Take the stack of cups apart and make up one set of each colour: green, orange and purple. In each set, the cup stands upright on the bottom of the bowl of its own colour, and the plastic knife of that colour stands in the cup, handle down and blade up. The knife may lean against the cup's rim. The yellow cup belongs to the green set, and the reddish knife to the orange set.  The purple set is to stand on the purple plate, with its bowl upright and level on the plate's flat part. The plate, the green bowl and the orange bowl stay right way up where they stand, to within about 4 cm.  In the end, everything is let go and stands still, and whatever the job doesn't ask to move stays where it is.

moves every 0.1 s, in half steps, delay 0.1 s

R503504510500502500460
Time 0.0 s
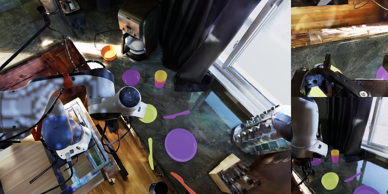C565 R467705323479596520454472584088e369608280

R505506517500502500460
R509514541499506498460
R515522564501508498463
R518528584501510496473
R518532592501512498482
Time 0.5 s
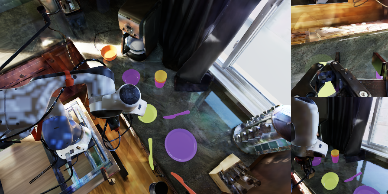C565 R468707329481596521456473585049e371607282

R518536594499512498491
R520536594499514498500
R522538591499514498500
R522538591501514498500
R522538591501514498500
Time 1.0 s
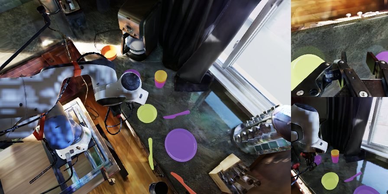C565 R472713345485596522461474588040e380604286

R522538591501514498500
R522538591499514498500
R522538591499514498500
R524538593499514498500
R527540594499514498500
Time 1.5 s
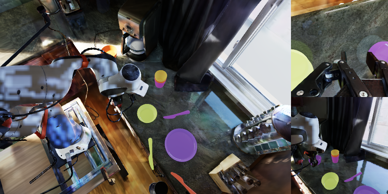C565 R474721360489597523466475591040e389601293

R526542590499514498500
R526542582500512500500
R522534569502510499500
R519532557502510499500
R517526549502508499500
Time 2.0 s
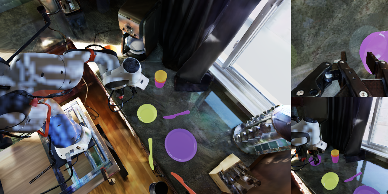C565 R477728372492597523471476593040e399601301

R513522542502508499500
R512518538502506499500
R511516534502506499500
R510512530
R507512527
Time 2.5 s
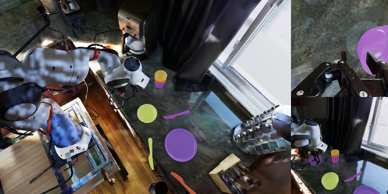C565 R478732377493597523473476593040e403601306

R507512527
R507512527
R507510525502506501500
R506506521
R507502519
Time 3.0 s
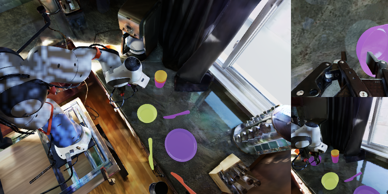C565 R478735378493597523474476593040e405601308

R506500517
R505498517
R505498517
R504498514
R503500510
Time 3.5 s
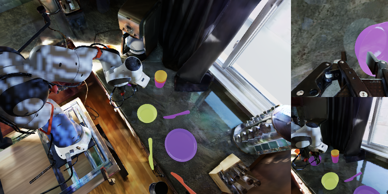C565 R478735380493597524475475594040e406601308

R501500504
hold
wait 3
R497510503
R494522508
R492536510
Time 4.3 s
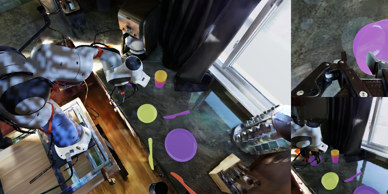C565 R479735381493597524476475594040e407602310

R492546510
R493544506
R497538503
R498530501
R500522500499494498500
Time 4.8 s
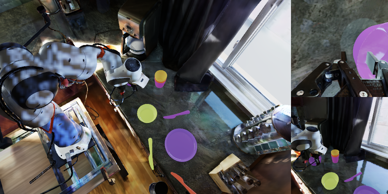C565 R477742383493597524478475594040e411603314

R501514502499494498500
R501510502
R501506502
hold
R502502499502496499460
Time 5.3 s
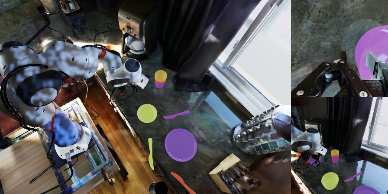C565 R477744383494597523477476594040e412603316

R502500499502496499460
R501500498500496500462
R501500498500496500472
R501502498500498500481
R501502498500500500490
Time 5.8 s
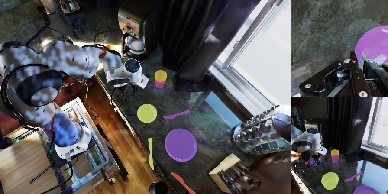C565 R477744384494597524475475594003e412603315

hold
R501502496
R501502496
R501502496
R499502496
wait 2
R499490496
R499478496
R499456498
R498434499
R496426499
R493424498
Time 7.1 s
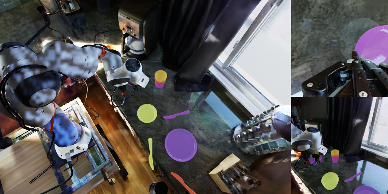C565 R479740384494597524475475594003e411603314

R490440494
R490458492
R490472492
R489480490
R489484490
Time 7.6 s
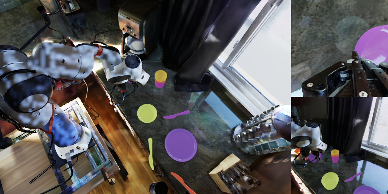C565 R478735384494597525475475593003e407602310

R492484494
R495486495
R495490497
R496496499
R498502499
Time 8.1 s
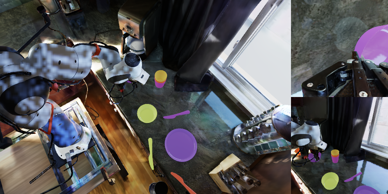C565 R478732383493597524476475594003e406601309

R498506499
R498506499
R498506501
hold
hold
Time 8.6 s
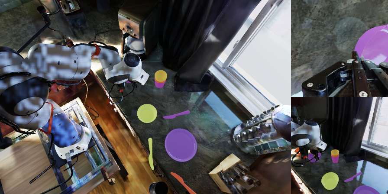C565 R477733383493597524476475594003e405601309

R503502503
R504502501
R504502501
R504502501
R503502503
R503502503
R503502503
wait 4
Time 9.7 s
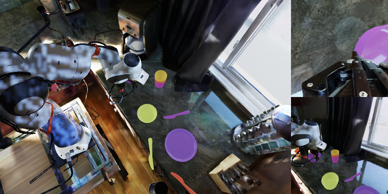C565 R477733383494597524476475594003e406601309

hold
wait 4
R506496492500502500497
R510494483500506500497
R523490461500514500497
R534488441500522500497
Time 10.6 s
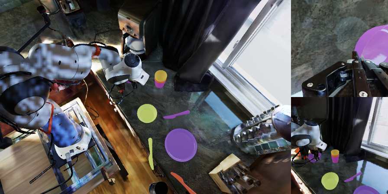C565 R479733382494597524477476594003e406601308

R542484423500528500497
R543480412500530500497
R542476406500532500497
R537474406499532498497
R536474406500532500497
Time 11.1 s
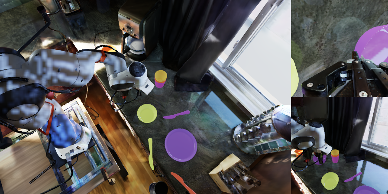C565 R489732368498597525495475597003e405601305

R534476408500532500497
R534478408500532500497
R534480408498532501497
R535480410498532501497
R535480410501532502497
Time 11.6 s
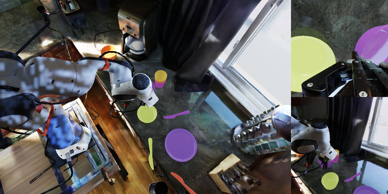C565 R498729351504597524515475596003e403601302

R535480412501532502497
R537480412501532502497
R539480413499532502497
R544480414498530501497
R546480416498530501497
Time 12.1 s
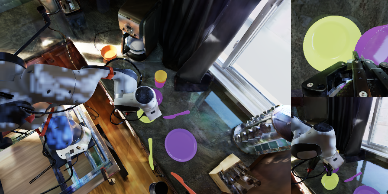C565 R506728335509597523534475591003e403601300

R548482415501532502497
R550486413501532502497
R552490412499532502497
R554494412499532504497
R556496413497532505497
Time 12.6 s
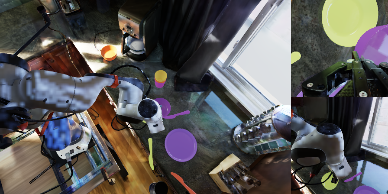C565 R514725319515596522551474582003e404601298

R556500413497532505497
R556500413497532505497
R555504411499532504497
R557504411499532504497
R558508413499532504497
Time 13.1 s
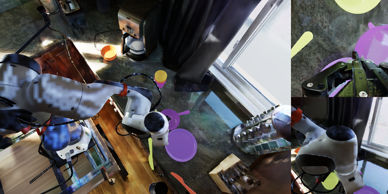C565 R523725303518597518567475570003e410602299

R560510414501532502497
R558516421501532502497
R554518428501530502497
R547518440501524502497
R539522453501520502497
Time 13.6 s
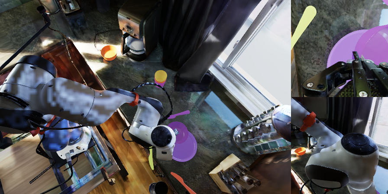C565 R531727289521597514578475557003e418604300

R534522462501516502497
R529520470501514502497
R526518475501512502497
R525514477501510502497
R520510480500508500497
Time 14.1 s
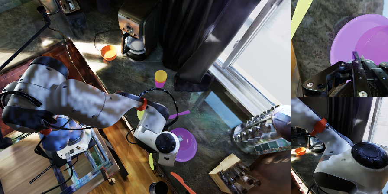C565 R534731284521597513582476551003e424605301

R518510483500506500497
R516510483
R515512486
R515510486502504499497
R513506488
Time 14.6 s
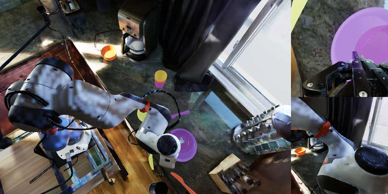C565 R536734282521597512584476549003e427606301

R512502491
R511498493
R511496493
R509498494
R505500495
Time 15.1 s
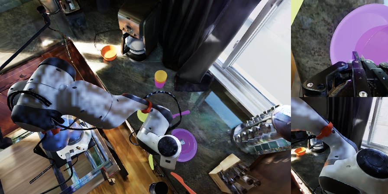C565 R537734281522597512584475548003e428607301

R499500498
hold
R497500503
R497500503
R497500503
R497500503
R497498503
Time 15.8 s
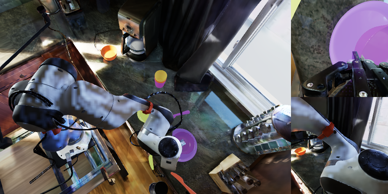C565 R537734280522597512584475548003e429607301

hold
hold
hold
R501510502
R501522502
R501532502
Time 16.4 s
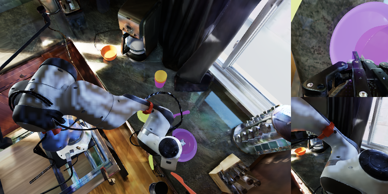C565 R537735281521597513584475548003e429608301

R502538499
R504536499
R508532498
R510528497
R512524497
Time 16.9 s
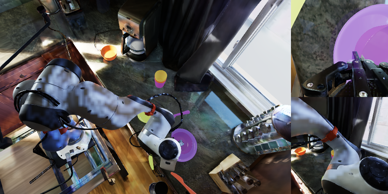C565 R536740281519597514584476548003e432609302

R511522495495500495497
R511518495495500495497
R511516493495502495497
R511512493
R511508493
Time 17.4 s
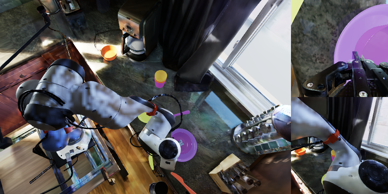C565 R536743281519597514584476548003e434610303

R509506494497502497527
R509504494497502497527
R507506496497500497526
R505504497498500499517
R501504498499500498509
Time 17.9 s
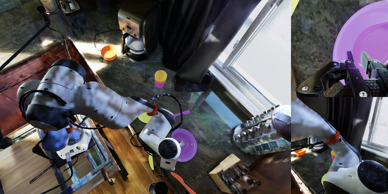C565 R537743281521597512584476548030e435610303

hold
hold
hold
hold
hold
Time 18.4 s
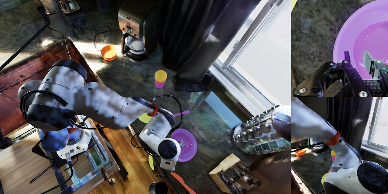C565 R538743280522597512584475548030e434610302

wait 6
R496490501
R494480500
R488456501
R484436500499498502500
R477424516499492504540
R468420537500488508540
R465430563500484508540
R463444580499480511540
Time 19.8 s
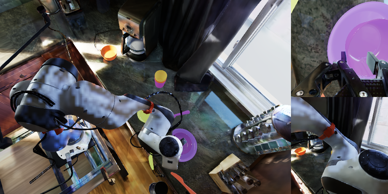C565 R538732283522597512580475554050e428607302

R461458589499478511539
R462468593497478511530
R462472591497478511521
R463474590495478512513
R463476588494478510500
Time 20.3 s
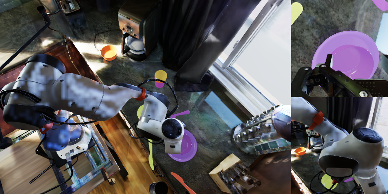C565 R536725300516598514571478567088e422605302

R465476588494478510500
R465476588494478510500
R466476585492478510500
R468476583492478510500
R472476582492478510500
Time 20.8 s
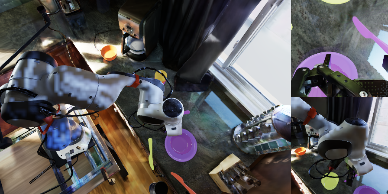C565 R532722318512598514559482578088e419604304

R474476583492478508500
R478478582490478509500
R478480582490478509500
R477480580488478509500
R481482579487478507500
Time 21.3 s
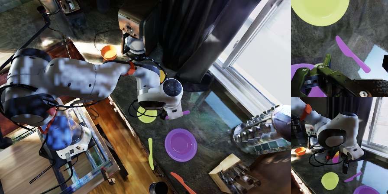C565 R529719335507599513545485588088e418604307

R483484579487478507500
R485488578487480507500
R488490580487480507500
R490494579486480508500
R492496579485478506500
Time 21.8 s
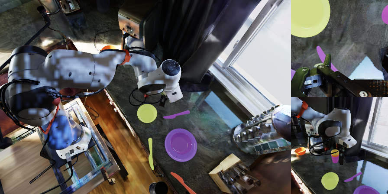C565 R526716352504599511531488594088e418604310

R492498581485478506500
R494500580485478506500
R494502580485478506500
R496502580485478504500
R497506575485478504500
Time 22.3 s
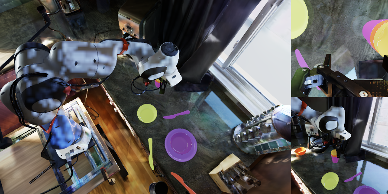C565 R523715370502600508515492598088e421606315

R499508566485480504500
R501508551486484504500
R502510539486488504500
R503512528488490503500
R504512522488492503500
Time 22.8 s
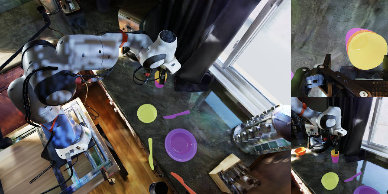C565 R522716382501600505505495600088e424608320

R503512518488492503500
R504510514488494503500
R503508510490494501500
R504510507490496501500
R502510506490496501500
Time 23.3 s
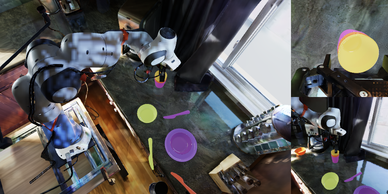C565 R521717386500600504502496600088e426609322

R502512508490496501500
R503512505490498501500
R504508501490498501500
R507506496492500500500
R507504494492500500500
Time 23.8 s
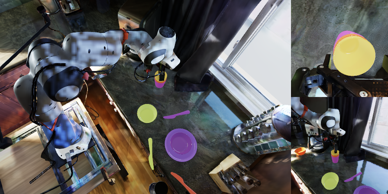C565 R521719388500600503500497600088e427610323

R506502492492500500500
R506502492492500500500
R504502493492502502500
R503502495494502502500
hold
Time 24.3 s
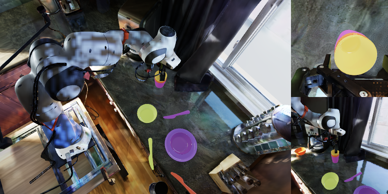C565 R522719387500600501499499600088e428610324

hold
hold
hold
hold
hold
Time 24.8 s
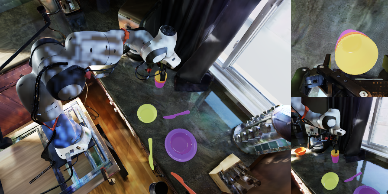C565 R522719387500600500500500600088e428611325

R498508501
R498516501
R498518501
R498522501
R499524502
R501524502
R501524504
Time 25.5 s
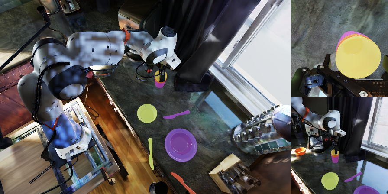C565 R521722387498600498500502600088e429611325

R503520503
R503516505
R503512505
R503508505505500495500
R503506503505500495500
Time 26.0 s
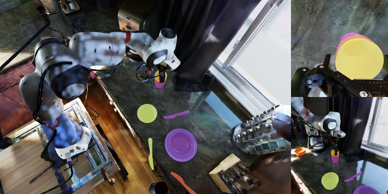C565 R521724387498600498500502600088e430612326

R503506503
R500506500503500497460
R498506499502500499460
R496502499502500499460
R496500499502500499460
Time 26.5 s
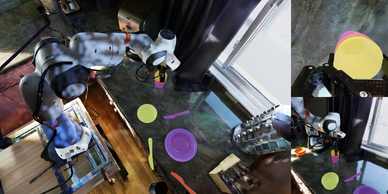C565 R522725387500600499500501600077e430612326

R496500499500500500460
R496500499500500500460
R496500499
R496500499
R496500499
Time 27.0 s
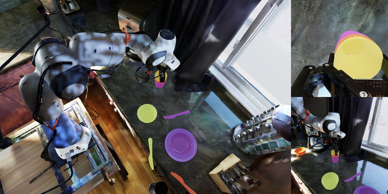C565 R522725387500600500500500600077e430612326

R496500499
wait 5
R500486500
R500474500
R500442500
R499412498
R498388494
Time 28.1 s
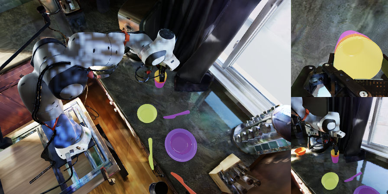C565 R521721387500600500500500600077e428610324

R499376490
R494392470
R490412453
R484442432
R478466417
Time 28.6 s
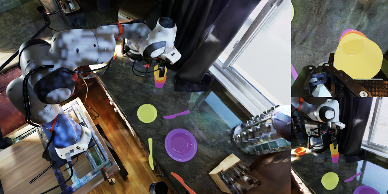C565 R519704383500600501501499600077e421606319

R471484404
R466492399
R466496399
R467498403
R470500407
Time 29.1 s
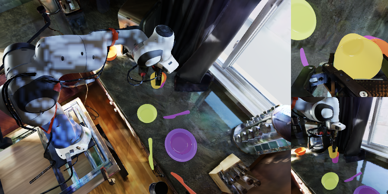C565 R513704367498600499503501600077e413603311

R474504408501494496490
R474506408503494495490
R476508409503496495490
R476512409503496495490
R477514411500494494490
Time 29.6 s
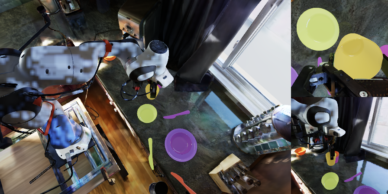C565 R506708351497600499503501600077e405601303

R480516416500494494490
R485516425500494494490
R491510440502494493490
R496510452502494493490
R502508460502494493490
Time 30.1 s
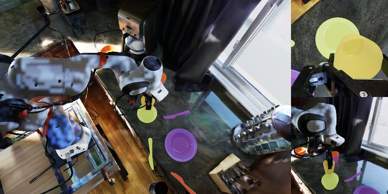C565 R501714339497600500502501600077e400601299

R506506466500496494490
R508504469500496494490
R511502472500496494490
R515496478500494494490
R515496479500494494490
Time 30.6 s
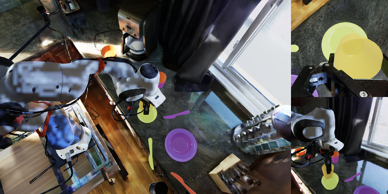C565 R499717335497600500503500600077e398601297

R515496479500496494490
R515498479498496494490
R517496479498496494490
R518492483500496494490
R521488486500496494490
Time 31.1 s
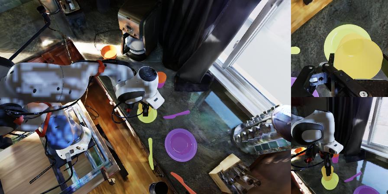C565 R498720333497600500502500600077e398601297

R522486488500496494490
R522484488500496494490
R522484488500496494490
R518486489499496496490
R513488493
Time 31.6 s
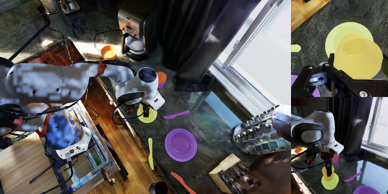C565 R499719332499600500502500600077e398601297

R508492498
R507496502
R505498503
hold
hold
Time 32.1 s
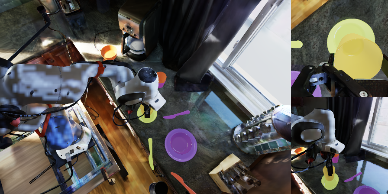C565 R500717332500600500500500600077e397601296

hold
R498504501
R500504500
hold
hold
hold
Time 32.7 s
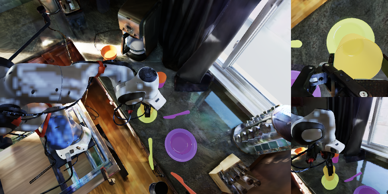C565 R501718332500600500500500600077e398601297

hold
hold
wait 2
R498512501
R500526500
R501544502
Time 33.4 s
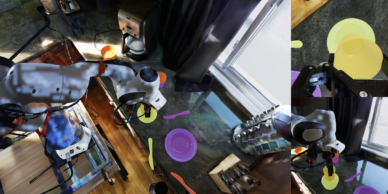C565 R500718332499600499500501600077e399601298

R502556501
R503550503
R503548503
R501542504505500495490
R501538504505500495490
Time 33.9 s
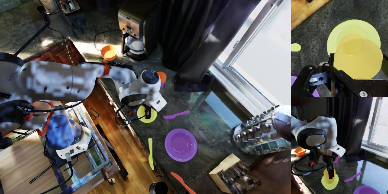C565 R501726331497600497500503600077e403601300

R499530504505500495490
R499526504505500495490
R499526504507500494490
R499522504507500494490
R499524504507500494490
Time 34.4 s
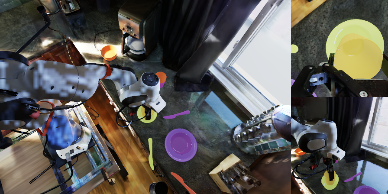C565 R501730331498600497500503600077e406601301

R499524502507502496490
R499522502505502497490
R499518502505500497490
R499514504507500496490
R499510504507500494490
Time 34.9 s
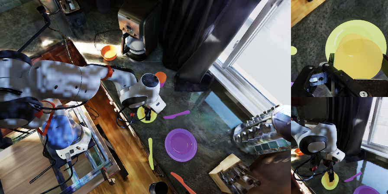C565 R501732331497600497500503600077e407601302

R499508504507500494514
R499508504507500494512
R497508503505500497512
R496504501504500499507
R496500501
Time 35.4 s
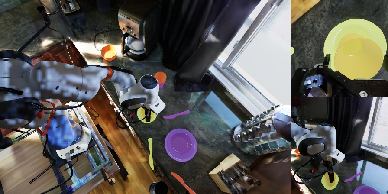C565 R501733332499600499500501600088e407601302

R497498503
R499496502
R497496503
R497496503
R497496503
R497498503
hold
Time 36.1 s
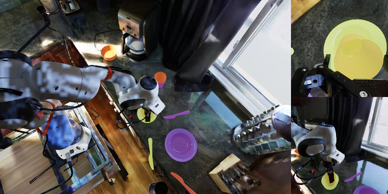C565 R501733332500600500500500600088e407601302

hold
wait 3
R500490500
R500480500
R502460506
R503442512
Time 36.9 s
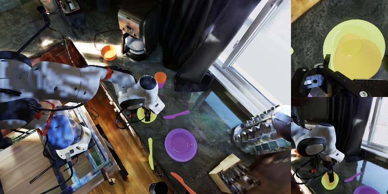C565 R501732332500600500500500600088e406601301

R511432528498498501500
R519430543498496501500
R526442559
R529454571497496503500
R533468580495496503500
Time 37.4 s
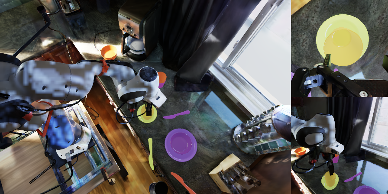C565 R503720340502600502496498600088e403601300

R538478583495496505500
R543488586495496505500
R547496585493496506500
R547500587493496506500
R548504589493498506500
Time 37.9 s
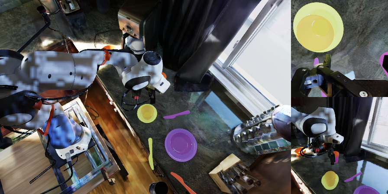C565 R507716355502600502491498600088e407601305

R548506591493498506500
R548508591493498506500
R548512591495496505500
R548516591495496505500
R545522587495496505500
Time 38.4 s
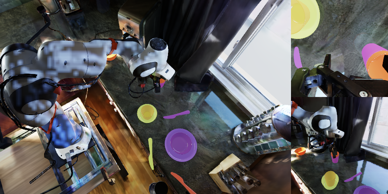C565 R513715370502600502486498599088e415604313

R543524580495498505500
R538524567495500505500
R533528554495500505500
R528528544495502505500
R522528538495502505500
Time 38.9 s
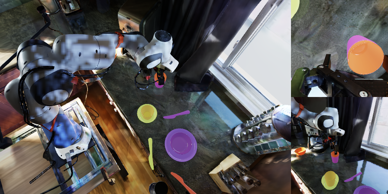C565 R518717381502600502483498599088e422607319

R519528532495502505500
R516526529495502505500
R515522525495502505500
R512522522495502503500
R512524522495504503500
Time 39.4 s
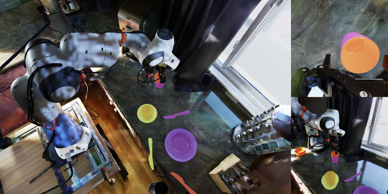C565 R520720385501600501482499598088e425609322

R512526522497504503500
R513524517497504503500
R512522513
R511518512
R511516512
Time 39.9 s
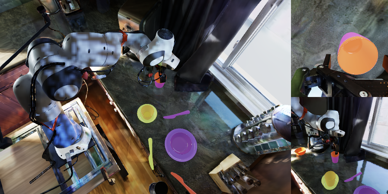C565 R520721386501600501482499598088e427610324

R511514512
R511514512
R511514510
R508510506
R506506500
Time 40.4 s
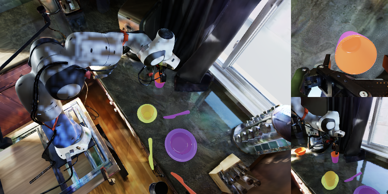C565 R521723388501600501483500599088e428611325

R503500495
R500496494
R498494494
R497496497
R495496497
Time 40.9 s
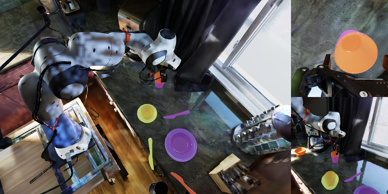C565 R522723388500600500484500599088e429612326

R495498497
R497498497
R497498495
R497498495
R497498495
R497498495
R497498497
R497500497
R497500497
R495502497
R497502497
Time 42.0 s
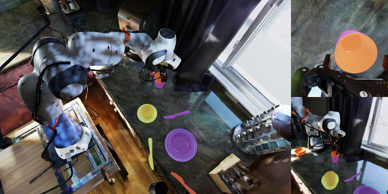C565 R522723387500600500483500599088e429611326

hold
hold
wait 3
R502510501
R502518501
R503522503
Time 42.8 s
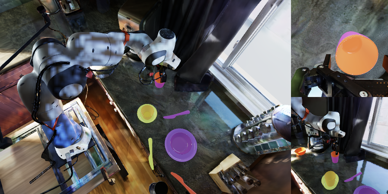C565 R521723387500600499483500599088e429611325

R505524505
R508526506
R510522508
R511524510
R513526511
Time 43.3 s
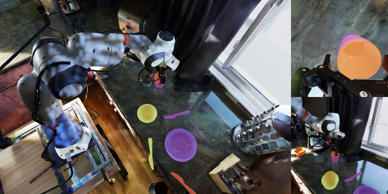C565 R520726386499600499483501599088e429611325

R513526511
R513524511
R513520511
R513516511
R513512511
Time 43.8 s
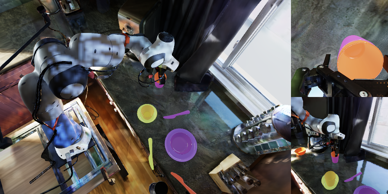C565 R520728386499600499483501599088e429612326

R513512511
R511512510502498499460
R508508508500498500460
R506504507500498500460
R506498507500498500460
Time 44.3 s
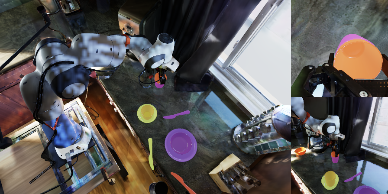C565 R521729387500600499483501599077e430612327

R503500505501500502460
R503500505501500502460
hold
hold
R496500499
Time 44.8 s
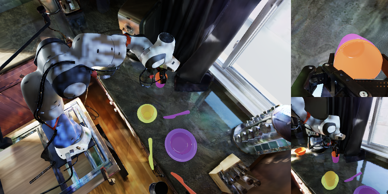C565 R522729387501600500483500599077e431613327

R494500500
R493500498
R493500498
R493500498
R495500497
R497500497
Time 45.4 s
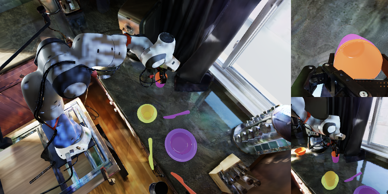C565 R522729388500600500483500599077e431613327

hold
hold
hold
R499486498
R499474498
R500440500
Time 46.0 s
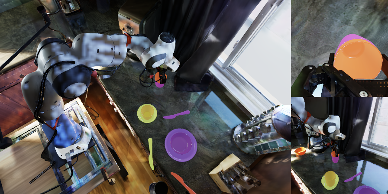C565 R521729387499600499483500599077e430612327

R502408499
R493388498
R482380494501498496490
R456398491
R435420490501494496490
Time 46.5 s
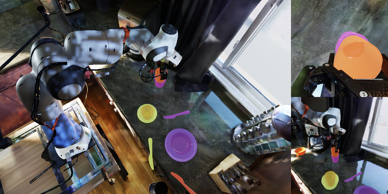C565 R520714388498600500483500599077e426610324

R417446497499494496490
R403464502498494494490
R397476508498494494490
R395480511498496492490
R398484514498496492490
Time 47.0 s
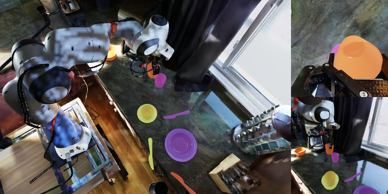C565 R505707391496600501477499597077e418605319

R401484517498498492490
R406486520497498490490
R409488524499498490490
R412490527499498490490
R414492528499498490490
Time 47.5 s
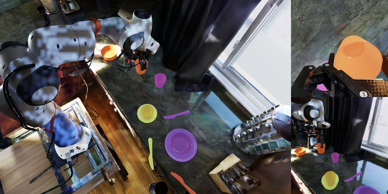C565 R487706398495600500473499596077e410603316

R417494532501498489490
R418496534501498489490
R421496537501498489490
R422498541503498489490
R425498544503498489490
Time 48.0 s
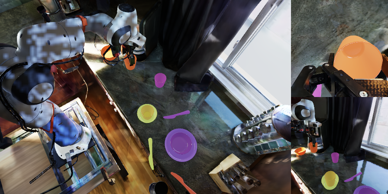C565 R471706406495600498469500595077e406602315

R427500546503498489490
R428502548503498489490
R430504549506498490490
R431506553506498490490
R434508556506500490490
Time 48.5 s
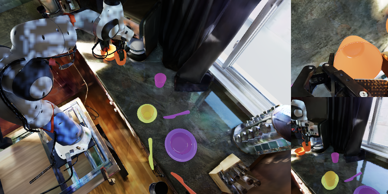C565 R455707415496600498465501594077e404602316

R436512562506500490490
R437514566504498491490
R440516571504498493490
R445514576504498493490
R451516583504498491490
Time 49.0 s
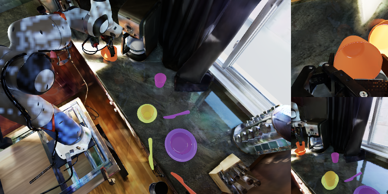C565 R441709425496600498461501592077e404603320

R454518586504498491490
R461522589506498490490
R471522586506498492490
R482518575506500492490
R495518567504500493490
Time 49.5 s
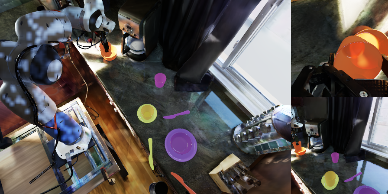C565 R431713437496600498458501591077e406605328

R503516561504502493490
R506514556504502493490
R507512550506502492490
R507508544506502490490
R506504538506502490490
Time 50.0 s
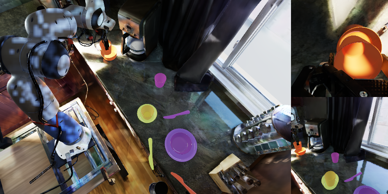C565 R431717443496600497457501590077e409608334

R507502535506502490490
R509504535506502492490
R511504536506502492490
R510504532506504492490
R509502529506504492490
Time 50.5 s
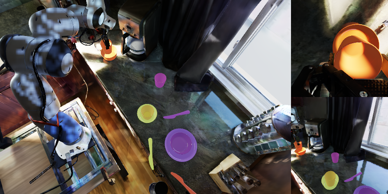C565 R431718446496600497457501590077e410610336

R508500525506504490490
R508498523506502490490
R507496521506502490490
R505496519506502492490
R504496515504502493490
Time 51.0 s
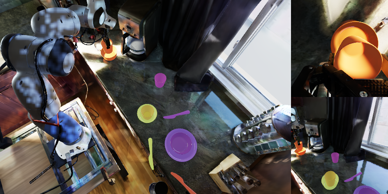C565 R432718447498600498457501590077e411610338

R503498510
R503500505
R504500501
R504500499
hold
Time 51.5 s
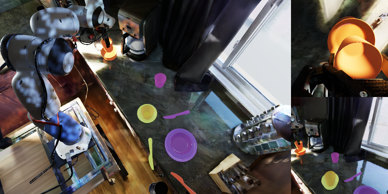C565 R432718449500600500458500591077e410610338

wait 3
R496514499
R491526496
R491544496
R492554494
R496546491
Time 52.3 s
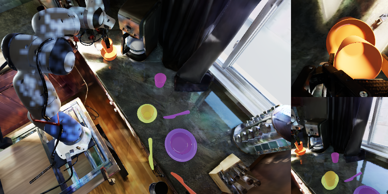C565 R431722450500600500457500590077e411611339

R497542490
R499534490
R499530490
R499522488
R497520488
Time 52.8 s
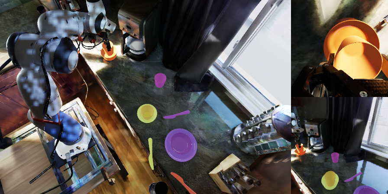C565 R431729450500600499457500590077e412613342

R497520488
R497516488
R499518488
R499518488
R499516488
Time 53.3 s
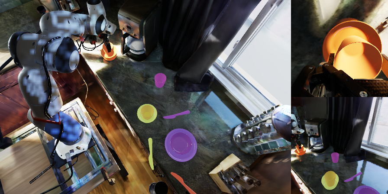C565 R431731450500600499457500590077e413614343

R499514488
R497510488
R497506488
R497504488500502500514
R499502488500502500512
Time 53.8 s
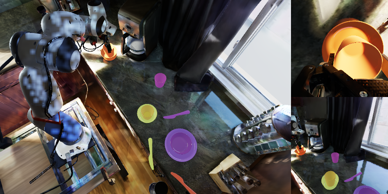C565 R431733450500600499457500590077e413614344

R499502488500502500512
R499502488500502500507
R497500490
R497496490
R498494492
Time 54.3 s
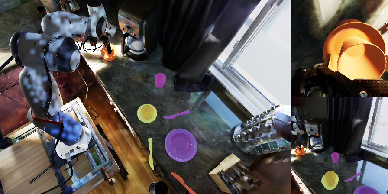C565 R431734449500600499458501591088e413614344

R500492494
R501494496
R499496498
hold
hold
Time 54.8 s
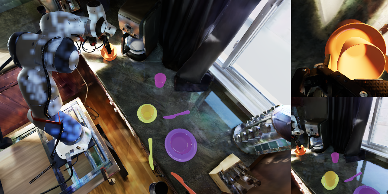C565 R431733448500600499458501591088e412613342

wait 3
R500492500
R500482500
R496462491
R493446479
R495442456
R499444432
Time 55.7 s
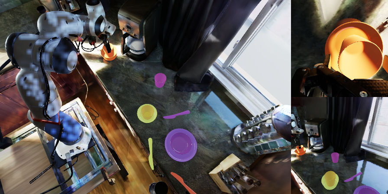C565 R431728448500600501459499591088e411611339

R515454414
R529462406
R544472406496496501500
R553476408497494503500
R558482413499494502500
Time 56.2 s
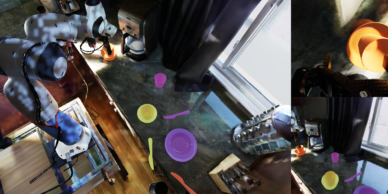C565 R437722434501600500460500592088e407606329

R559484418499494502500
R561486424
R562488430
R564490436
R567492439
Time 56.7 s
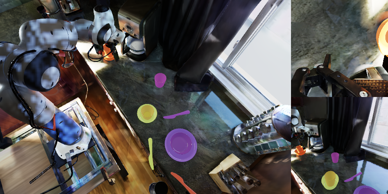C565 R451720420501600499460501592088e406603321

R567492441
R570494445
R571494446
R571496448
R572496450
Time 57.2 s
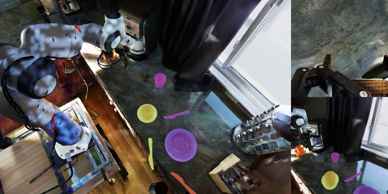C565 R465719409501600499460501592088e407603318

R574498452
R575498456
R578500457
R579502461
R582502466
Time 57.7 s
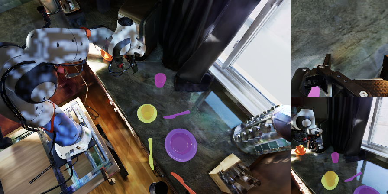C565 R479720398501600499460501592088e409603316

R588506471
R591508476
R596512481
R599516485
R602518488
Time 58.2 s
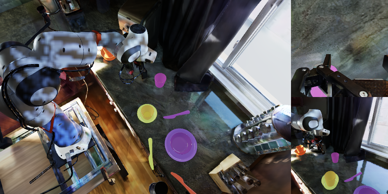C565 R493720389501600499460501592088e413604316

R605520491
R605522498
R598524503
R583522509
R572522516
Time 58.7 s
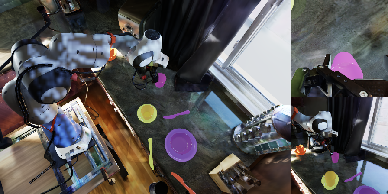C565 R509723385501600500460501592088e420606320

R561520519
R555518521
R549516520
R544516518
R537512515
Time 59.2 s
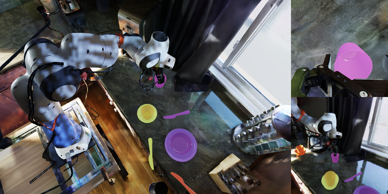C565 R516725385501600500460501592088e425609323

R535512516
R533512516
R534514518
R531512517
R526512514
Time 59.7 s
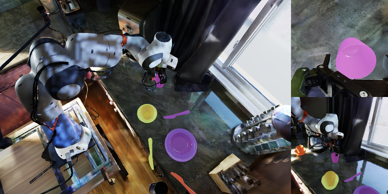C565 R519727386501600500460501592088e428610325

R522508513
R518506512
R516506512
R515506511
R513506509
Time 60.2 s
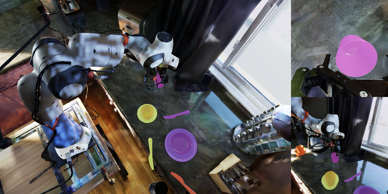C565 R521727387501600500459500591088e429612326

R507506504
R503502503
hold
R496496501
R494496500
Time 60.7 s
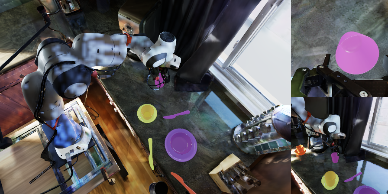C565 R522728388500600500458500591088e431613327

R494498500
R496498499
R495498497
R497498497
R497498497
R495498497
R495498497
R496498499
R495498497
R495498497
R495498497
R495500497
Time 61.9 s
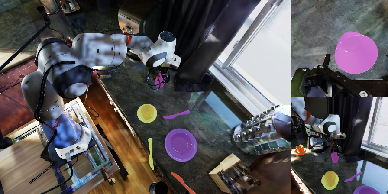C565 R522728388500600500458500591088e431613327

hold
hold
hold
hold
hold
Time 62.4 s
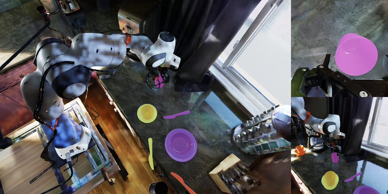C565 R521728387499600500458500591088e431612327

hold
R502512501
R503520503
R505524503
R507528504
R510530508
R513530509
R513530509
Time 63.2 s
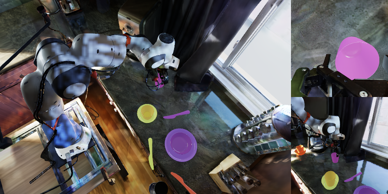C565 R520730387499600499458500591088e431613327

R515530509
R515526509
R515524511
R515518511
R515516511
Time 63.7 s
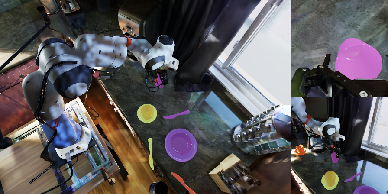C565 R520733387499600499458500591088e432613328

R515514511
R515514511
R512512507501502498460
R510508506500502500460
R507504504500500500460
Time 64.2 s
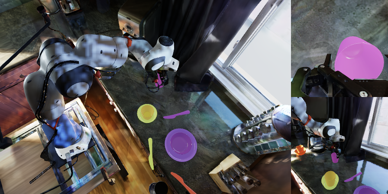C565 R521735387500600500458500591077e432614328

R505498505500500500460
R505500503500500500460
R503500503500500500460
hold
hold
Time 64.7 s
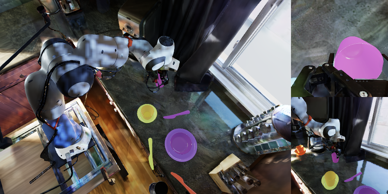C565 R522735388500600500458500591077e433614328

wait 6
R499490498
R499480496
R502460485
R503442472
R506434445
R509430423
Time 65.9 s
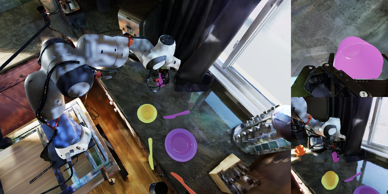C565 R524731387500600500459500591077e432614327

R510436404
R508446397
R503456394
R499464393
R495468394
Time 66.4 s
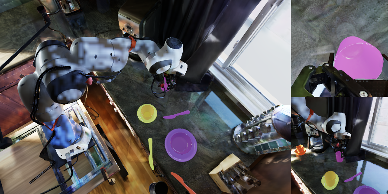C565 R530723371501600500460500592077e430611322

R495468394
R496470396
R496470396
R494472398
R494472398
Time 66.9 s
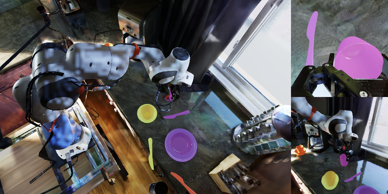C565 R534719353501600499460501592077e429609316

R495474400
R495476400
R495478400
R495478402
R495480402
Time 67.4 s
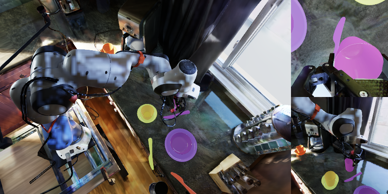C565 R539717335501600499460501592077e428608312

R496480404
R498480403
R500480405
R503482406
R505482408
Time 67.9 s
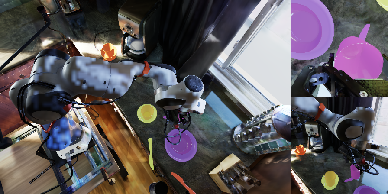C565 R542716317501600499460501592077e429608309

R509484407
R513486408
R514492410
R516498419
R514502434
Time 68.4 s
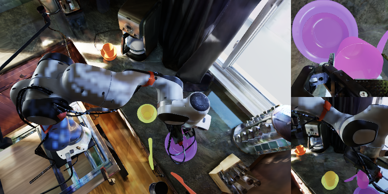C565 R544715300501600500460501592077e430608306

R511504448
R509506456
R507506463
R506504467
R505502470
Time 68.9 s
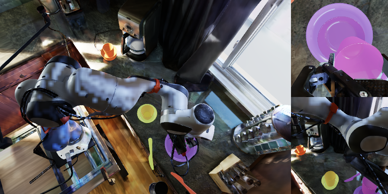C565 R546717293500600499460501592077e433610305

R504498476
R503500479
R503502479
R503504479
R503502479
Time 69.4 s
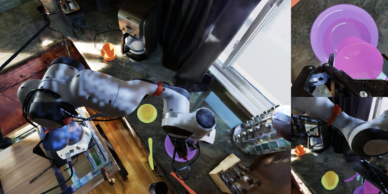C565 R547718290500600500460500591077e435610305

R502500483
R501496487
R502494491
R502492491
R502494491
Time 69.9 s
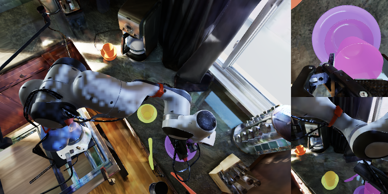C565 R547719289500600500459500591077e436611305

R500494492
R498496494
R498498499
hold
R496500501
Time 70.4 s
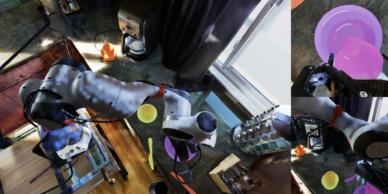C565 R548718288500600500458500591077e436611304

hold
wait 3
R498512501
R498526499
R498544499
R497556497
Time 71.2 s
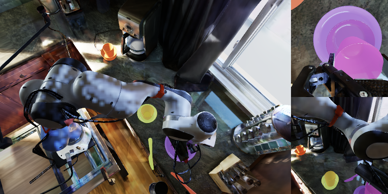C565 R547720288499600500458499591077e437611305

R499550496
R501548496
R503542497
R502536499498500494490
R502528499498500494490
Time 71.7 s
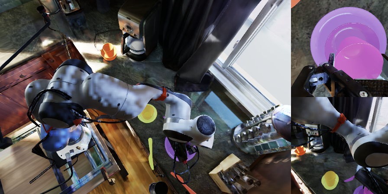C565 R547728287497600500458499591077e440613305

R500526500500500494490
R501524502500500494490
R501522502500500494490
R501522502500500494490
R501524502500500494490
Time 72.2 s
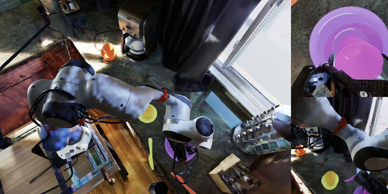C565 R547731287497600500458499591077e441614306

R501522502498500494490
R500520500498500494490
R501516502498500494490
R501512502500500494490
R501508502500500494514
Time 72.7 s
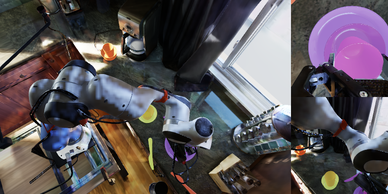C565 R547733287497600500458499591077e442615306

R501508502500500494512
R501508502500498494512
R497506503499498496507
R494504502
R494498502
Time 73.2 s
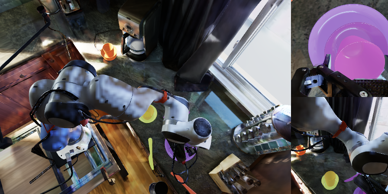C565 R547734287499600500458500591088e442615306

R496496501
R496492499
R496492499
R498494499
hold
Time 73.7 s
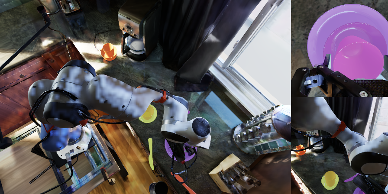C565 R547734288500600500458500591088e442615306

hold
hold
hold
hold
hold
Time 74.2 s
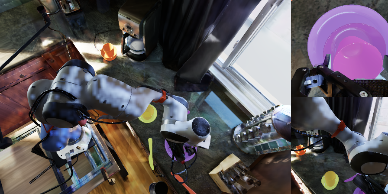C565 R547733287500600500457500590088e441614305

hold
R500492500
R500482500500502500500
R513462503501510498500
R522446507503516497500
R543440499503530495460
R558444491504540493460
R562460467504548493460
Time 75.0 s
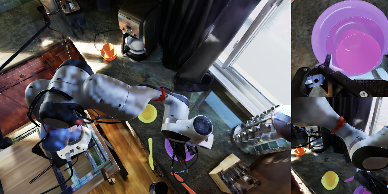C565 R551726287504600500466501594077e440614305

R561476447506552492460
R551496427506554492467
R546510416504554491476
R539520411501554489485
R537526410501554487494
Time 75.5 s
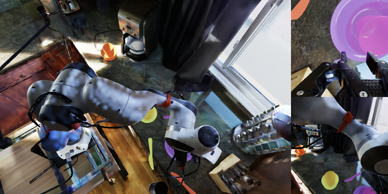C565 R557723274510600500497501600034e442615303

R531530411500554485500
R524534411498554486500
R515538414498554486500
R507542416496554485500
R499548418496554485500
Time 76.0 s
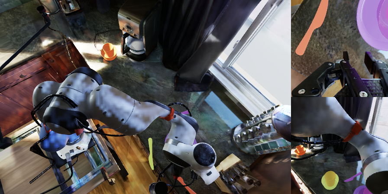C565 R558727256517598494528501596034e445617301

R491550420496554485500
R487552425496554486500
R485550434495550487500
R489540449495540489500
R490536461496532491500
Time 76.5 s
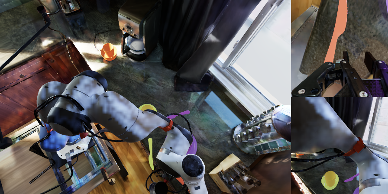C565 R554736242520597485555501583034e448619300

R493530473496526493500
R494526477496522493500
R497522480496520493500
R500518484497518495500
R501514487497514495500
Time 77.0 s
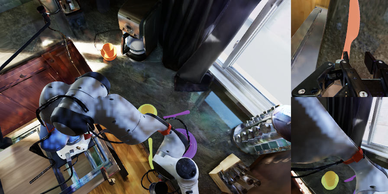C565 R551741237521596482565501576034e450620300

R503512489497512495500
R501514489497512495500
R501514487497512495500
R501514489497510497500
R504510491497508497500
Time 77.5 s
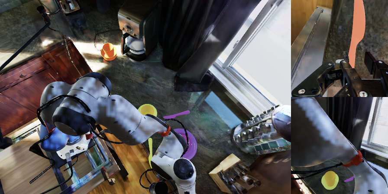C565 R550743236521596480568500573034e450621301

R507506494497508497500
R509502496497506497500
R510502497497506497500
R510502497497506497500
R510502497497506497500
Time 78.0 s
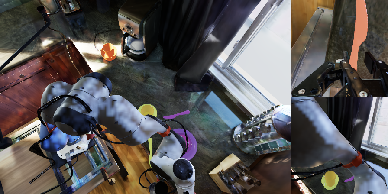C565 R549743235521596480569500572034e451622301

R508502498
R506502498
R503502497
R503500497
R503498497
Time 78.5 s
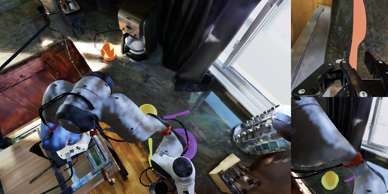C565 R550744235521595478571500571034e452622303

R503498497
R504498499
R504498499
R504498501
hold
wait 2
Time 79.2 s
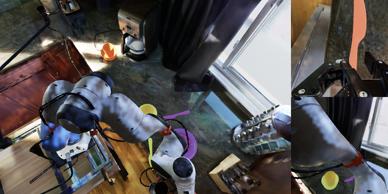C565 R551743235522595478571500571034e452623303

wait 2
R498508501
R498514499
R498516499
R499518498
R503518497
R505518497
R505516495
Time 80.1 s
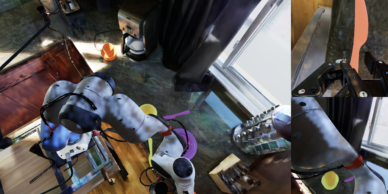C565 R550747235520595478571501570034e453624303

R505514495
R505510495
R505508497
R505508497
R505508497
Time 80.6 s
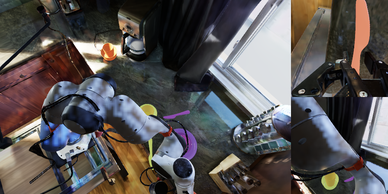C565 R550749235520595478572501570034e454625302

R505508497
R503510495
R503514495
R501516496
R501518496
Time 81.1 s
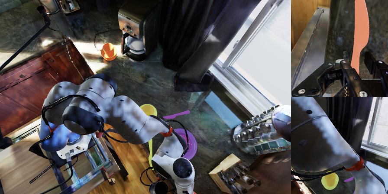C565 R550749235521595478572500569034e454625302

R499522496
R499524496
R500500500500500500500
hold
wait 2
R500500500500500500466
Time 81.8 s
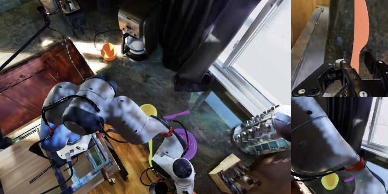C565 R551749235521595478572500570034e455625302

R500500500500500500466
R500500500500500500468
R498502501500500500477
R498502501500500500483
R498502501500500500483
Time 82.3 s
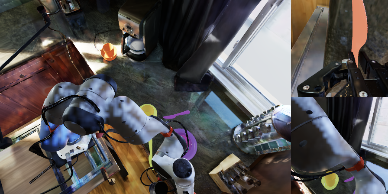C565 R551749235522595478572500570017e454625302

R498502501500500500483
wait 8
R495482505
R492462510502500501490
R477436539505504505490
R461410566509506510490
R448408588513506511490
R437416599515506511490
R430432597515506511490
R425444592513506511490
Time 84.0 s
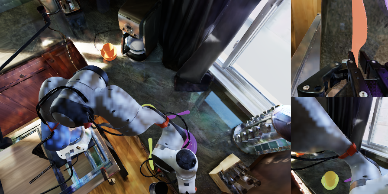C565 R547737247516597482575500567017e446618306

R424452590513506511490
R426454589513506511490
R428456589513506509490
R429456591513506509490
R428458589515506509490
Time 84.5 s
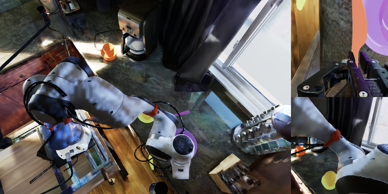C565 R538731262510599487577501563017e434610307

R426458589515504509490
R428458589515504509490
R428458587515506509490
R428460589515506509490
R429460591515506509490
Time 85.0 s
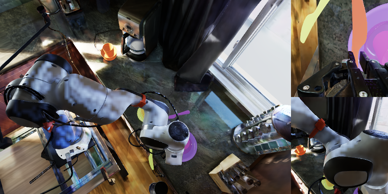C565 R529727278504600493580500560017e423605303

R431462590513504509490
R432462590513504509490
R432462588512506507490
R433464586512506507490
R431464586512506507490
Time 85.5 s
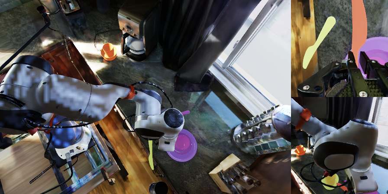C565 R521723295499600501582500557017e414603298

R431464584512504507490
R431466584512504507490
R431466584512506507490
R431466584512506507490
R433466584512506507490
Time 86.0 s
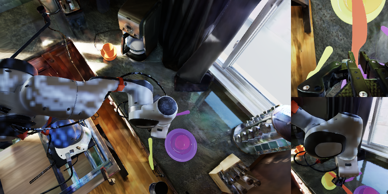C565 R512719310495600507584500555017e407602294

R433468586513506509490
R432468588515506509490
R434470587515506509490
R434470587515508509490
R434470587515508509490
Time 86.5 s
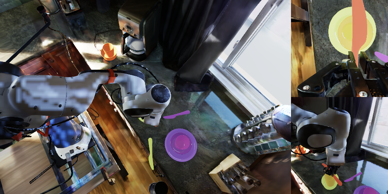C565 R503716326491599514586500552017e401601291

R433470586515508509490
R433470586515506509490
R433470584515506509490
R433470584513506509490
R433472584512508507490
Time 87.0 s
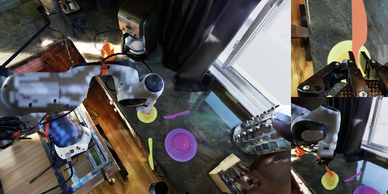C565 R494713343488597522587500549017e398601290

R433472584512508507490
R434472581514508507490
R437474583514508507490
R439474582514508507490
R441476582514508505490
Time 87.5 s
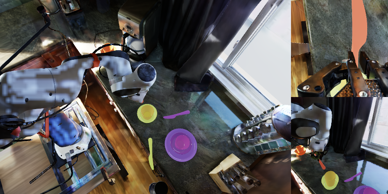C565 R484710359484594529589501545017e396602288

R443476583516508504490
R445478584516508504490
R445478582516508504490
R447478582513508503490
R445478582513510503490
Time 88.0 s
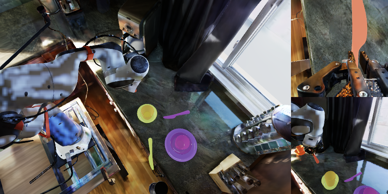C565 R475707375481591537591501542017e395602288

R447478582513510503490
R445480582515510502490
R447480582516508504490
R448480580514508505490
R448482580514508505490
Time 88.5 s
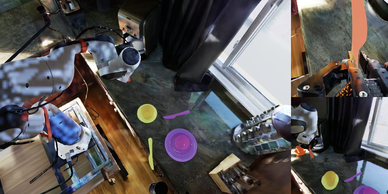C565 R465705391480587545592501539017e395601289

R451484581513510503490
R451488583513510503490
R451490583511510503490
R452492585511508503490
R456492584512508505490
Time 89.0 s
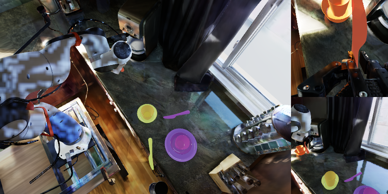C565 R456702407480583552594500535017e396601291

R456492586512508505490
R459490589512510505490
R462488591511508503490
R461486595513508503490
R461488597513508503490
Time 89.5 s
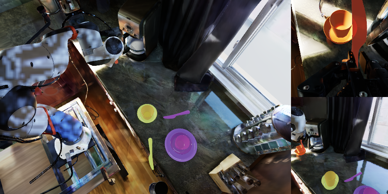C565 R446702422480578559595501531017e398601297

R463488596513508503490
R463492596513506501490
R465494598513506501490
R465496598513504501490
R467500595512504499490
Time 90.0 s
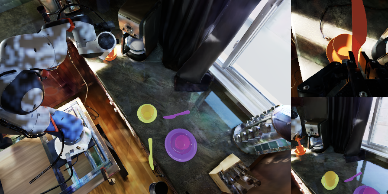C565 R438702436480573565596502527017e400601305

R473504588510504499490
R479506578510504497490
R485504568508502498490
R490502556507502496490
R494500547505502497490
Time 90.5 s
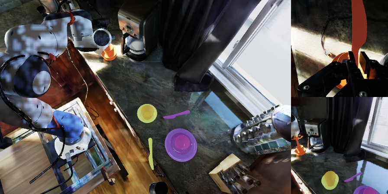C565 R431704449481570569597503525017e401602315

R496500540505502497490
R496498534505500497490
R498498532505500497490
R499498529
R499498529
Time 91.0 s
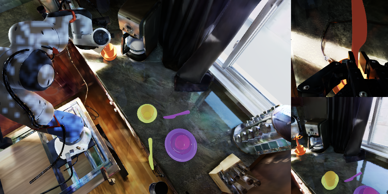C565 R430706453480569570597503524017e402603320

R498498525
R500494523
R503492518
R504488515
R505486513
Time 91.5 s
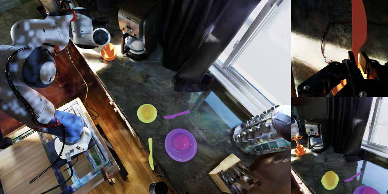C565 R429708455480569570597503524017e402603322

R505486511
R505488511
R503490510
R502494506
R503498503
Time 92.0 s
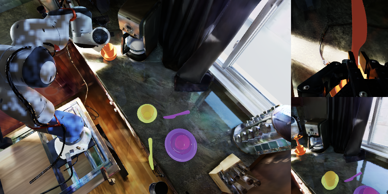C565 R429706456482568571597501524017e402603322

hold
hold
hold
hold
hold
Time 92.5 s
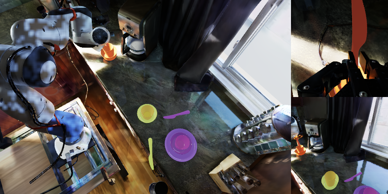C565 R430706457482568571597500524017e402603323

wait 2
R500514500
R501530502
R504548499
R505562497
R507568494
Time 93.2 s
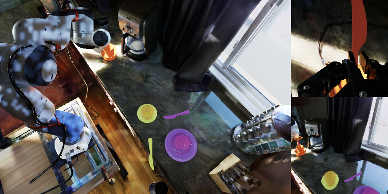C565 R429710456482568571597501524017e402604325

R507566494
R507548496
R506540498
R506532498
R506528498
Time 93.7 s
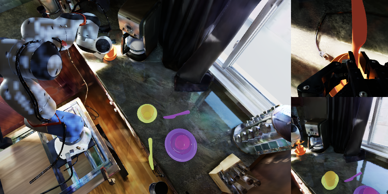C565 R430722455483569570597500524017e404606331

R505522497
R506518498
R504516499
R504514499
R504514499
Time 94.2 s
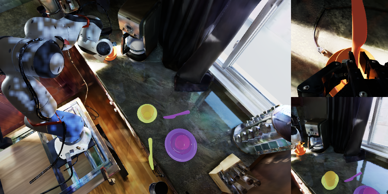C565 R431726454483569570597499524017e404607333

R504514499
R502510499
R502508499
hold
R502498501505498503490
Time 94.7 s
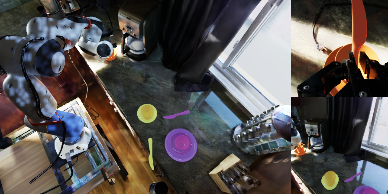C565 R431729453484569570597499523017e405608335

R502496501505498503514
R502496501505498505510
R502496501503498503510
hold
hold
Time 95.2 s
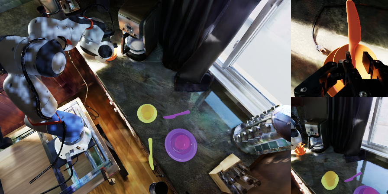C565 R432728454482568572597500524027e405608335

R494500500
R494500500
R496500499
hold
hold
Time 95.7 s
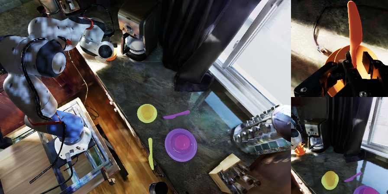C565 R431728454482567571597500525027e405608335

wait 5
R501494489
R504486483
R511470464
R515454447
R527446429501502502507
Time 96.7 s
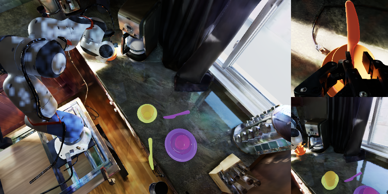C565 R433727452482568571597499525027e405607332

R535444419501504504507
R545456412502502506506
R549468411502502506500
R553482410500500506500
R552490412500500508500
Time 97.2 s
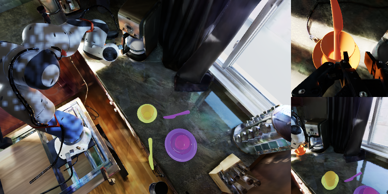C565 R444720440484568571597497524034e405604322

R550494415500500508500
R551494417502500508500
R549494419502500506500
R550494421
R550496421
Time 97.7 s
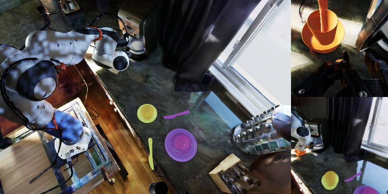C565 R457721426484569571597499523034e407602315

R550498421
R552500422501494504500
R552500422499490502500
R553500424496486501500
R554500428494484502500
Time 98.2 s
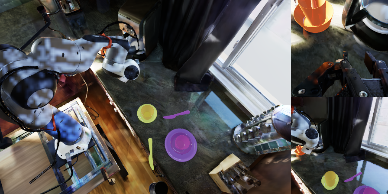C565 R470722412482571568596499526034e409602312

R557498432492480500500
R562500436487476499500
R566506437483470496500
R569512439478466493500
R571516440473462492500
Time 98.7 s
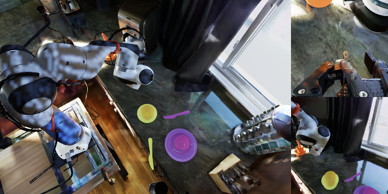C565 R481722397475577558591498542034e413603311

R572518442471460491500
R574520442472458489500
R575520439472456487500
R575520437476454486500
R577520437475454484500
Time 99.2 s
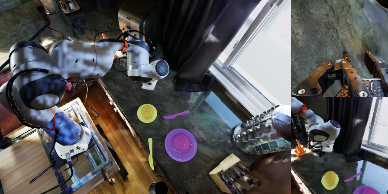C565 R493725385471589536576499565034e419605316

R576518435477454483500
R574518435478454481500
R574518435480454480500
R574516433482454478500
R576516435484454477500
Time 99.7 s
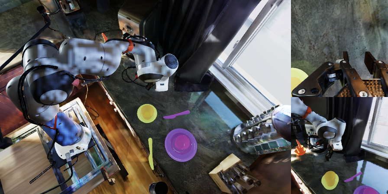C565 R506728372477596516555500583034e423607320

R578518434485454473500
R580520436487452472500
R580520436488452470500
R578522436490452470500
R576522435492454469500
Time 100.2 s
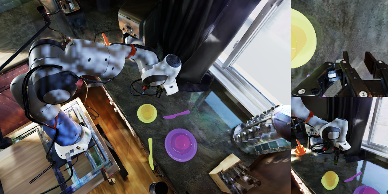C565 R521731359492600502529500596034e426609321

R572524434494454469500
R569526432494454469500
R567526433496452468500
R565528433498452469500
R562528436501454471500
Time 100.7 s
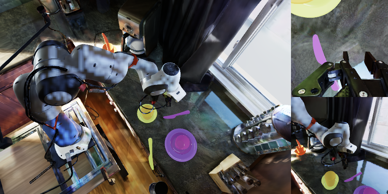C565 R535735347512599500501500600034e429610320

R555528442501460473500
R543524458503468479500
R534524471504474483500
R528522482503480487500
R525520485503484489500
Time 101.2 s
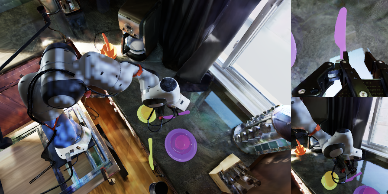C565 R544739337525597504481501598034e433611319

R522518488504488491500
R520514489502490493500
R516510492502492493500
R517510494503494495500
R517510495503494495500
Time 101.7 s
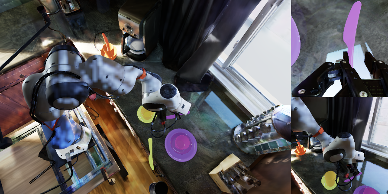C565 R546742334528596507476500597034e436613319

R519512495501496496500
R519512495
R518508499
R515506502
R514502505
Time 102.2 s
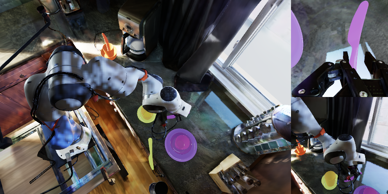C565 R547744333528596507475500597034e437613319

R514502505
R514500505
R513500503
R511502503
R509502502
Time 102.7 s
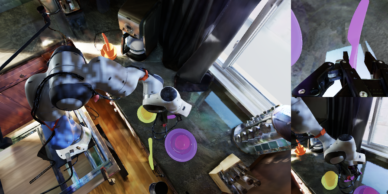C565 R548743333529595507474500597034e437614319

R504502501
hold
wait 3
R500504500
R500510500
R500514500
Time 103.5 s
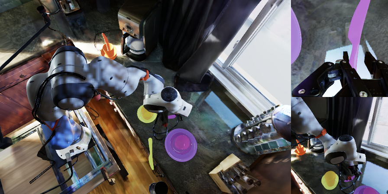C565 R549744334529595508474500597034e438615319

R502518499
R502522501
R504522501
R504516501
R504514501
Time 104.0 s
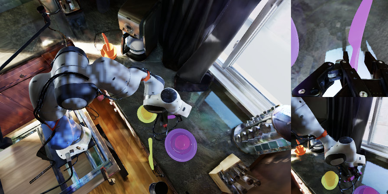C565 R549747334529595508474500597034e440616320

R504510501
R502508499
R502508499
R502510499
R502510499
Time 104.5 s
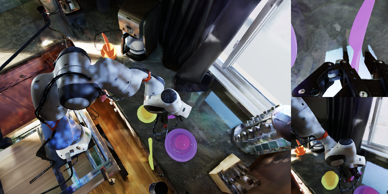C565 R549749334529595508474500597034e441617320

R500512500
R500514500
R500516500
R498520501
R498522499
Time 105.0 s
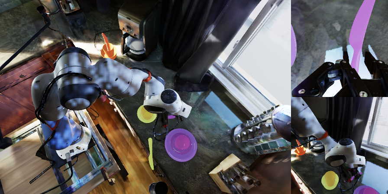C565 R550749334530595508474500597034e441617320

R498524499
R500500500500500500500
hold
hold
hold
R500500500500500500466
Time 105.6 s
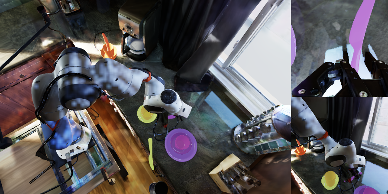C565 R550749334530595508474500597034e441617320

R500500500500500500466
R500500500500500500468
R498502501500500500477
R498502501500500500483
R498502501500500500483
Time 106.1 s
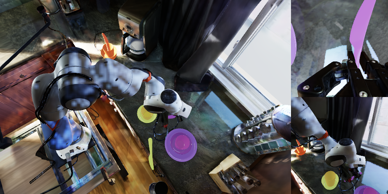C565 R550749334531595508474500597017e441616320

R498502501500500500483
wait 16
R498492499
R498482499499498502490
R497458495497494511490
R496432491494488518490
R494408479491480529490
R494390469489476536490
R495384456485474539490
R494388444482472542490
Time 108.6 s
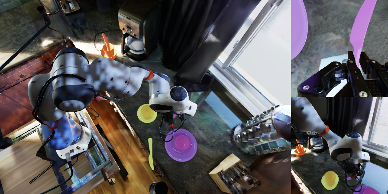C565 R549741332517598507464499593017e439615318

R495398433478470541490
R496408422476470541490
R499416416471470541490
R504422410469470539490
R507428407464470538490
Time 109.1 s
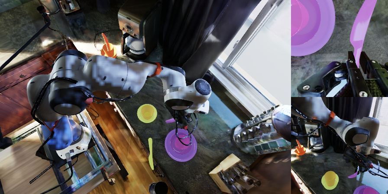C565 R545724320489599496445497583017e441615316

R508430405464470538490
R508432403462470537490
R509430400460470535490
R508430397457470532490
R508430397457470532490
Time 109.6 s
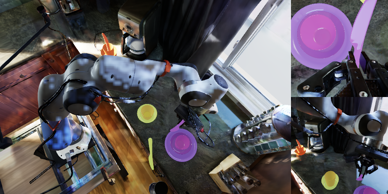C565 R544715306470592473428497569017e448621317

R507432399458474528490
R506436405459476525490
R506442418464482520490
R505448431467486515490
R503454439471490509490
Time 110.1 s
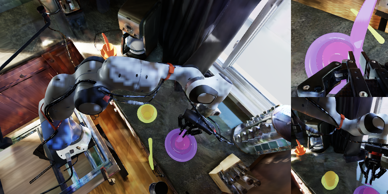C565 R544711292463580452417496556017e453626319

R501456448473492507490
R501456454477494506490
R498456459479494506490
R497456466480496503490
R496460468480498503490
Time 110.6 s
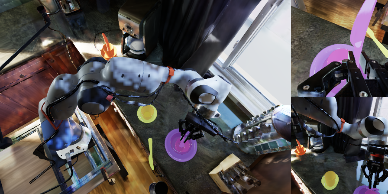C565 R544711286464574444414496551017e454628320

R494464469482500503490
R493468467482500503490
R494468469484500500490
R493466473484502500490
R494464479485502498490
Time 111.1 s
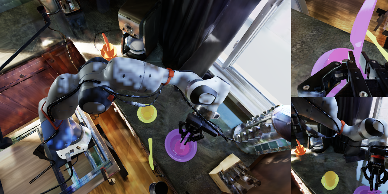C565 R544711284463572441413496549017e455629321

R495462481487502497490
R495462483487502497490
R495462481487502497490
R495468487489504499490
R494476493493504498490
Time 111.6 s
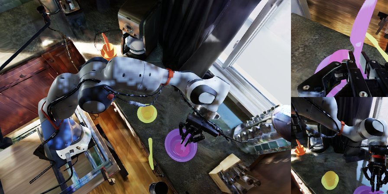C565 R544709281463569438413498549017e455629321

R496482499
R499488502
R499494502
hold
hold
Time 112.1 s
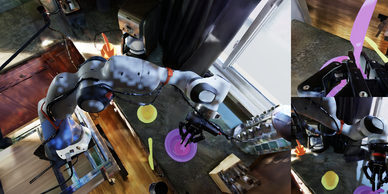C565 R543706281463569437414500550017e454628321

R501504502
R501504502
R501504502
R501504502
R501504502
R501504502
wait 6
R498502486
R495500472
R493504458
R493508448
R497512457
R501518473
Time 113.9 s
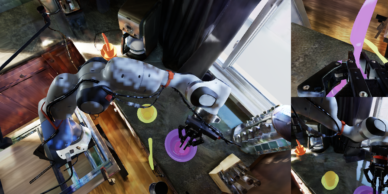C565 R542708276461568438415499553017e454628320

R504516484501494498490
R506514492501492498490
R509508494501492498490
R509504496501494498490
R510518499501494498490
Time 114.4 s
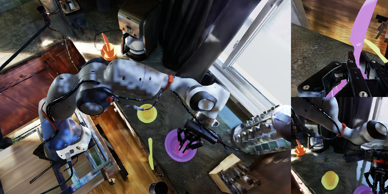C565 R541710275461568438415498553017e455628319

R513534501501494498490
R516556504499494498490
R516570506
R516560506
R516556504
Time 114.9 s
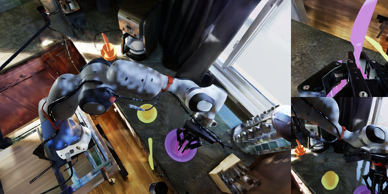C565 R541718276461567437414498551017e456630320

R517548504503498495490
R517542504503498495490
R516536506505498495490
R514532507505498495490
R514530505505498495490
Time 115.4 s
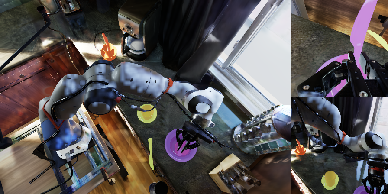C565 R542724276461566436414498550017e458633321

R514530505505500495490
R514528505505500495490
R513528503505500495490
R513524503505500495490
R513522503505498495490
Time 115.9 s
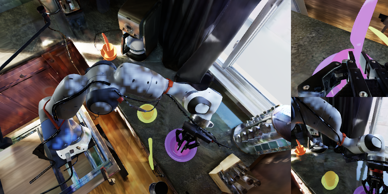C565 R542727277461566436414499551017e459634322

R513516503505498495490
R513514503505498495490
R511512501505500495514
R511510501505500495511
R511510501505500497511
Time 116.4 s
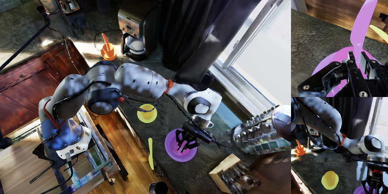C565 R543728277462566436414499551023e459635322

R511510501505500497500
R509508502
R508506500
R504504501
hold
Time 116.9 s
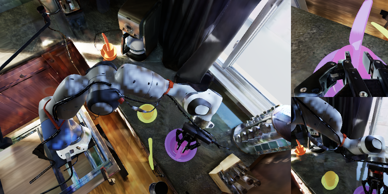C565 R544730277463568437414500551028e460635321

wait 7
R505490505
R509484512
R520468528502498499500
R527454540504496499500
R528440551511494495500
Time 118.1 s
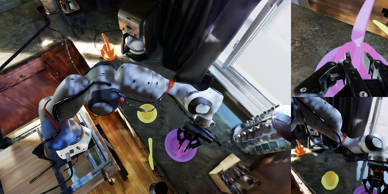C565 R547727280465570438413500549028e459634321

R526432553517490494500
R500426548526486489500
R476422541532482488500
R441432528538480486500
R408446518542478485500
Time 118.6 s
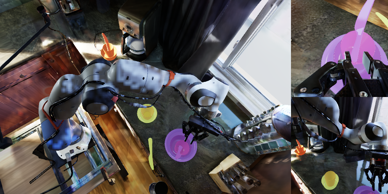C565 R553716287476580446409501541028e453627319

R380470508544476486500
R365490506546476486500
R360512503546474488500
R360526501546474488500
R364540500547474490500
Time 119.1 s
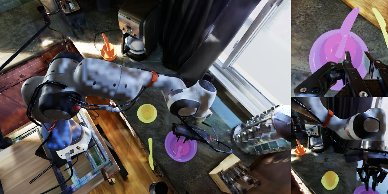C565 R538713286490593465404500528028e433610309

R370548501547474490500
R380556500547474490500
R388562498547474492500
R399568499546474492500
R407572499546474492500
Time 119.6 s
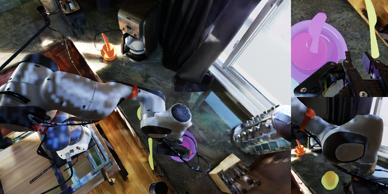C565 R521723284497600492401498513028e418604300

R418574501542476495500
R428570502538478496500
R443558502530482496500
R457552503524486498500
R466546503518488497500
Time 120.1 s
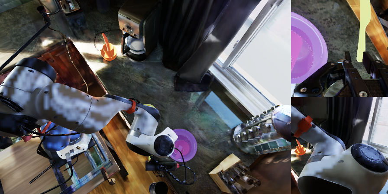C565 R511734283499599516400499501028e416603297

R471544501514490498500
R473540501512490499500
R473534501511492501500
R477528500508494500500
R477524500507494502500
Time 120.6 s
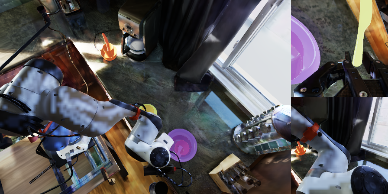C565 R509740282499597523400500496028e420604298

R478524502507494502500
R476524502509496502500
R478522502509496502500
R478516502507496502500
R480510503
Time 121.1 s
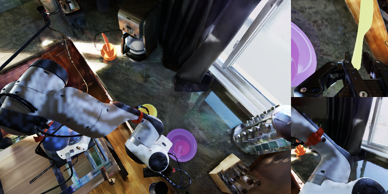C565 R508743282499597526400500494028e422605298

R483506506
R483502506
R483502506
R483502506
R486502508
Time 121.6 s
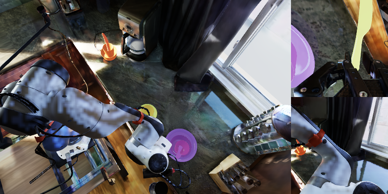C565 R507743281498596527400500493028e423605298

R489500507
R495498505
R497498505
R499496504
R501496504
R501496504
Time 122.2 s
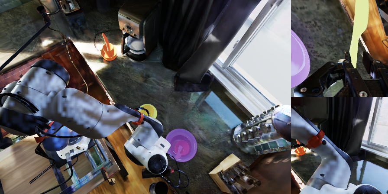C565 R505744282497596528400499493028e423605298

R501496502
hold
hold
hold
hold
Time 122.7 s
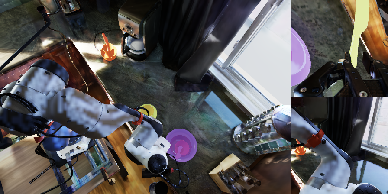C565 R505743282498596528400500493028e422605298

hold
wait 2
R501506502498502501504
R501512504
R503516505
R505522503
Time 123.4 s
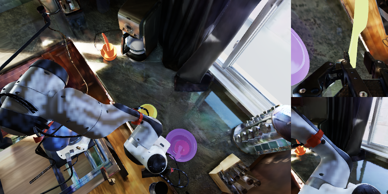C565 R505744283497596528400499493032e422605298

R506526500
R508530498
R509530496
R511530493
R510528491493500498500
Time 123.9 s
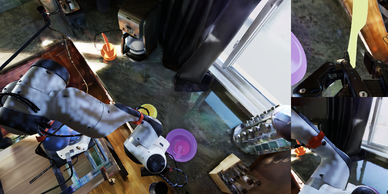C565 R504746284497595530400498494032e423605298

R512526491493500498500
R512526491495500497500
R512526491495500497500
R512526491493500498500
R512528489493498498500
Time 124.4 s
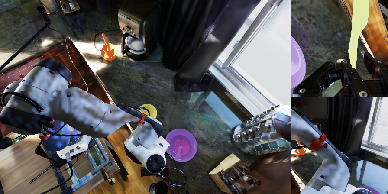C565 R504747284497595530400499495032e425606299

R512528491493498498500
R510528491493498498500
R510526489493500498500
R510526489493500498500
R510526489495500497500
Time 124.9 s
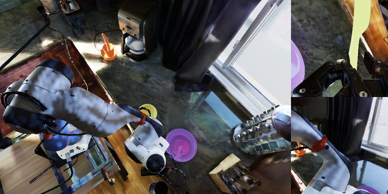C565 R504749284497595530400499495032e426606299

R510524491495498497468
R500500500500500500468
R500500500500500500471
R498500501500500500480
R498502501500500500484
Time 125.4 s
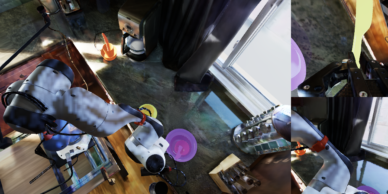C565 R505749285498595530400500495016e425606299

R498502501500500500484
R500492500498500501484
R500482500
R500458500490498501490
R498438501484496500490
R496420509473494499490
R496410517464494497490
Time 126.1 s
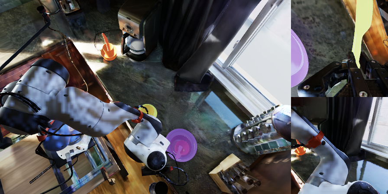C565 R505743284497597523400499492016e419604298

R493406529459492494490
R495408536457492493490
R493414543456492491490
R491420546456492491490
R492426550454494491490
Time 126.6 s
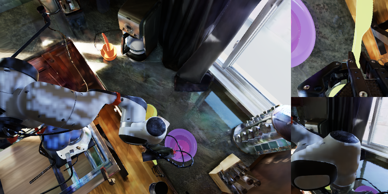C565 R505726291500600497401499485016e403601296

R492430550454494491490
R495436553452494492490
R496442557452492490490
R500448562452492490490
R503450565451492488490
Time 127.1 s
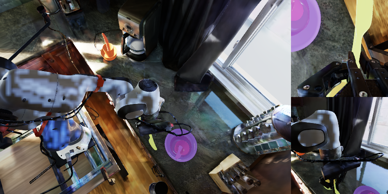C565 R502715302505595469402499479016e395601297

R508454570451492488490
R513456573451492486490
R516464576455492485490
R519476574459492486490
R522486562464494489490
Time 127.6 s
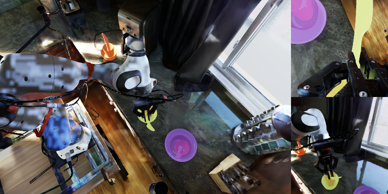C565 R499708315515582445404500473016e394601302

R524498554471496491490
R527504547476496494490
R525508541480498493490
R525508539482498494490
R524508537484498494490
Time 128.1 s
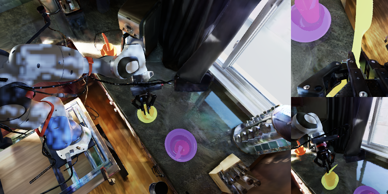C565 R499708321519574435404499471016e399601306

R523506531488498495490
R522508529488498495490
R520510530490498494490
R520512530490498494490
R520510528493498496490
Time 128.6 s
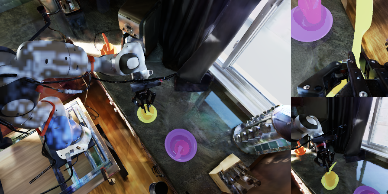C565 R500709324521570432405499470016e402601308

R521508524493498498490
R520504520495500497490
R521502517
R519502518
R519502518
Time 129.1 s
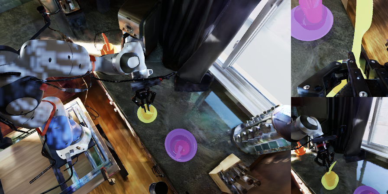C565 R500709325521569431405499470016e404601310

R517504516
R511504512
R506504507
hold
hold
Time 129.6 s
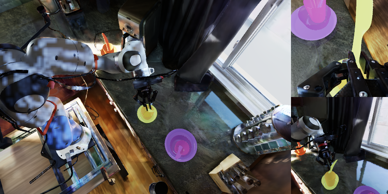C565 R502710327522568430405499470016e407602311

R497496497
R497496497
R497496497
R497496497
R497496497
R497496497
R497498497
R497498497
R497500497
R497502497
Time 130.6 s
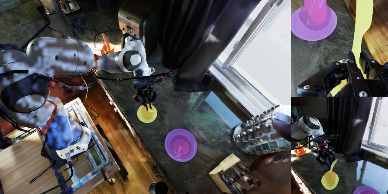C565 R503709327522568430405500470016e407602311

R497502497
R497504497
R497502497
hold
hold
hold
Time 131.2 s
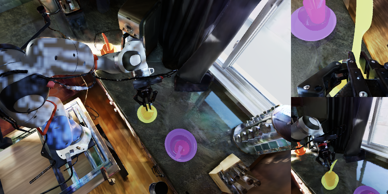C565 R502710327522568430405499470016e407602311

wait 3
R502518501502498501490
R504532501505498503490
R507552502507498502490
R507566504509500502490
R508576508507500502490
R507576511
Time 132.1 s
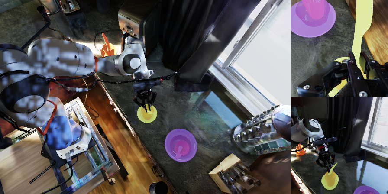C565 R501716326522570432405498468016e408602311

R507562513
R507556513
R508550514
R508546514
R507540513
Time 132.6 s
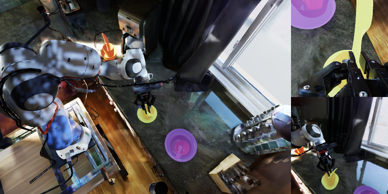C565 R501724327521570432405497468016e413603314

R505538513
R505536513
R505532513
R505532513
R505530513
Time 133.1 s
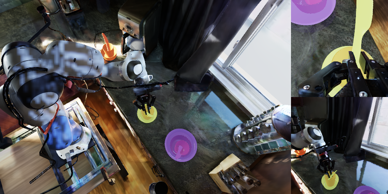C565 R501727328521570432405497468016e415604315

R505528513
R505526513
R505522513
R505520513
R505518513503502495514
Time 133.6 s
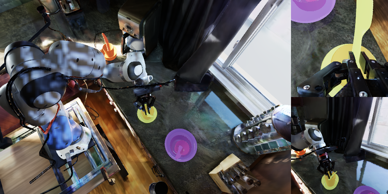C565 R501729328521570432405497469016e416604315

R505516513503502495511
R505516513503502495511
R505516511503502497505
R504514509
R504510507
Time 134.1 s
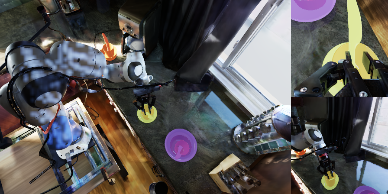C565 R501731329521571433405499469027e417604316

R503504505
R503500505
R505496503
R505496503
R504496501
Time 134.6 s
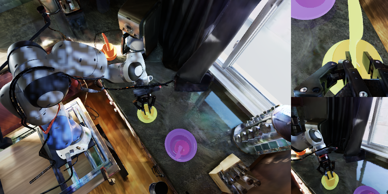C565 R501731329521571433405500469027e418605316

hold
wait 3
R497494503
R494486510
R490468523
R484454533
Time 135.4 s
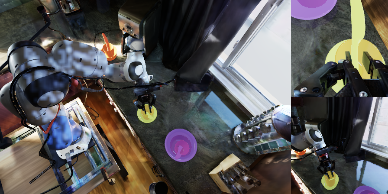C565 R502731331522571433405501469027e417605316

R479434537
R476420535
R476408527499500502540
R476402519499500502540
R476404512499500504540
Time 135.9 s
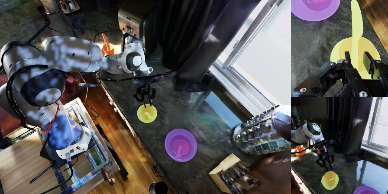C565 R501719338523570433405501469038e413604316

R476408510499500504540
R477426508499500504540
R479442506499502504533
R478464502500502506524
R479478499500502506516
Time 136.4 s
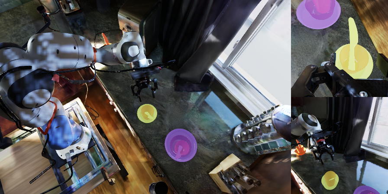C565 R501707340524570433405502469081e408602314

R481488497500502506507
R483490496
R483490498
R483490498
R485490500
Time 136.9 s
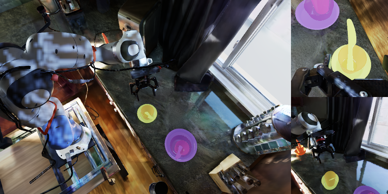C565 R499706340522570432405500469088e407602313

R489492499
R493494498
R498498499
hold
hold
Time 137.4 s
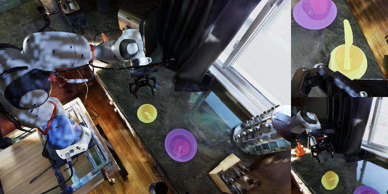C565 R498705340521570432405499469088e407602313

R499504498
R499504498
R499504498
R499504498
R499504498
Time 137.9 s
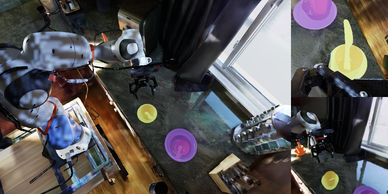C565 R498705340521570432405499469088e407602313

hold
hold
hold
hold
hold
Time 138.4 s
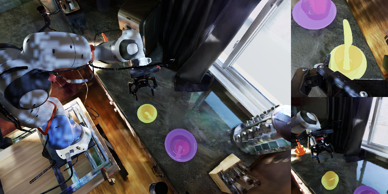C565 R498705340521570432405499469088e407602313

hold
hold
hold
hold
hold
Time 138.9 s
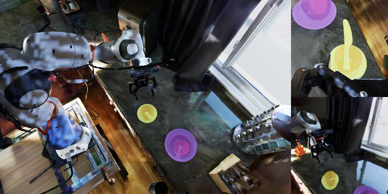C565 R498705340521570432405499469088e407602313

done
